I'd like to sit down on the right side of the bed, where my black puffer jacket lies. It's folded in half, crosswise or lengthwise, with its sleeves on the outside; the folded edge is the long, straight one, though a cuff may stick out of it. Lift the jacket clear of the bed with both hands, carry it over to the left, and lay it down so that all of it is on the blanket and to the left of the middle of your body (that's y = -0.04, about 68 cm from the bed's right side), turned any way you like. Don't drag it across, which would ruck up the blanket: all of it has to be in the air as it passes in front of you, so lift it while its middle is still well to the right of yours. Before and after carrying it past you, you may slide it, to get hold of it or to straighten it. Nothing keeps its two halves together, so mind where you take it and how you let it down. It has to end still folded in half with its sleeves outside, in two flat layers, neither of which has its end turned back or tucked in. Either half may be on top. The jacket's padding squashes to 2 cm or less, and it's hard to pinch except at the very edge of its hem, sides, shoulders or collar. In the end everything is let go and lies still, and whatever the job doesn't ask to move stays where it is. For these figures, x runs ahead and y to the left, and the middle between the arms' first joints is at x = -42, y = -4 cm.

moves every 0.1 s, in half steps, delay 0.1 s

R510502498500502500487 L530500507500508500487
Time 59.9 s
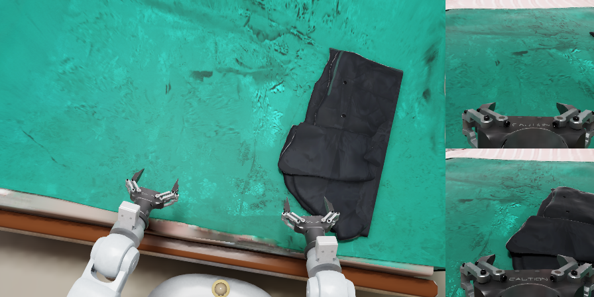C571 R555767310499557582600501501102e552718158 L456770326523557579596500472101e407717183

R522504496498504500487 L559502514498514500487
R529506493498506500490e536492496 L574502518498516500490
R519504495e546488496 L546504510500510500500e486508537
R515508493498502498486 L546506510500512500486e482506540
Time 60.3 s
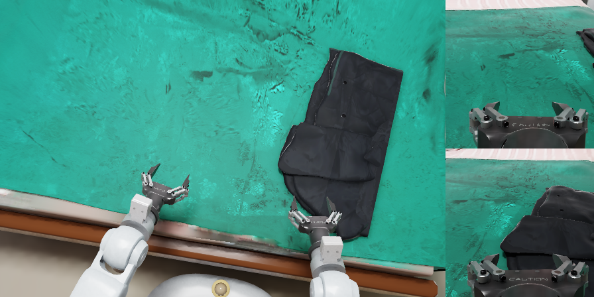C571 R559768310501557582600501497089e555717157 L467770329529557577593500464089e407720189

R517508493498504500486 L557508514498514502487
R527510493498506500490e528490497 L574504518498516500490
R521506494e536490498 L548506508498510500500
R517508495500502498486 L546506508498510502486e493506540
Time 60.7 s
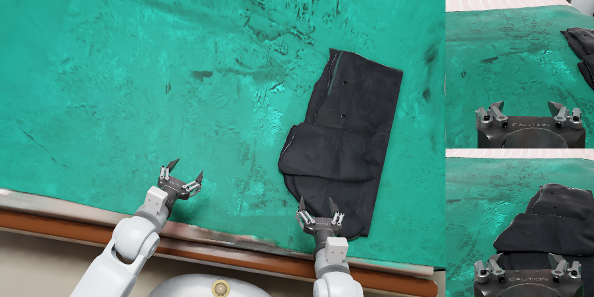C571 R563769309504558582600501494076e560716157 L478770332536558573590500456076e406722198

R517508493500502500486 L561508512498514502486e495510554
R527512491498504498490 L570506518500516500490
R521506494e522492500 L544510509498510500500
R519508495498504500486e526492500 L544510509498510500486
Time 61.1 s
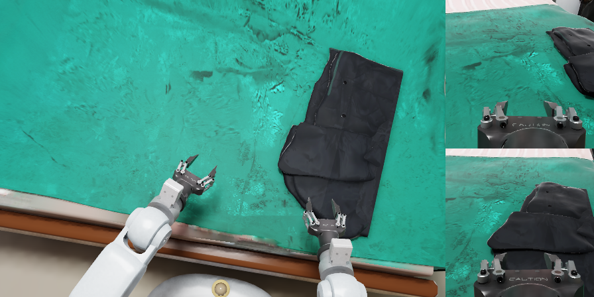C571 R567770308506558581600501493063e563715157 L489771334542558570586501448062e407725208

R521510494498504500486 L561508514498514500487
R525512494498504500490 L574508518498516500491e509508565
R521506494 L544508509498510502500e498500547
R521506494500504498486 L540512507498508502486
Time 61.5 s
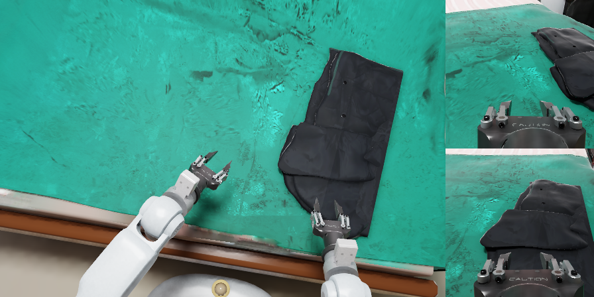C571 R571771307507559580600501490050e566714157 L501771337548559565581500441049e410726217

R523508494498504500486 L557512513498512502486
R529512493498506500490e520492499 L576508517500514500490
R521508494e524490500 L544510511500508500500
R517510493500502498485 L544512507498510500486e502494548
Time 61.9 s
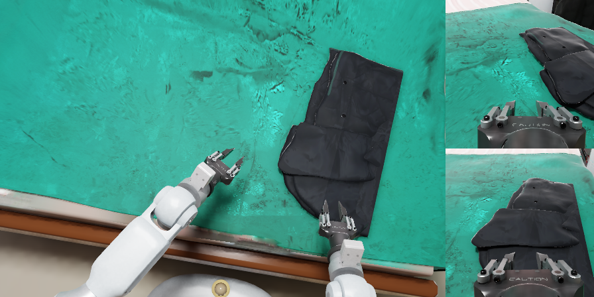C571 R575772306510559580599501487036e567713156 L512772340552559562576501435036e413727226

R519512493498504500486 L557512513498512502486e505492566
R527514491498504500490 L569508521500514502490
R522506496 L544512507498508500500
R521508494498504498491 L542512509498508500491
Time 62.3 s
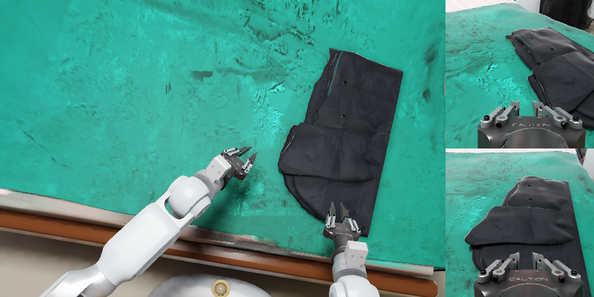C571 R579774305511560579599501485023e569712156 L523773343557560557571501429022e416726237

R523510494498504500491e516492501 L559514512498512502491e522490559
R529512493498504500493e520492501 L574508518500514502494e529486572
R521508494 L541510511500508502500
R519510495500504500500 L542516507498508500500
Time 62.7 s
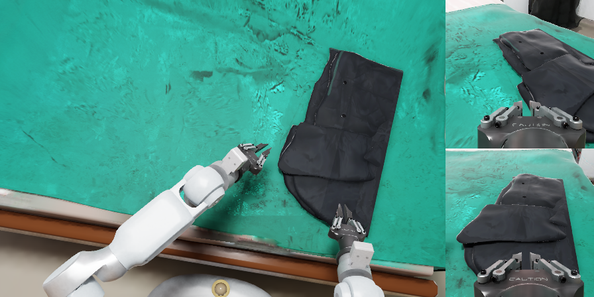C571 R583776304513561578599501483014e571711156 L534774346560560553565501424014e421724247

R526512496 L557518513498510500500
R529516493498504500500 L572514518498512502500e540478566
R519510495 L540514509498508502500e517478552
R520508497500504498494e516494501 L537516514500508502494
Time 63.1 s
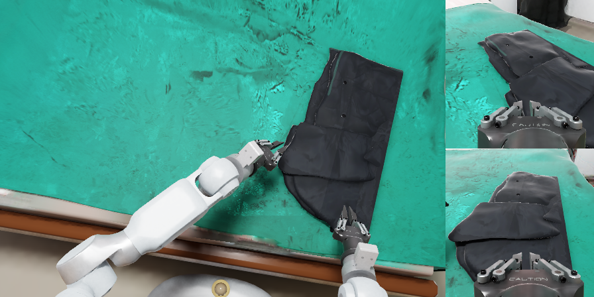C571 R587778303515561578598501481014e572711157 L546776348564560547559500420014e428722256

R526512496500504498494e519492503 L553524513498510502494
R525514494498504500500 L566518515498510502500
R515510495 L541516511498506502500e529476542
R516506499500502500495 L530518507498506502495e519476539
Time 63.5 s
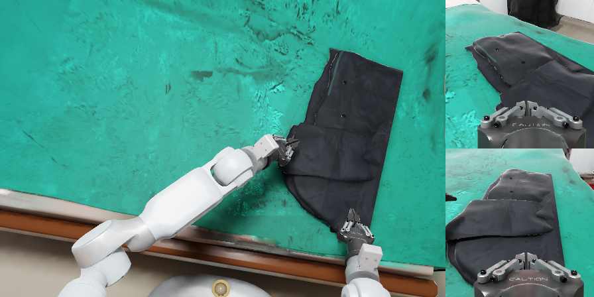C571 R591780302517561577598501478005e574710157 L556778351567561543554500416006e435719264

R516508499 L528516511500506502495
R518506499 L532514507
R514504500 L525514504500504502500
R512502500500502498500 L519510505e515480526
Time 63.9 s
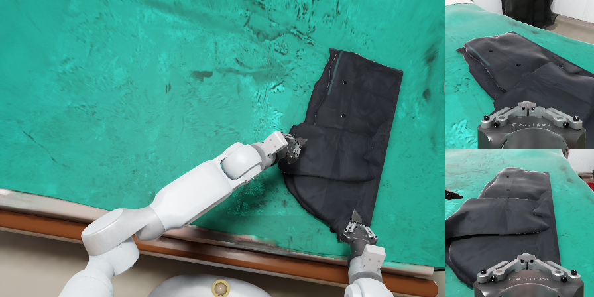C571 R593782302517562577598501478000e574710157 L562780353568561541551500414000e440715270

R510502500 L515508506500502502500e509478529
R510502500 L511508506500504502500
R510504498e513496502 L511510504
R510502500e513496502 L513506504
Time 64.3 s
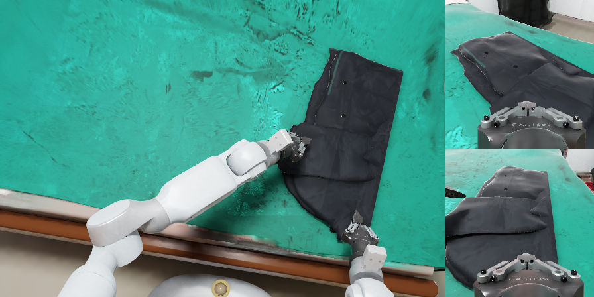C571 R595782302518562577597500477000e575710157 L566781354568562539550500413000e443712274

R506504499500502500500 L514504502500502500500
L508504501e505486515
L500504502e498488514
L496504501
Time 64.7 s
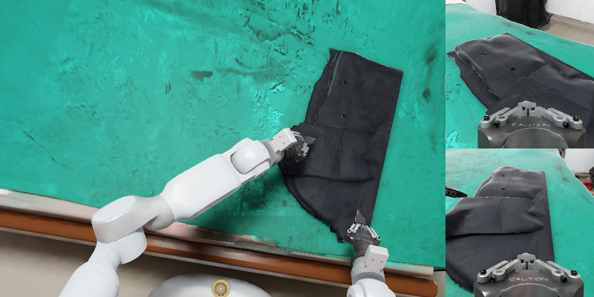C571 R596782301519562576597500476000e576710157 L568782354569561538549500413000e445710275

L496504501
hold
hold
R500518500 L500512500
R500540500 L500526500
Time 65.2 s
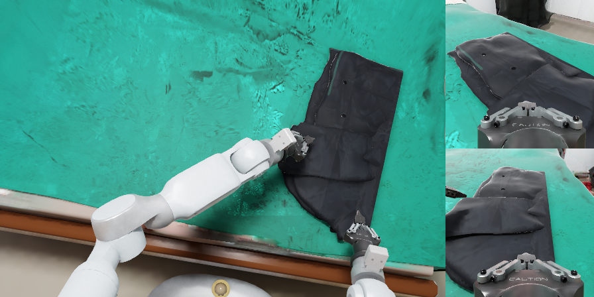C571 R596783302519561577597500476000e575710158 L568782354569561539549500413000e445710276

R500550498 L500532498
R500548498 L499532496
R500532500 L499524496
R500520498 L499518496e505494505
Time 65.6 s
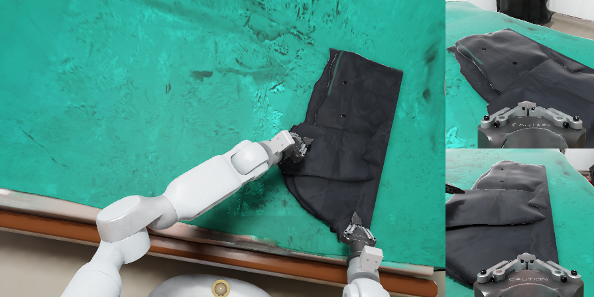C571 R596791302519561577597500476000e574712160 L568787355569561539549500413000e447710276

R500510500 L501512496e503494506
R500508500 L500508502
R498508500 L500506502
R498508500 L502506502
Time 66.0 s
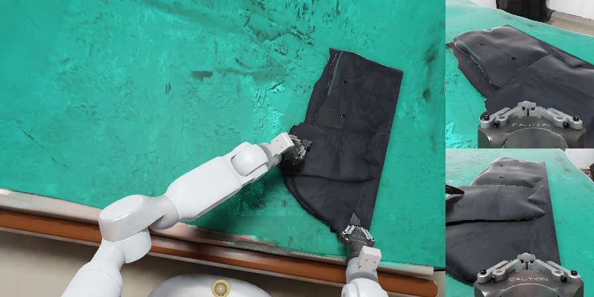C571 R596794302519562576597500476000e574712161 L568790354569562539549500413000e448710276

R498510500 L502506500
R498510500 L502508500
R508510497 L501508492
R515512493 L499510484500502500500
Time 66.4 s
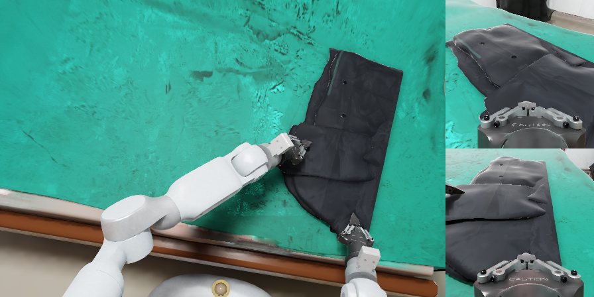C571 R596795302519561577597500476000e574713161 L568791354569561539549500413000e449710276

R533514490 L499510470500504500500
R547516488 L496510462498506500500
R554518485 L497514458498506500500
R548518486 L499516460
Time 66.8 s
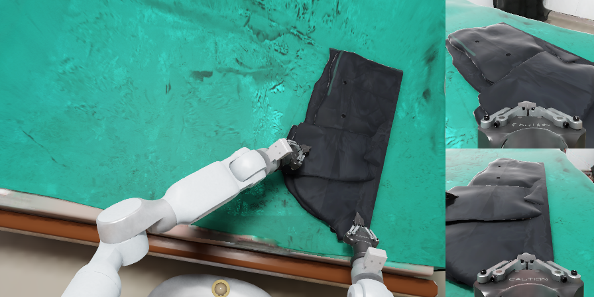C571 R600796302518560578597501477000e576712162 L567792350570561537547500412000e447711274

R542518487 L500518464500504502500
R530520487 L501520471
R526520487 L500522474e496498503
R524520488 L497524472e494498503
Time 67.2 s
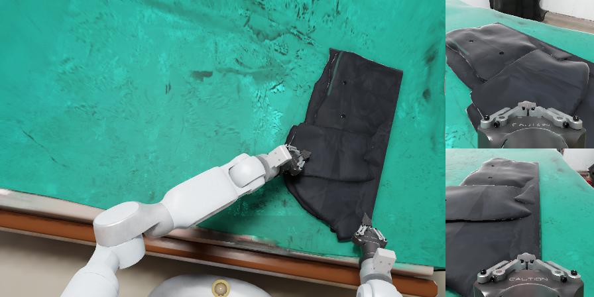C571 R606797302518560578597501477000e578712163 L568793346571560537546501411000e445712273

R526520487 L497524468496506503500
R526520485494502499500 L496526466496506503500
R526520485494502499500 L496526466497504505500
R524522484494502499500 L496528464495504505500
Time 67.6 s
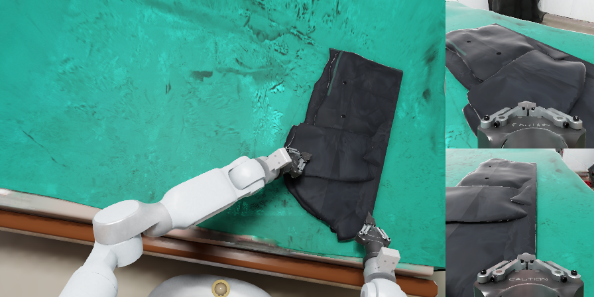C571 R609797303518560578597501477000e579712164 L568793345571559537545501411000e444712274

R519520482 L495528468494504503500
R513520482 L493530473494504503500
R511522482 L493530473495502505500
R509524482 L492532475495502505500
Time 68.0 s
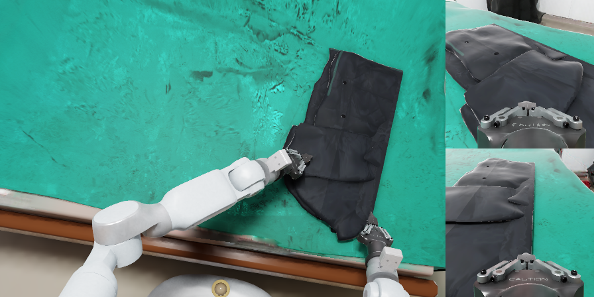C571 R610797303518560578597501477000e580712165 L568793344572559537545501411000e444712274

R500500500500500500500 L500500500500500500500
R500500500
R499502496 L497502496
R501504494 L497504496
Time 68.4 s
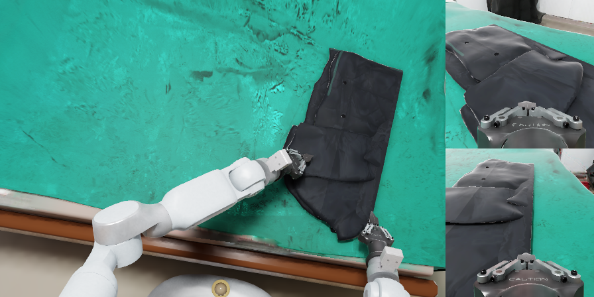C571 R611797303518559578597501477000e580712165 L569793344572559537545501411000e444712274

R501504496 L497506496
R499504494 L497506496
R499504494 L497506496
R499506494 L497506496
R501506494 L497506496
R501506494 L497504496
R501506494 L497504496
R501506494 L498504498
R499506494 L498504498
R499504496 L498504498
R491478495 L499486504
R483454497 L498468513
R464458504 L502468534500498500500
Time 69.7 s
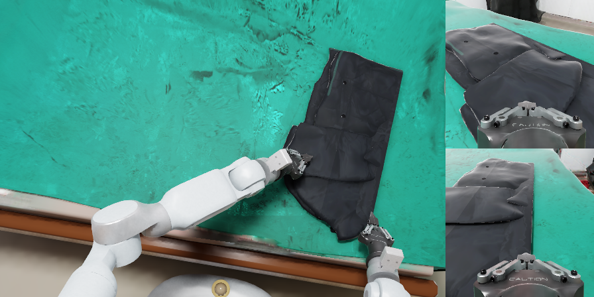C571 R610796302518561577597501476000e579712164 L568792343571560536544500410000e444711274

R452468514 L507472552502494498500
R442484514 L508482557502492498500
R443490512 L505490550502494498500
R455488512 L504488544502494498500
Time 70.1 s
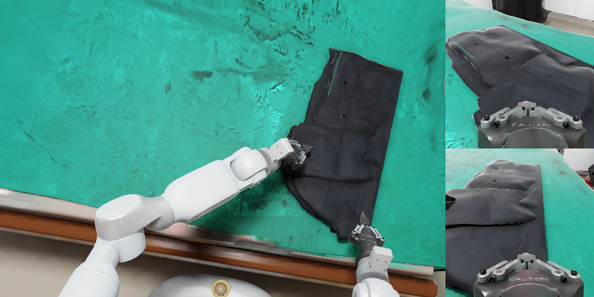C571 R601792302519561577597500476000e577712161 L568790351570561538547500412000e446709276

R473488511 L503488530
R485498509 L505496517
R491506508 L507502515
R492510510 L506508513
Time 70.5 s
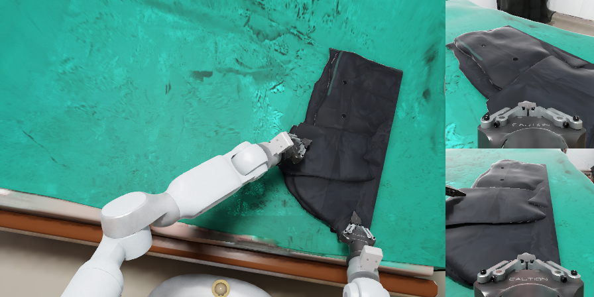C571 R596793302518561577597501477000e575712161 L568791356569561539549500413000e449708277

R496506513 L506506511
R498506511 L503508508e510486512
R497508509 L501508506
R497512507 L497508505
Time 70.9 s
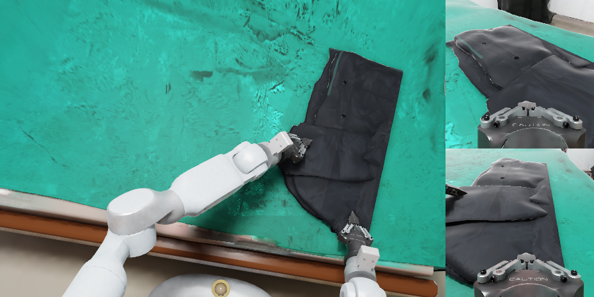C571 R596795303519560578597500476000e574713162 L569793357570560539550499413000e452706279

R495510505 L496506503
R494508501 L498504502e502490510
R494508499 L498502502e501492508
R494508499 L498502502
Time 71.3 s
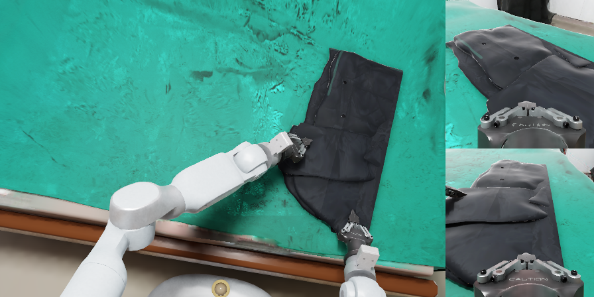C571 R596795304519559578597500476000e574714163 L569793357570560540549500413000e453703282

R494508499 L498502502
R494508499 L498502502
R494508499 L498502502
R494508499 L498502502
R494508499 L498502502
R494508499 L498502500
R496510499 L498506498
R504510497 L497508492
R509512494 L496512487
R523512492 L496514474500502500500
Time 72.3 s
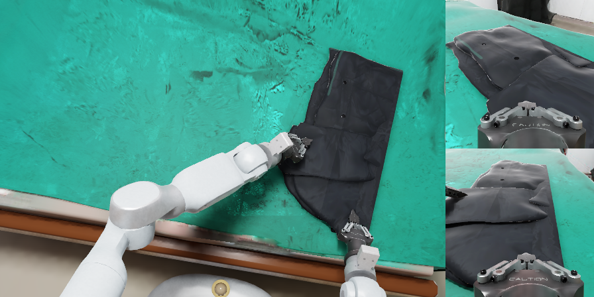C571 R596795304518559579597501477000e574714163 L569793357570559540550500413000e452703282

R537510490 L494518465500504500500
R553512487 L496522452500506502500
R559514488 L498522443498506502500
R545514490 L500524451496506501500
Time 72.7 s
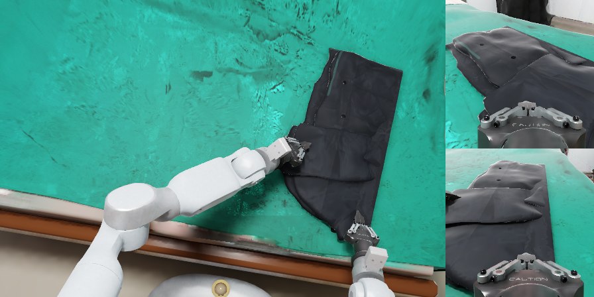C571 R601796304517559579598502478000e576713163 L568793353571558541549502413000e449704282

R539514493 L500526451496506503500
R538512496 L499526449496506503500
R540512495 L499528447494506503500
R531512493 L500528453494506503500
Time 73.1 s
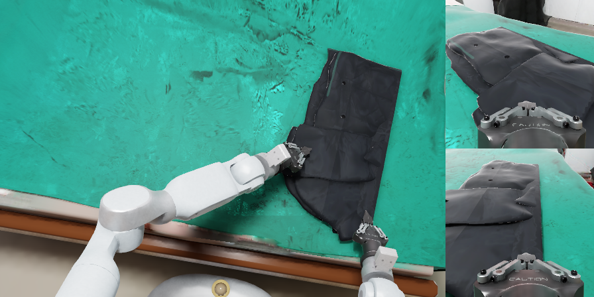C571 R607797304517559579597502478000e579712165 L568793349572557540547502412000e446705281

R527514493 L498528456497506505500
R526514496 L498528454497506505500
R528514495 L500528453494506503500
R526514496 L498530454494506503500
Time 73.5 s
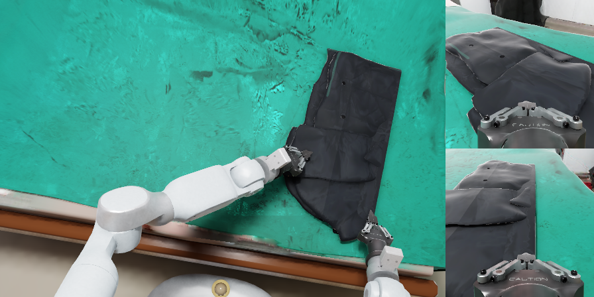C571 R610797304517559579597502478000e580712166 L569793347572557539546502411000e445705281

R525514494 L498530454495506505500
R521512492 L498530456495504505500
R517512491 L497530460495504505500
R513514492 L496530462494504503500
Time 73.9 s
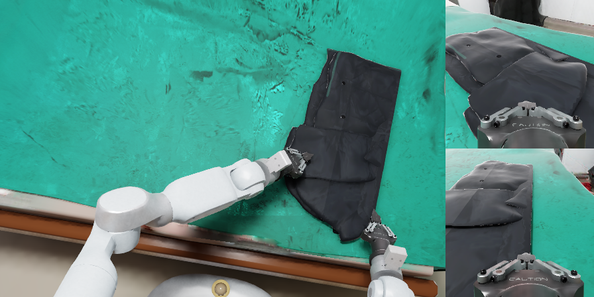C571 R613797305517559579597502478000e581712167 L569793345572557539546502411000e445706280

R511514492 L496530464494504503500
R508514490 L496530466495504505500
R500500500500500500500 L500500500500500500500
hold
R500500498 L499502496
R500498498 L497502494
R499498496 L497500494
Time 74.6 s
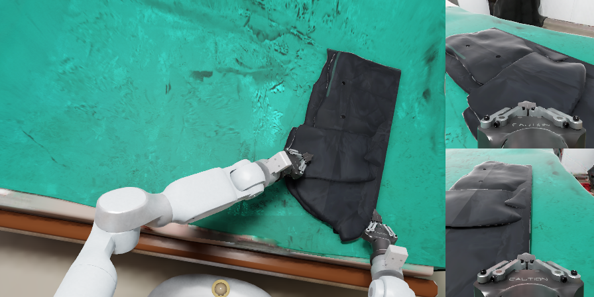C571 R613797305517558579597502477000e581713167 L569793345573557539546502411000e444706280

L497502494
L497502496
hold
hold
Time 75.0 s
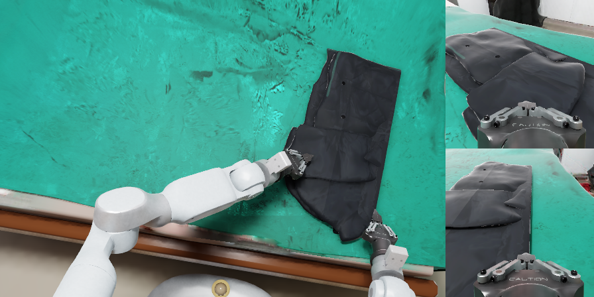C571 R613797305517558579597502477000e581712167 L569793344573557539546502411000e443706281

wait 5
R507478515496502501500 L490480500498498502500
R515454530494504501500 L482458501498494502500
R523444553496506501500 L476452504498492500500
R528444568498508500500 L480452503498492498500
R528456580496510503500 L481462505500490498500
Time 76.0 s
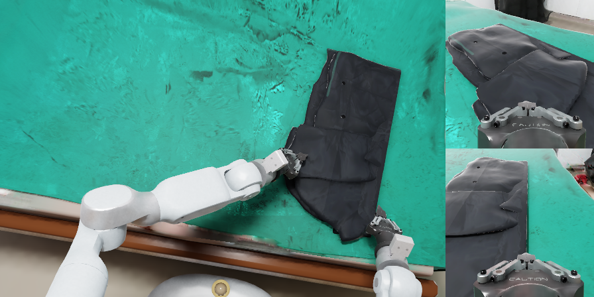C571 R616793309519564574596502474000e583713171 L563789344569561540549502413000e437705282

R533468584494510503500 L477474506500488500500
R527478573496508501500 L480486503498490500500
R524486569494510503500 L480486503498490498500
R524492571492512503500 L473486507498488500500
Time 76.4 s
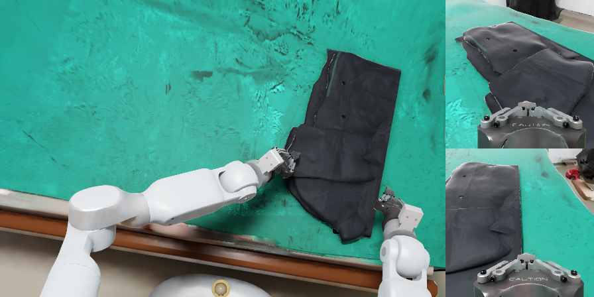C571 R622790321523570568594501467000e585716184 L557787345564563544556501417000e431705281

R529484584494512503500e524500593 L468488505496486501500
R518486558498506502500e531488560 L487486504498492498500
R526486554496504499500 L487486504500492498500
R529492562492508501500 L477488506498490500500
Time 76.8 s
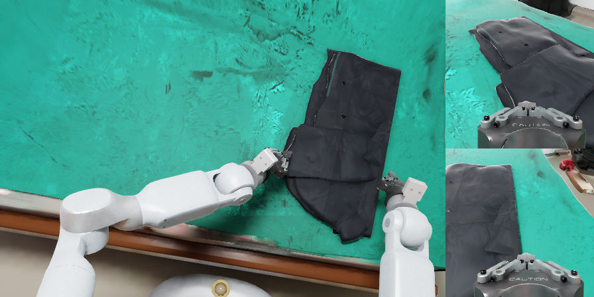C571 R626790332525574562592501461000e588717199 L551787345559565548562501422000e427705280

R527484574494510503500 L472488505498490500500
R526490567496508503500e518480580 L479492508500490498500e485510486
R520498557496506501500e524474569 L483500505500492498500e491512485
R525496549498506498500 L485502505500494500500
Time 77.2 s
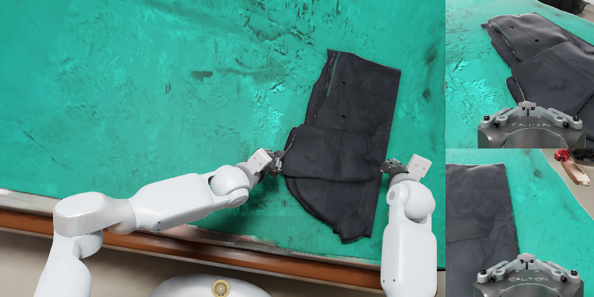C571 R630790343526579556590501456000e589715214 L545787345555567550567500426000e424706278

R516492536 L492494510
R511498529500504500500 L497498507500496498500
R509500529e516480532 L495502505
R507496531e521476529 L493504507
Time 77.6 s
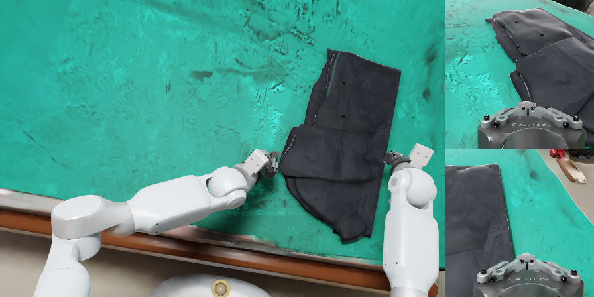C571 R633792349528580553588501453000e590713222 L542789346553568551569500428000e423707276

R516494522 L495502509
R512494520502502498500 L497502507502496500500
R508494523 L497504505
R507494527502502500500e511480527 L499502504
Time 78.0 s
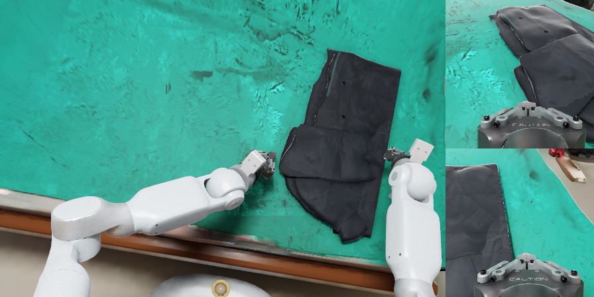C571 R635793351528581552588500452000e593710226 L540792346552568552570500429000e423708276

R506494521e516478522 L499500506
R511488514 L503496506
R508488511 L503494506
R504488511 L505492505
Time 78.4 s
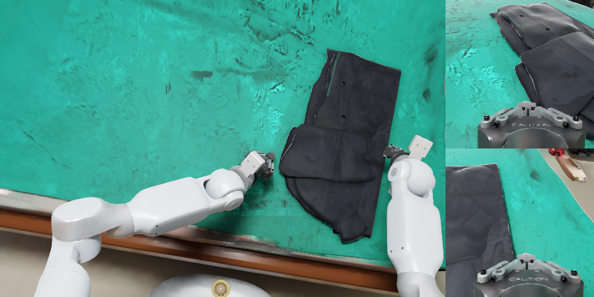C571 R635794353528581551588500452000e594708229 L540793346552568552571501429000e423708275

R504486513 L505492505
R502490510 L505490505
R501494506 L503492504
L502494502
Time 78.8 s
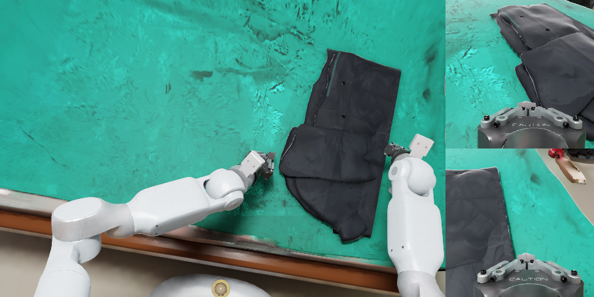C571 R635793354529580552588500452000e594707229 L540793346552568552571500429000e423708275

L502496502
L500496502
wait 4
R498520500 L502522502
R498538500 L504538501
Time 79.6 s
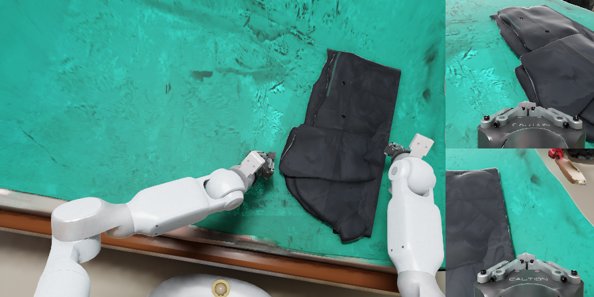C571 R635793355529580553588500452000e594707230 L540792347552567553571500429000e423709275

R493544497 L502544498498500500500
R489532498 L505534493
R484520503e500494510 L511524496
R479512506e503494508 L519516491
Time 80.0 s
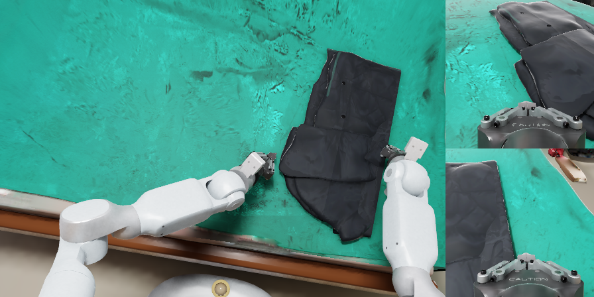C571 R634799355529580553587500452000e592708232 L542798347553567553571500429000e427710275

R484506503 L514512489
R484504503 L513508492
R481504505 L511506492
R475504506 L513504492
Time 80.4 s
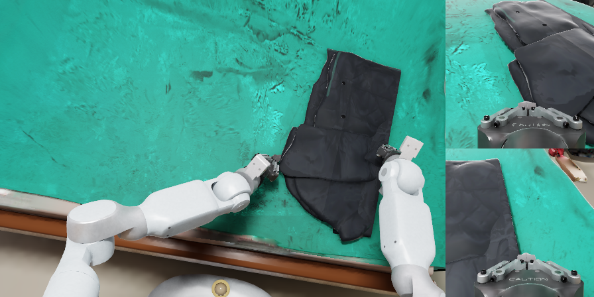C571 R633800355530580552587499451000e593707233 L545799346553567552571500429000e430711274

R471504507 L513506492
R471504507e505494503 L512506490
R472506505e505494503 L512504490
R474506504499496504500 L510502488
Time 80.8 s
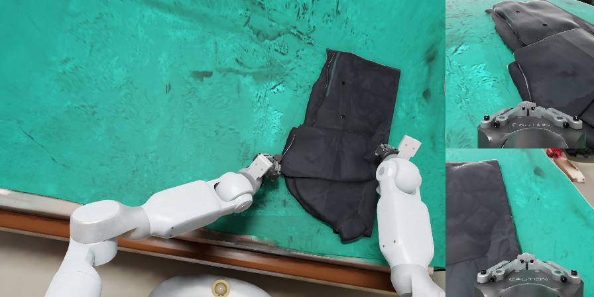C571 R632799356531579552587498450000e593707233 L545799347552567553571500430000e431711274

R477506506499496504500 L510502488
R476506504499496504500 L510502488
R476508504 L510502488
R476508504 L510502488
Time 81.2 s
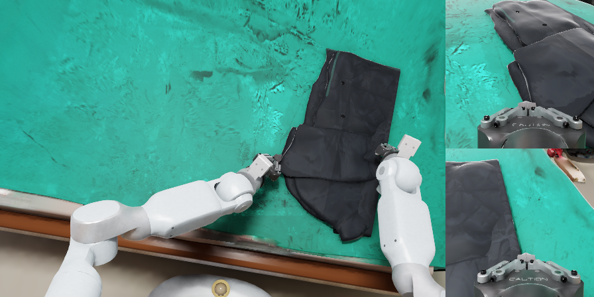C571 R632799356531580552587498451000e593706234 L545799347552567553571501430000e431711274

R476508504 L510502488
R476508504 L510502488
R471510509501496504500 L512504476
R468512512501496504500 L516506465500506498500
R463512519499494504500 L517508446498510498500
R457510522499492506500 L519506434498512498500
R453510524499492506500 L523504421497514496500
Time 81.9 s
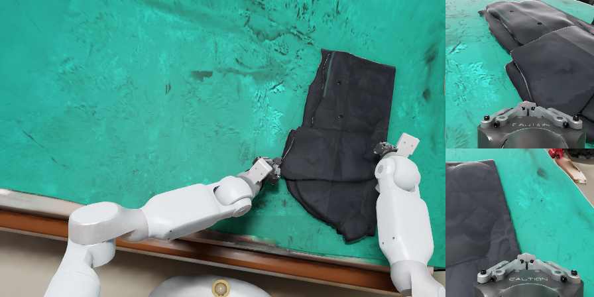C571 R631799358531579552587498452000e593706235 L545800343552567553570502429000e430711273

R450512525499490506500 L526502414497516496500
R444514526499490506500e494490525 L528502414497518496500
R441514524497490507500e492490526 L532500413497518496500
R441514520497488505500 L536498415497516496500
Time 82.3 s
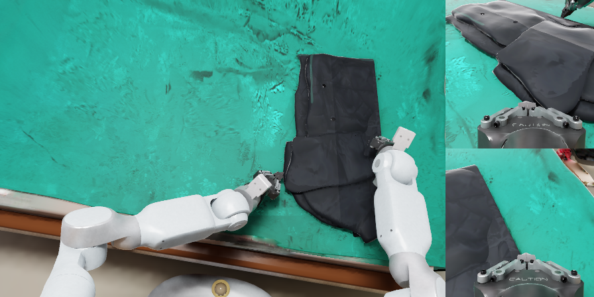C571 R627799363528579554589499455000e592704239 L547801331557567548563501423000e426712271

R444516518497490505500 L536494427499514496500
R457516509497494505500 L523492459500510498500
R459516507497494505500 L519492470500508498500
R458516505496494503500 L521492470502508498500e500508488
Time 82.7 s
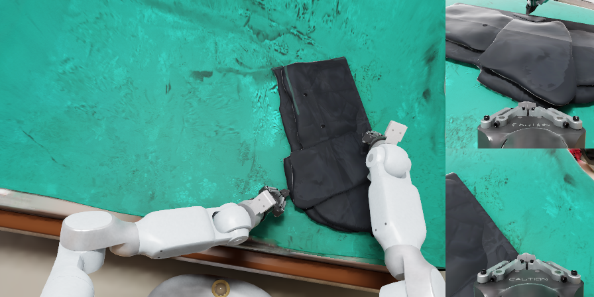C571 R622799367526580555591500458000e590703243 L551801319561567542557500418000e425713270

R456516506496494503500 L522494466501508496500e502510487
R462516503497494505500e499494508 L520494474499506496500
R467516498497496505500e503494508 L517492481
R473516497496496503500 L517492483500504498500
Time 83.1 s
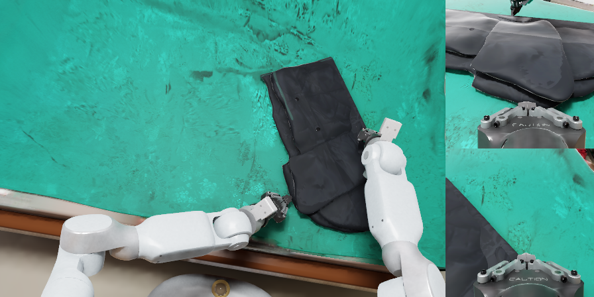C571 R618799369524580555592500460000e590703244 L553801314563566540554500416000e425714269

R473514497 L519492482500506498500
R471514499496496503500 L519494480
R469514499496496503500 L517494483
R467514500496496503500 L517494481502504498500
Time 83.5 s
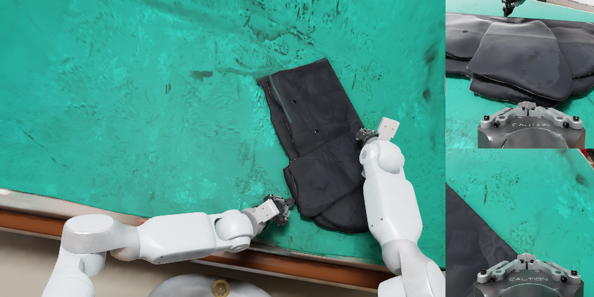C571 R617799370524580555592499461000e590702245 L555801311564566539552500414000e425714269

R471514497496496503500 L514494485
R475514494497496505500 L510496490
R479514494 L509496494
R479514494 L509494494
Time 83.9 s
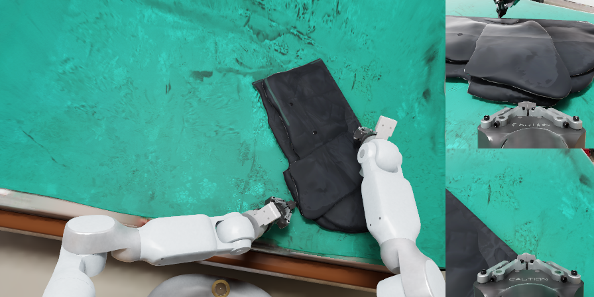C571 R615799370523580555592500462000e589702246 L556801310565566538551500414000e426715268

R481514493 L508494497
R483514493 L508494497
R483514493 L506496499
R483514493 L504496499
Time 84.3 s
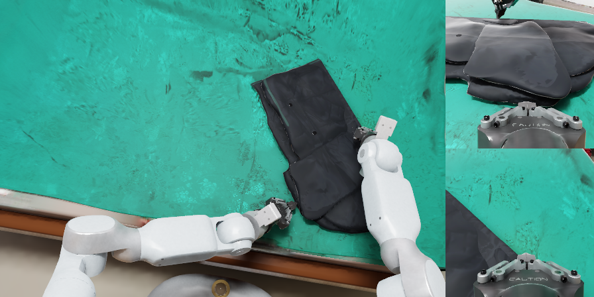C571 R615799370523580555593500462000e589702246 L556801309565566538550500414000e426715268

R483514493
R482516491
R482516491
R483516493
R469516495494496503500 L512500486500506500500
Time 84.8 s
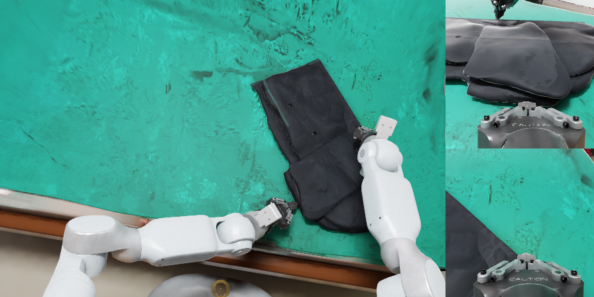C571 R615799370523580555593500462000e589702246 L557801309565565538550500414000e426715268

R455518500490494504500 L522500472500510500500
R438516505491492506500 L534500460500512500500
R430516506493490505500 L535502457500514500500
R423518503494490503500 L541502456500516500500
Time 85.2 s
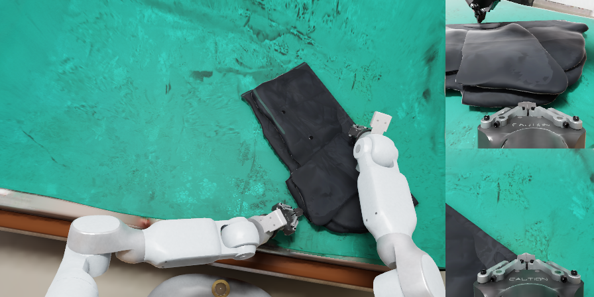C571 R610799372521582554594500465000e587702248 L562800302569565533544499410000e429715269

R417516502494490503500 L544504460502516500500
R408516498495488505500 L549506465502516500500
R413518491495488505500e494504501 L546506472500516500500
R439520488494492503500e500498502 L525506490500508502500e521506494
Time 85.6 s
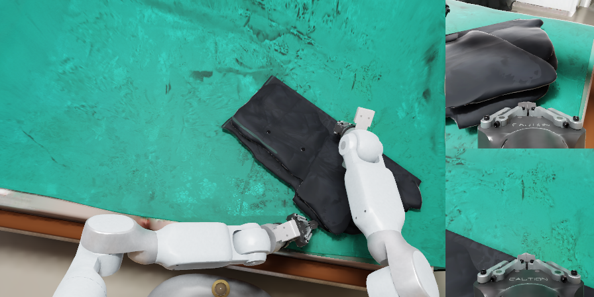C571 R597799375517583554595500470000e585703250 L573799292573564524532499405000e435715269

R451516486494492501500 L516508501502506502500e517506493
R455514485494494501500 L519510503500506502500
R449516485494494503500 L521506503500506502500
R459520485494496503500 L509504507
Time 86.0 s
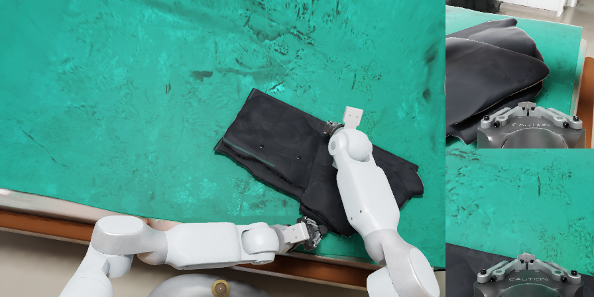C571 R589798375515583553596500473000e585702250 L580799289575563519526498403000e440716269

R464520482494496503500 L503510508502502502500
R466518481494496503500e506496499 L503510508502504502500
R466518481494496503500e508492501 L503508508
R475516484496494501500 L502506512500502502500
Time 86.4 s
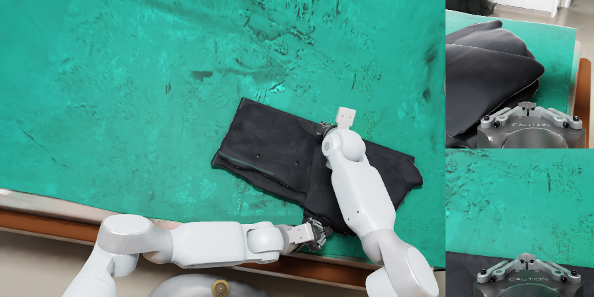C571 R584799374513584553597501475000e585702250 L583799288576563517523499403000e443715269

R477516484 L502508512
R477516482 L502508512502502502500e507502495
R477518482 L502508510
R481518483e504494501 L496510511
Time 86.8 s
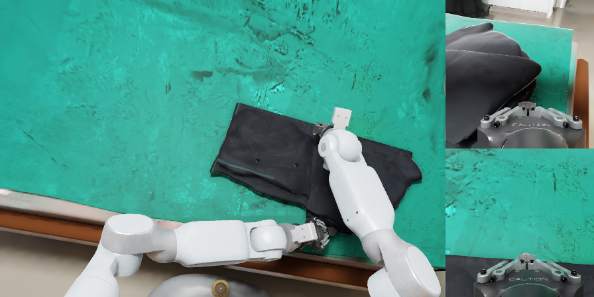C571 R581799374513584553597500476000e585702250 L585799288577562515520499402000e445715269

R487518484e505494503 L492510512
R491516485494496499500 L490510514
R493516485 L488510514
R493516485 L490506512
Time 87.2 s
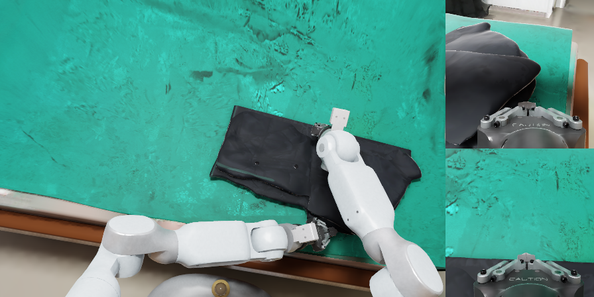C571 R580799373512584553597500477000e586701251 L586799288577562515519499402000e446715269

R493516485 L492506512
R493516485 L492506512
R493516485 L492506512
R493516485 L492506512
R493516485 L492506512
R493516485 L492506512
R493516485 L492504512
R500508510 L485496486
R506500535 L481488461
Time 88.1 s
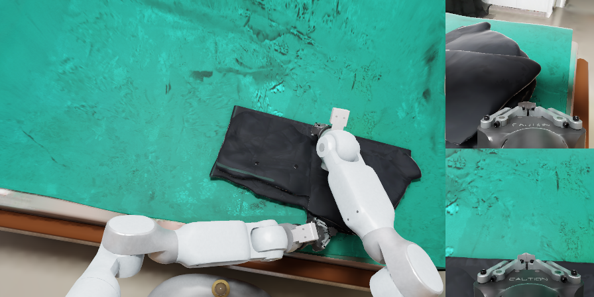C571 R580799374512584553597500477000e586700251 L585799288576563515520499402000e445716269

R515468526498502502500 L475460464498498500500
R525438506502506502500 L474434478494498499500
R535426492505508505514 L458424503491492495514
R528430487508508509506e561476463 L449424509489488494506e426498493
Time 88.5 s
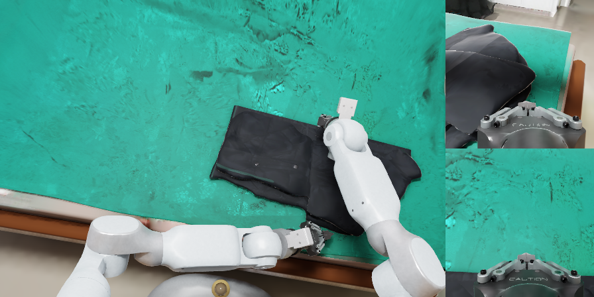C571 R584791377513584552597501474001e588697253 L579791285575563518524498403001e436716269

R530450476508508509509e560478459 L442446514487486496509e431498488
R533464470507506507500 L446462515487486496500
R523478470505506507500 L450476519489488498500
R527482467505508507510 L451482521489488498509
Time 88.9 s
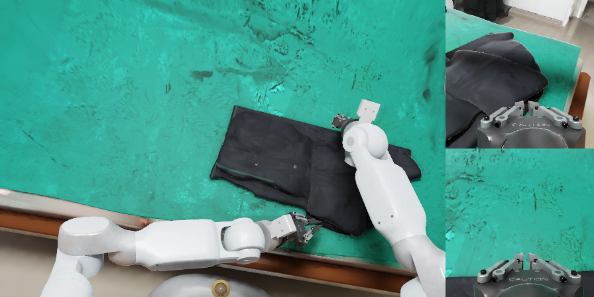C571 R592782372511583555595508469010e599694245 L567781291575563521534490407010e423715267

R526482465506510509509 L448482527489488498508
R533484458506510509506e542480452 L445484532489486498506
R519490470505506505500e533478470 L463490519491492497500
R519492468505504503508 L465494518491492497508e468484505
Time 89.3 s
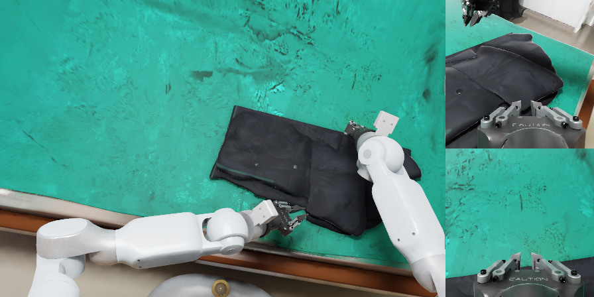C571 R598778366511581558591515462019e606692236 L557777299574563525543484411018e413713266

R518490464505506507508 L456492528489488498508e465480506
R535490453505510507506 L444490540489486498506
R521492468505506505500 L465492522491492497500
R515494469505506505508 L464494525491492497508
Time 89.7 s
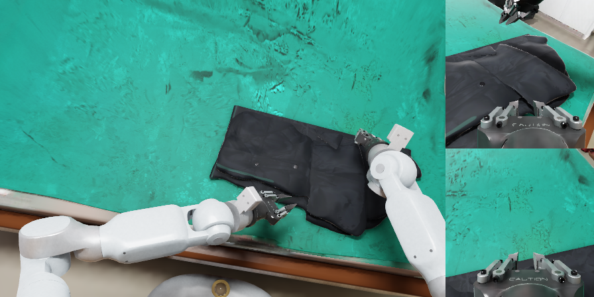C571 R604776359511579560589519458026e611689227 L548775307573563527550478417026e406709266

R522492462505508507507 L456496528489490498507
R534494451505510507505 L442496540489486498505
R521496468503506506500 L467498520491492497500
R517498469503506508509 L467500520491492497508
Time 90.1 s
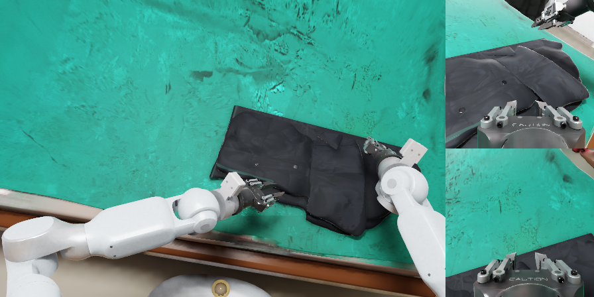C571 R610774351512577563585524454033e615686219 L539773315572563530557473422033e401707265

R522496464508508509508 L456502528489490498508
R536500451507510507506 L442504542489486498506
R519502466503506506500 L464504525491490497500
R519502468503506506506 L463508523492490499506e480484503
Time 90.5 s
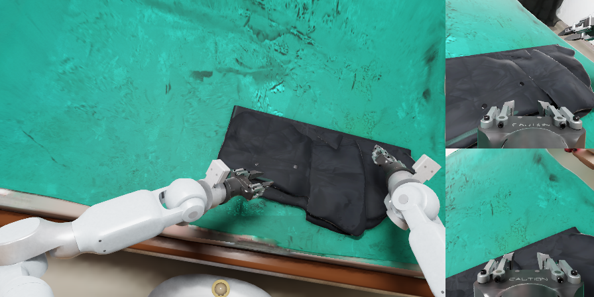C571 R615774344512575565581531450040e618683211 L530772322570563532562467429040e396705264

R524500463505508507505 L454510528489490498505e478482504
R536506451505510507500 L441512545489488498500
R519504470503504504500 L462510527492492499500
R519508468503504504506 L466510526492490499506
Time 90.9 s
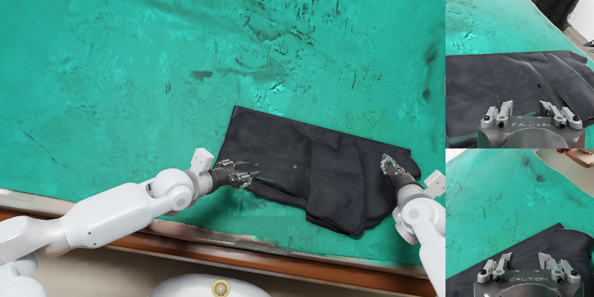C571 R620774337512573567577536447045e621679205 L521773330569564534567462436045e392702264

R524506461507508507506 L459512531489488498506
R536514447505510507500 L443516546489486498500
R519510468503506504500 L464514525492492499500
R519510470503506504505 L466516524492492499505
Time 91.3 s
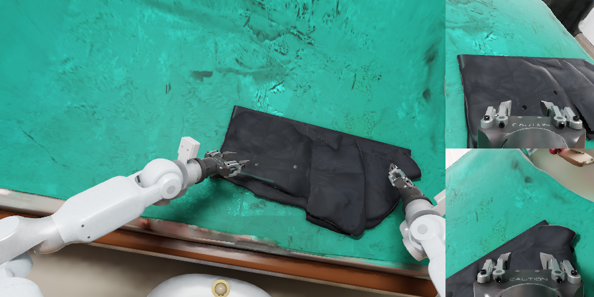C571 R625776329513571569573541445050e622675200 L513774338567565536571458444051e390700263

R524512463505508507505 L459518533489490498505
R532518450503508508500 L447522546489488498500
R524514465503506504500 L463516531494492499500
R522512472502504502506e499500482 L473516521494494499505
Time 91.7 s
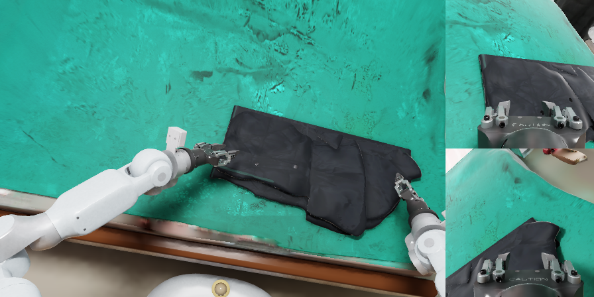C571 R630778322513570571568545443055e623673196 L505777346565566538575454452055e389700263

R516512475503504504506 L477514518494494499505
R518514473503506504500 L475514521494494499500e498490511
R515510479 L482512513494496499500e498488511
R513508483502502502500 L483514509496496501500
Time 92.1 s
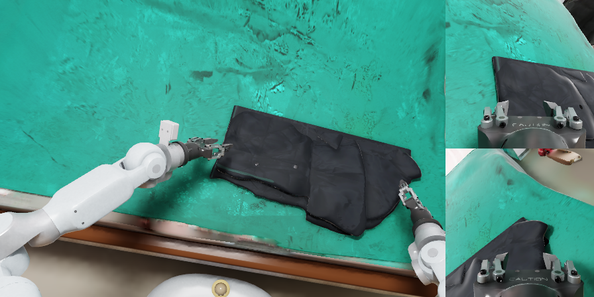C571 R632780318514568572565548442060e623672193 L500779351564566539576451457060e389699264

R512506488 L488514502
R512506488500504502500 L490512502496498499500
R510504490 L492512501
R508502490 L490510504496498499500
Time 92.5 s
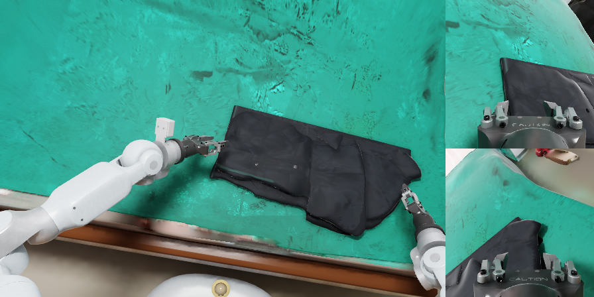C571 R634781315514568572564549441060e623671192 L497780353563567539577451460060e389698265

R510502490502502502500 L492508503
R509502492 L496504501e498490511
R505504495 L501504496e497490509
L501506492
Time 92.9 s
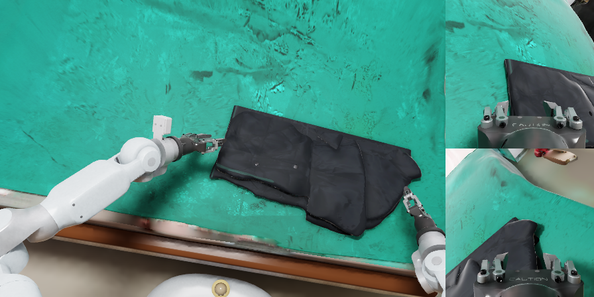C571 R635782314514568572563550441060e623671192 L496781355563567539577450461060e389697266

L500508490
L501506492
L501506492
L501504494
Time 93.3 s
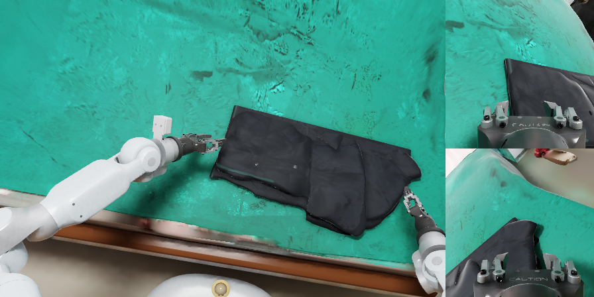C571 R636782314514568572563550441060e623671192 L496781354563567539577450461060e389697266

L501502496
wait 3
R502514522500494500500 L518514519500494500500
R503524542500488500500 L531526537500490500500
R507522541500490500500 L532522535500492500500
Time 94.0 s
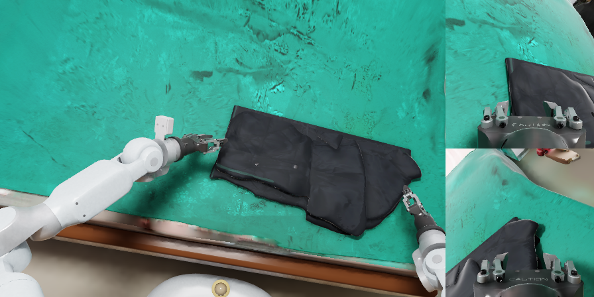C571 R635784316512567573565551443060e622674193 L498783356562567540578450463060e391698267

R511520531500492498500 L520520533500492500500
R506522525500492500500 L515520530500492500500
R504520524498494500500 L516518524500494500500
R505514515 L510510521
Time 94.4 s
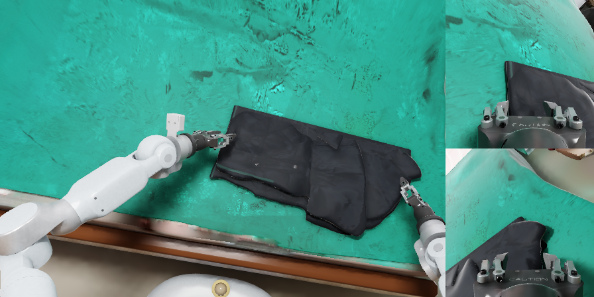C571 R636788323507567574568551447060e620681197 L503788361561567542579449467060e399702270

R502512512500498500500 L506510513
R499516504 L506512509
R499516504 L507514505500498500500
R497512505 L505510505
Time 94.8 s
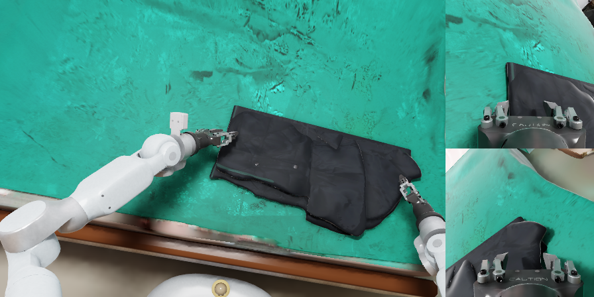C571 R637790325506567574569550448060e618684200 L505790363560567543580449468060e402703271

R494512503 L505510503
R494514501 L502514500
R494514501 L502514498
R496508503 L502510498
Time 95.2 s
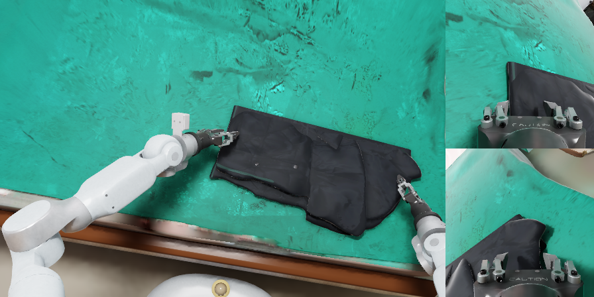C571 R636793326506567574569550448060e618685201 L506792364560567544580449468060e404704271

L502504500
R500500502500498500460 L502500500502500500460
R498500500500498500460 L500500500502500500460
R496500501500498500460 L502502498500500500460
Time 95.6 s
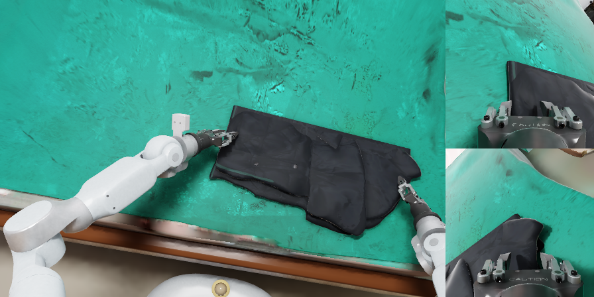C571 R637794325507568573569550448042e617686201 L505793364559567544581450469040e404704271

R487498504500498502468 L510498496500502500470
R481500505500496502478 L517494493500502498481
R475500508501496504487 L523492490499504496492
R475500508501496504488 L523492490499504496492
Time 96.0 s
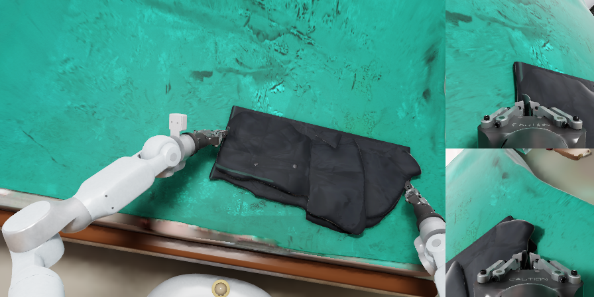C571 R640794325508568573569549447014e617685201 L502794365557568545582451469010e404704271

R475500508501496504488 L523492490499502496492
R475500508 L523492490
R475500508 L523492492
R475500508 L523490492
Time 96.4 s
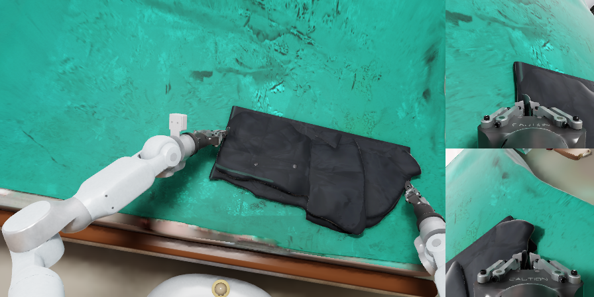C571 R640794325508568573569549447014e617685201 L502794365557568545582451470010e404704271

R475500508 L523490492
R475500508 L523492492
R475500508 L523492492
R475500506 L523490492
R475500506 L523490492
R475486508508496488490 L523478492513502504492
R475472508514498475490 L523464492527502514492
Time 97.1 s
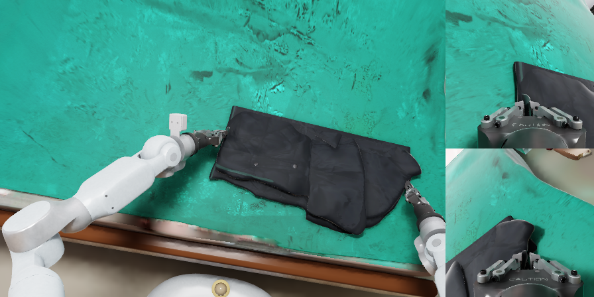C571 R640793325510567574570548447014e618685201 L502794365556568546583453469010e404704271

R472464503513498469490 L522454488530502519492
R472460503511498468490 L522450488528502522492
R470456505509500468490 L525444492526500524492
R471454507506502466490 L525442492523498527492
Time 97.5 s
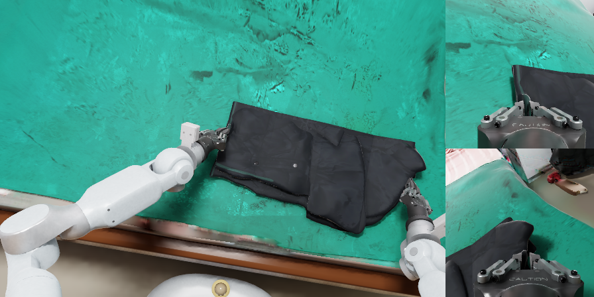C571 R639785325526556578579534449014e618684198 L503787364544566560589474463010e402704270

R471446509502504467490 L529434493521496527492
R469438511499504468490 L532428497521494525492e532510509
R472424513498502478490 L528420497513496518492e524506508
R478418514498500488490e513474492 L522414500508498509492
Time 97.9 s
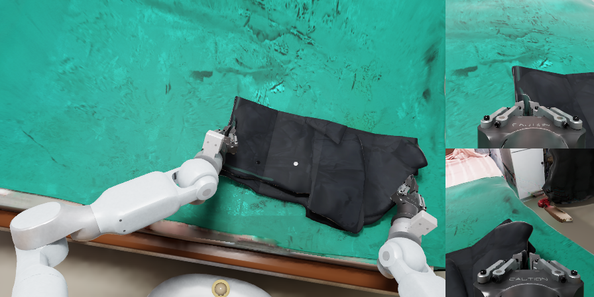C571 R635776325542549576583513446013e619682198 L507776363528566570593498464010e406705272

R486408513494500491490e516464487 L515404504503500506492
R488400510495502493490 L513398504501498506492
R490388512495500497490 L511386506497498505492
R492382514496498501490 L509382507492500503492
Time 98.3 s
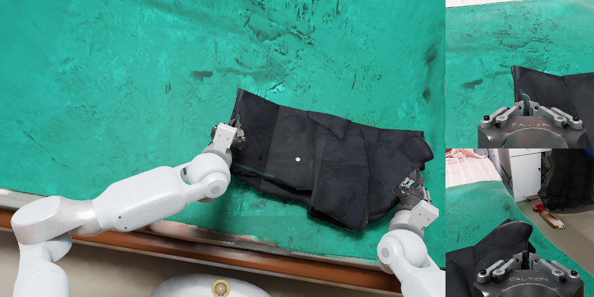C571 R632760326546551573583505444013e622675197 L509760361523568569594504465010e408703275

R496418513 L508418511
R496460513 L506464509
R494494503
R496496503 L500496502
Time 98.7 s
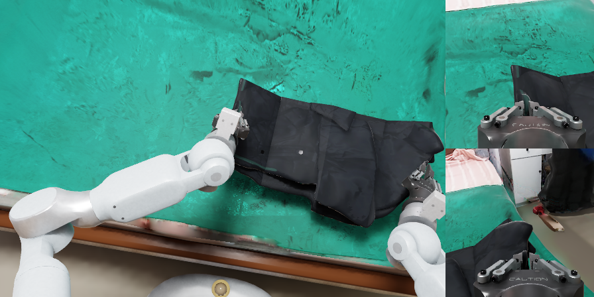C571 R632748327545552572583505444013e624668195 L510748362522570568593504465010e409700279

R496496503 L500494502
R496496503 L500496502
R498496502 L500496502
R498496502
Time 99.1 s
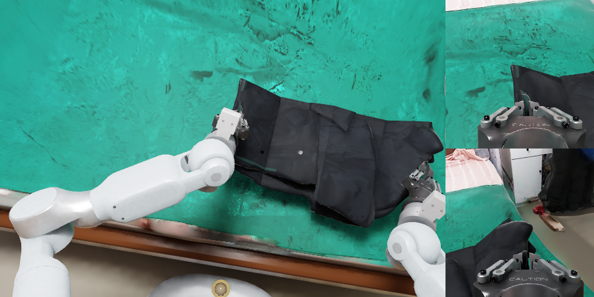C571 R632748327545552572583505445013e624668195 L510748362522570568593504465010e409700279

hold
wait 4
R477496510500498500490 L474496500502496500492
R455494522500494500490 L447492501502494500492
R434494530500492502490 L427494500500492500492e442470494
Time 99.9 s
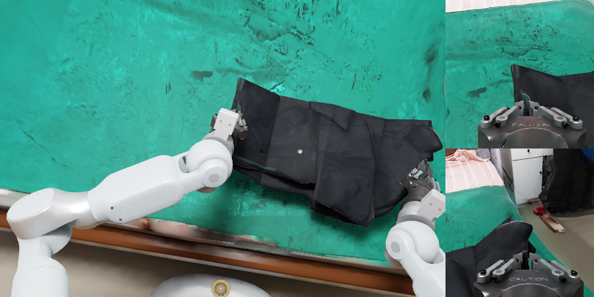C571 R629746329545551573584505445013e624669196 L507747363522569569594504466010e407699278

R432496528498492502490 L429494498498494500492e440462496
R447498521 L445494499500496502492
R447498523500496500490 L447496499500496500492
R440500527500494500490 L438498496500494500492
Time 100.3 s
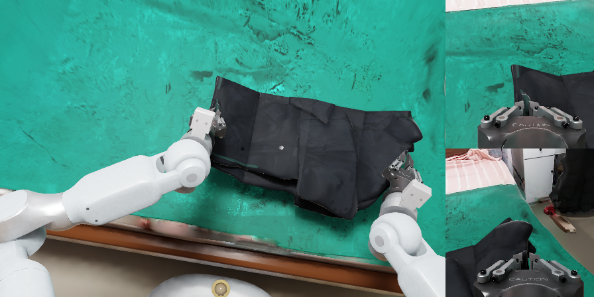C571 R618745334541552575586505449013e622675200 L494745363518569570595505470010e396694276

R426498531500492502490 L425500499500492500492e446466483
R455498520 L455500498e464468494
R453500520500494500490e482536513 L453498500500496500492
R445502524500494500490e479542518 L443500498500496500492
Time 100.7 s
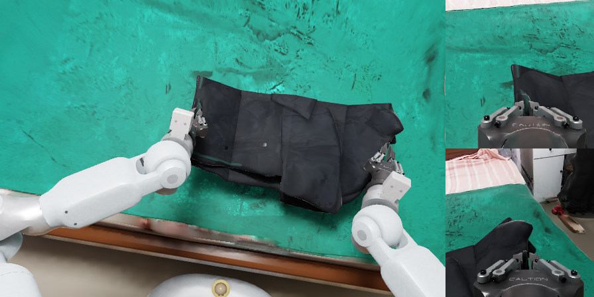C571 R607745339538552577588505453013e620681204 L482745363516569570597504474010e387689273

R430502528500494502490 L425500499498494502492
R453500520 L453500496498496500492
R453498522500494502490 L453500498500494498492
R444502526500494500490 L442504496500494498492
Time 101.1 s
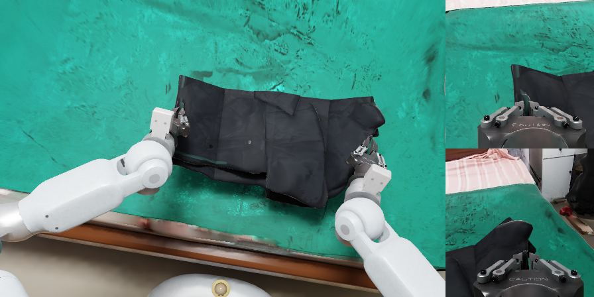C571 R596744344535552578590505456013e615688209 L470744363513569571597505478010e380685268

R430502530500494500490 L427504498500494500492
R453504520 L453500498
R455502522500494502490 L453502498498494500492
R446502526498494500490 L443502498498494500492
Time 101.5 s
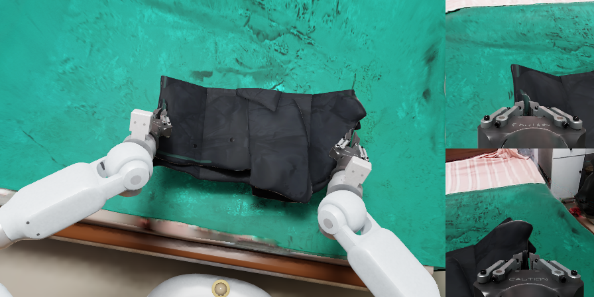C571 R584744349532552580592505460013e611694214 L458745363510569571598504482010e373680263

R430502530498492500490e461542531 L427504498500492500492
R451502523e469532520 L451502498
R457506520500496502490 L455500498500496500492
R445506524500496500490 L445500497500496500492
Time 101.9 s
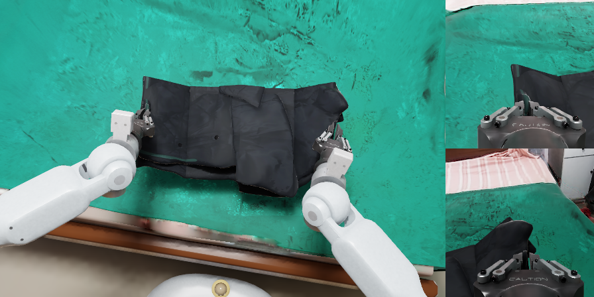C571 R573744354528552581593505464013e606700220 L447745362507569572599504486010e368676258

R428502529500494500490 L426504496498492500492
R453502520 L451504496
R457502522500496500490 L453502498500496500492
R446502526500494500490 L443504500500494500492
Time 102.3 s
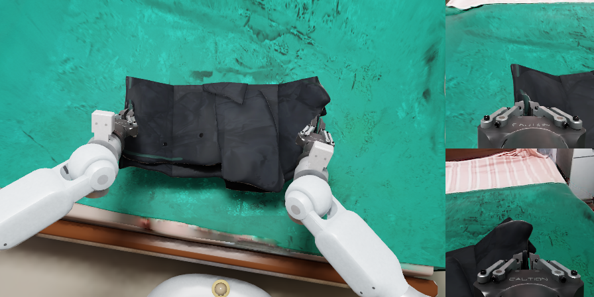C571 R562744358526552582594505467013e600704226 L436744362505569572599504489010e364671253

R428502531498492502490 L427504498498492502492
R453502520e465522520 L451504498
R453502520500496500490e463522519 L451502500500494500492
R445506524500494500490 L441504500500494498492
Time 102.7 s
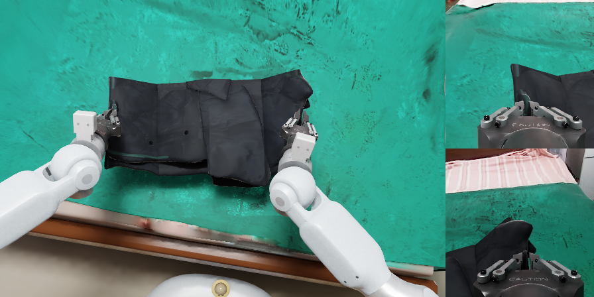C571 R551744363522552583596505471013e593707232 L425744362502569572600505493010e361666248

R430506528498492500490 L427504498498492500492
R451502521 L447502499498494500492
R451502521500496500490 L451502500500494500492
R443506524500494500490 L441504500500494500492
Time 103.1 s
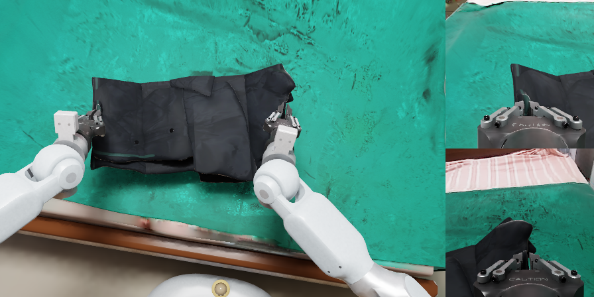C571 R541744368519552583597505475013e587709237 L415744362499570572600504497010e358662244

R428504529500492500490 L427506498498492500492
R451502521e461512521 L449504499
R453504520498496500490e461512519 L449504499500494500492
R443510524498496502490 L441504498500494500492
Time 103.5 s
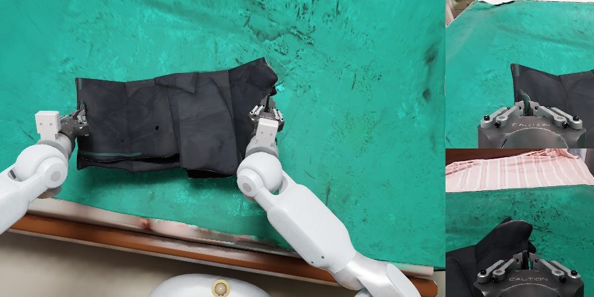C571 R529744373516551584598504479013e579711243 L404745362497570572600504501010e356658241

R428508529500494502490 L427506498500492502492
R451504521 L449506499500494500492
R452508518498494500490 L451510496498494500492
R441510524498494500490 L441510498498494500492
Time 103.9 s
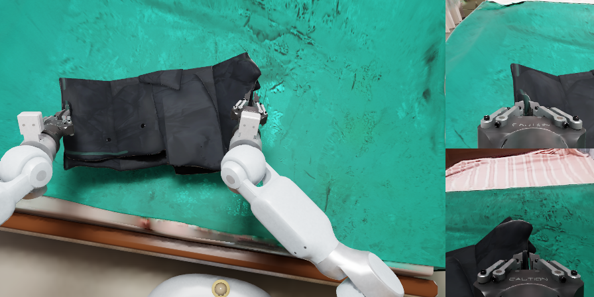C571 R519745377513552585598505482013e571712248 L394745362494569572600504504010e355654238

R426508529500492500490 L424512497498492502492
R454506516 L451510496
R462520515 L461520497500496500492
R451532521500496498490e469488530 L455532498500494498492
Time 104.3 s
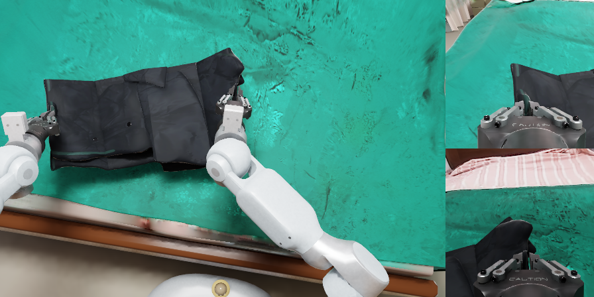C571 R508746382510552585599505486013e565711253 L384746362491569572600505508010e354652237

R429538522498492500490e460484537 L436542495498492502492
R458522515 L459526497
R477538510 L467538498498498498492
R482558511498496502490 L467556498499498496492
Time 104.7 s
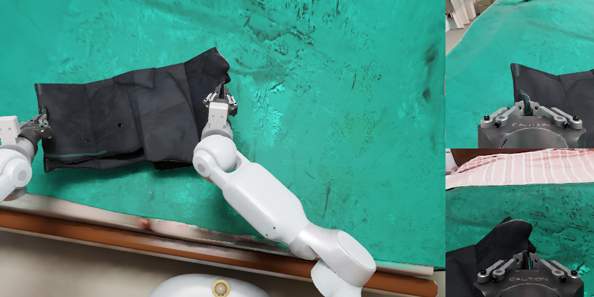C571 R499752386507552585599505489013e559709258 L376752362489569571599504511010e355653237

R481558505e488494510 L464558492e504530501
R494562501496498503490 L473560495497498496492e506534501
R497564507495498505490 L478562502499498492492
R499564504495500507490 L476560500499498494492
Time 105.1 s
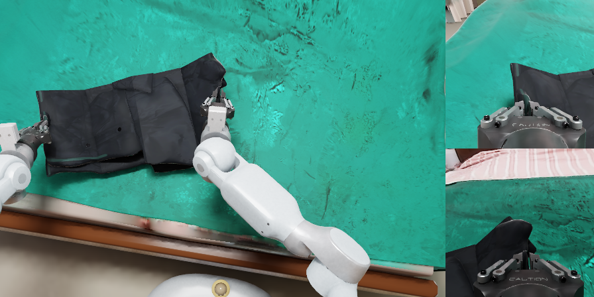C571 R496763387504553585599508491013e556709259 L372764361491570571599501511010e356659238

R500568500492498512490 L475564494496500489492
R502576500489498516490 L472568493495500483492
R504552499492500512490 L476550492496498489492
R508548497487498518490e511496502 L480546491497500480492
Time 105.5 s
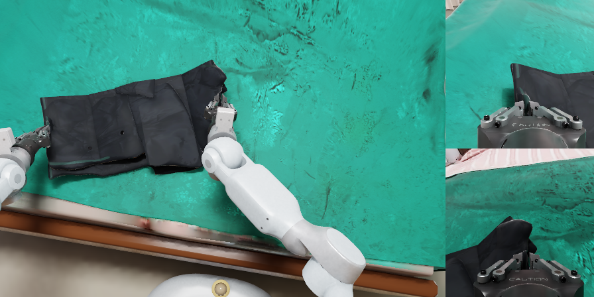C571 R497775389498557582599515492013e555709259 L368775361498572570599492511010e357665240

R508550497485496529490e521492503 L485548494499504468492
R510540496489496518490 L484542491496502478492
R505538493488498514490 L490538490495500483492
R499540492487498518490 L495536493496500478492
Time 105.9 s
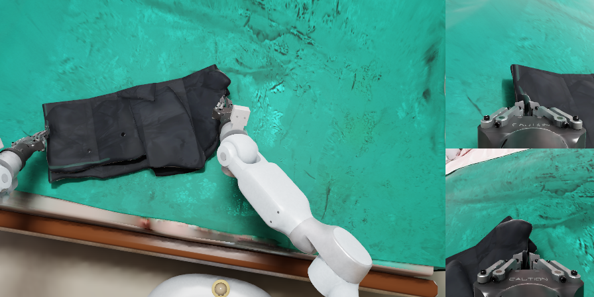C571 R500782389489562578596528491012e558708259 L365782361510572569597477510010e359669241

R501540492487498518490 L495536493496502478492
R496532490490498512490 L499526494497502484492
R494526491492498510490 L501520496498500486492
R492524491492498510490e502490510 L504518497498500486492
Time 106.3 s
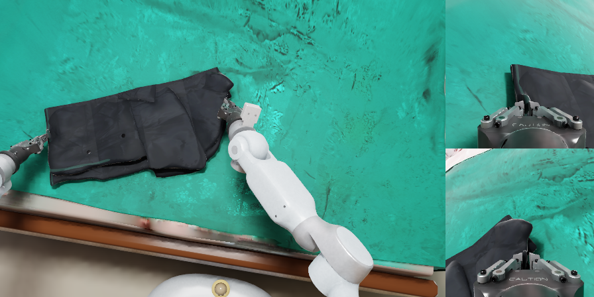C571 R502786390482565574592537490012e558708259 L364788360519571567593466510010e361674243

R490524492490498512490e502488512 L504518499498500488492
R490524492492496510490 L504516499498500488492
R490524492492496510490 L504516499498500486492
R490524490492498510490 L504516499498500488492
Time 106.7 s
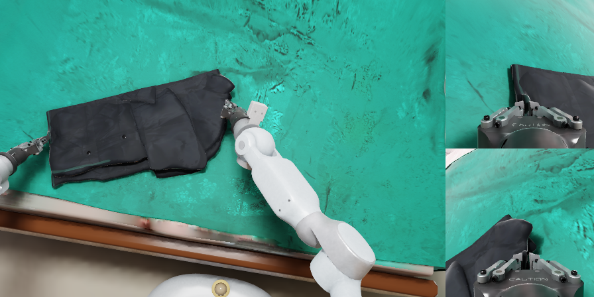C571 R502789390477567571589543488012e558706261 L363791359525571566590459510010e363678244

R488518490495498505490 L504510499499500492492
R486512490 L506504499
R486510490 L506502499
R486508490 L506502499
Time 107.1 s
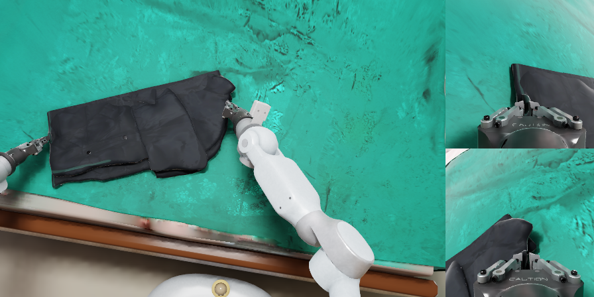C571 R503791390475568569588545487012e558706262 L363792360527570566589455511010e365680246

R486508490 L506502499
R486508490 L506502499
R486506492 L506502499
R486506492 L506502499
R488506492498498502514 L506502499500500500514
R488506492498498502510 L506502499500500500513
R488504492498498502527 L504502499500502500531
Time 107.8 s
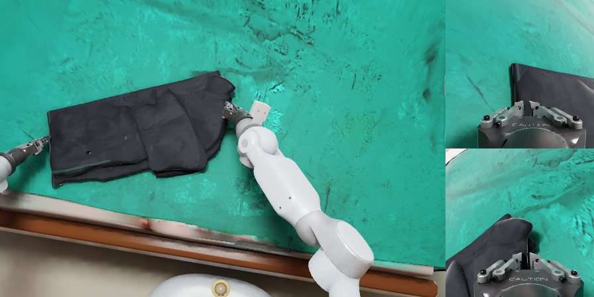C571 R502791389475568569588545488018e558706262 L364792360528570566588454510015e365680246

R497504496500500500521 L487502498500500502523
R510492490500502500530 L474490490498498502530
R521482482500502498519 L477478482498498502519
R526466475500500500519e561498479 L475464472500500502519
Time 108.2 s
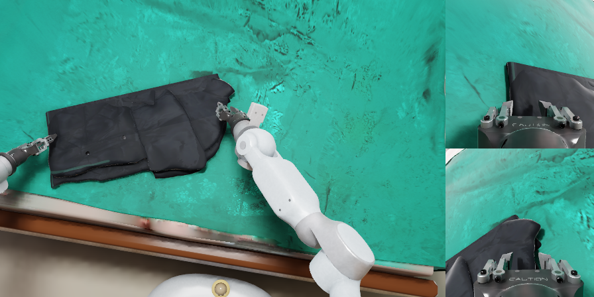C571 R501791387474568568588546488049e560706260 L363791359528570566588454510050e364678245

R521454470500500502511e567496476 L482458467502502500511
R522444464502500500512 L482448465500500500511
R516438461502500500508 L483442462500500500507
R515430457500500500511 L487432462500502500510
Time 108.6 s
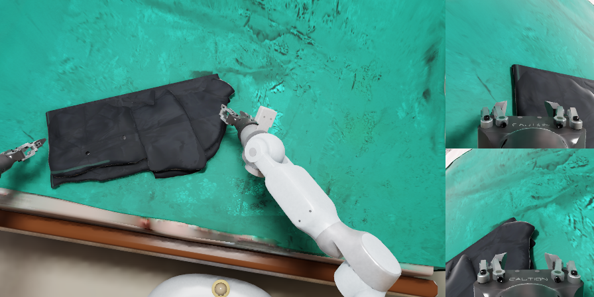C571 R505782380475569568588545487067e572706255 L358782352528570566588455511067e358668239

R517422457500500502507 L486430456500502500507
R510446476502498502505 L494454475502502500505
R505480493 L503488491
R504498501 L510504496
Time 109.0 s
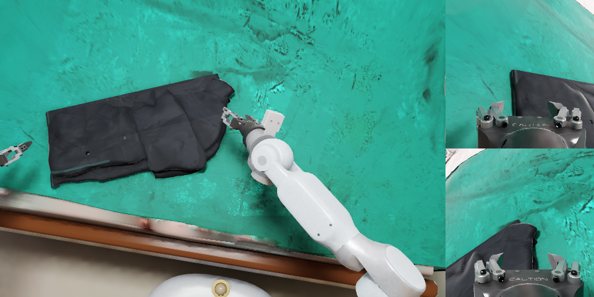C571 R507771374474568568588546488075e581705250 L355771346528570566589455510075e354656234

R508500501
R508500501
R508500501
R504500501
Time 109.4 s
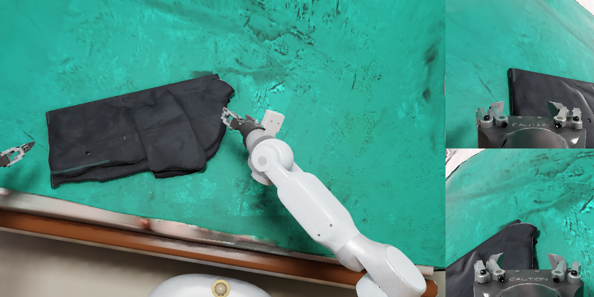C571 R508771373474568568588546488075e581705250 L356771345529569566588454510075e354656234

hold
hold
hold
hold
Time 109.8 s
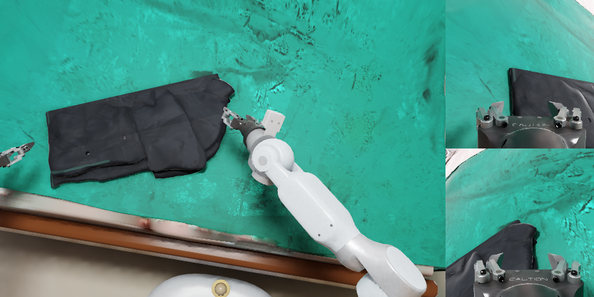C571 R508771374474568568588546488075e581705250 L356771345529569566588454510075e354656234

hold
hold
hold
hold
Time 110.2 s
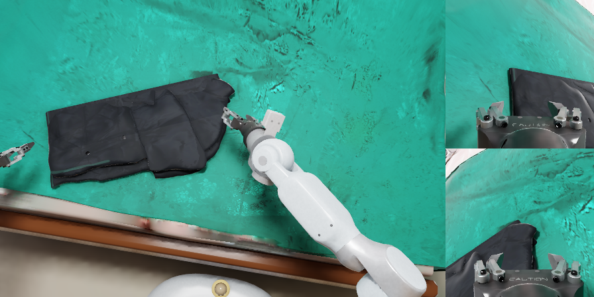C571 R508771374474568568588546488075e581705250 L356771345529569566588454510075e354656234

hold
hold
hold
hold
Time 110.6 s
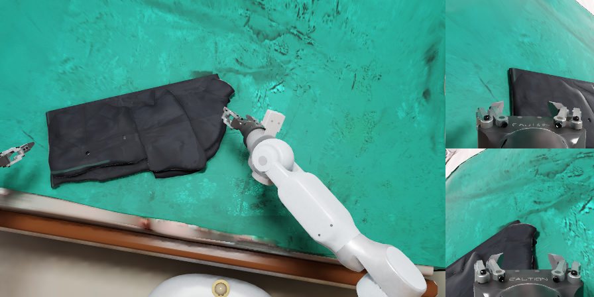C571 R508771374474568568588546488075e581705250 L356771345529570566588454510075e354656234

done
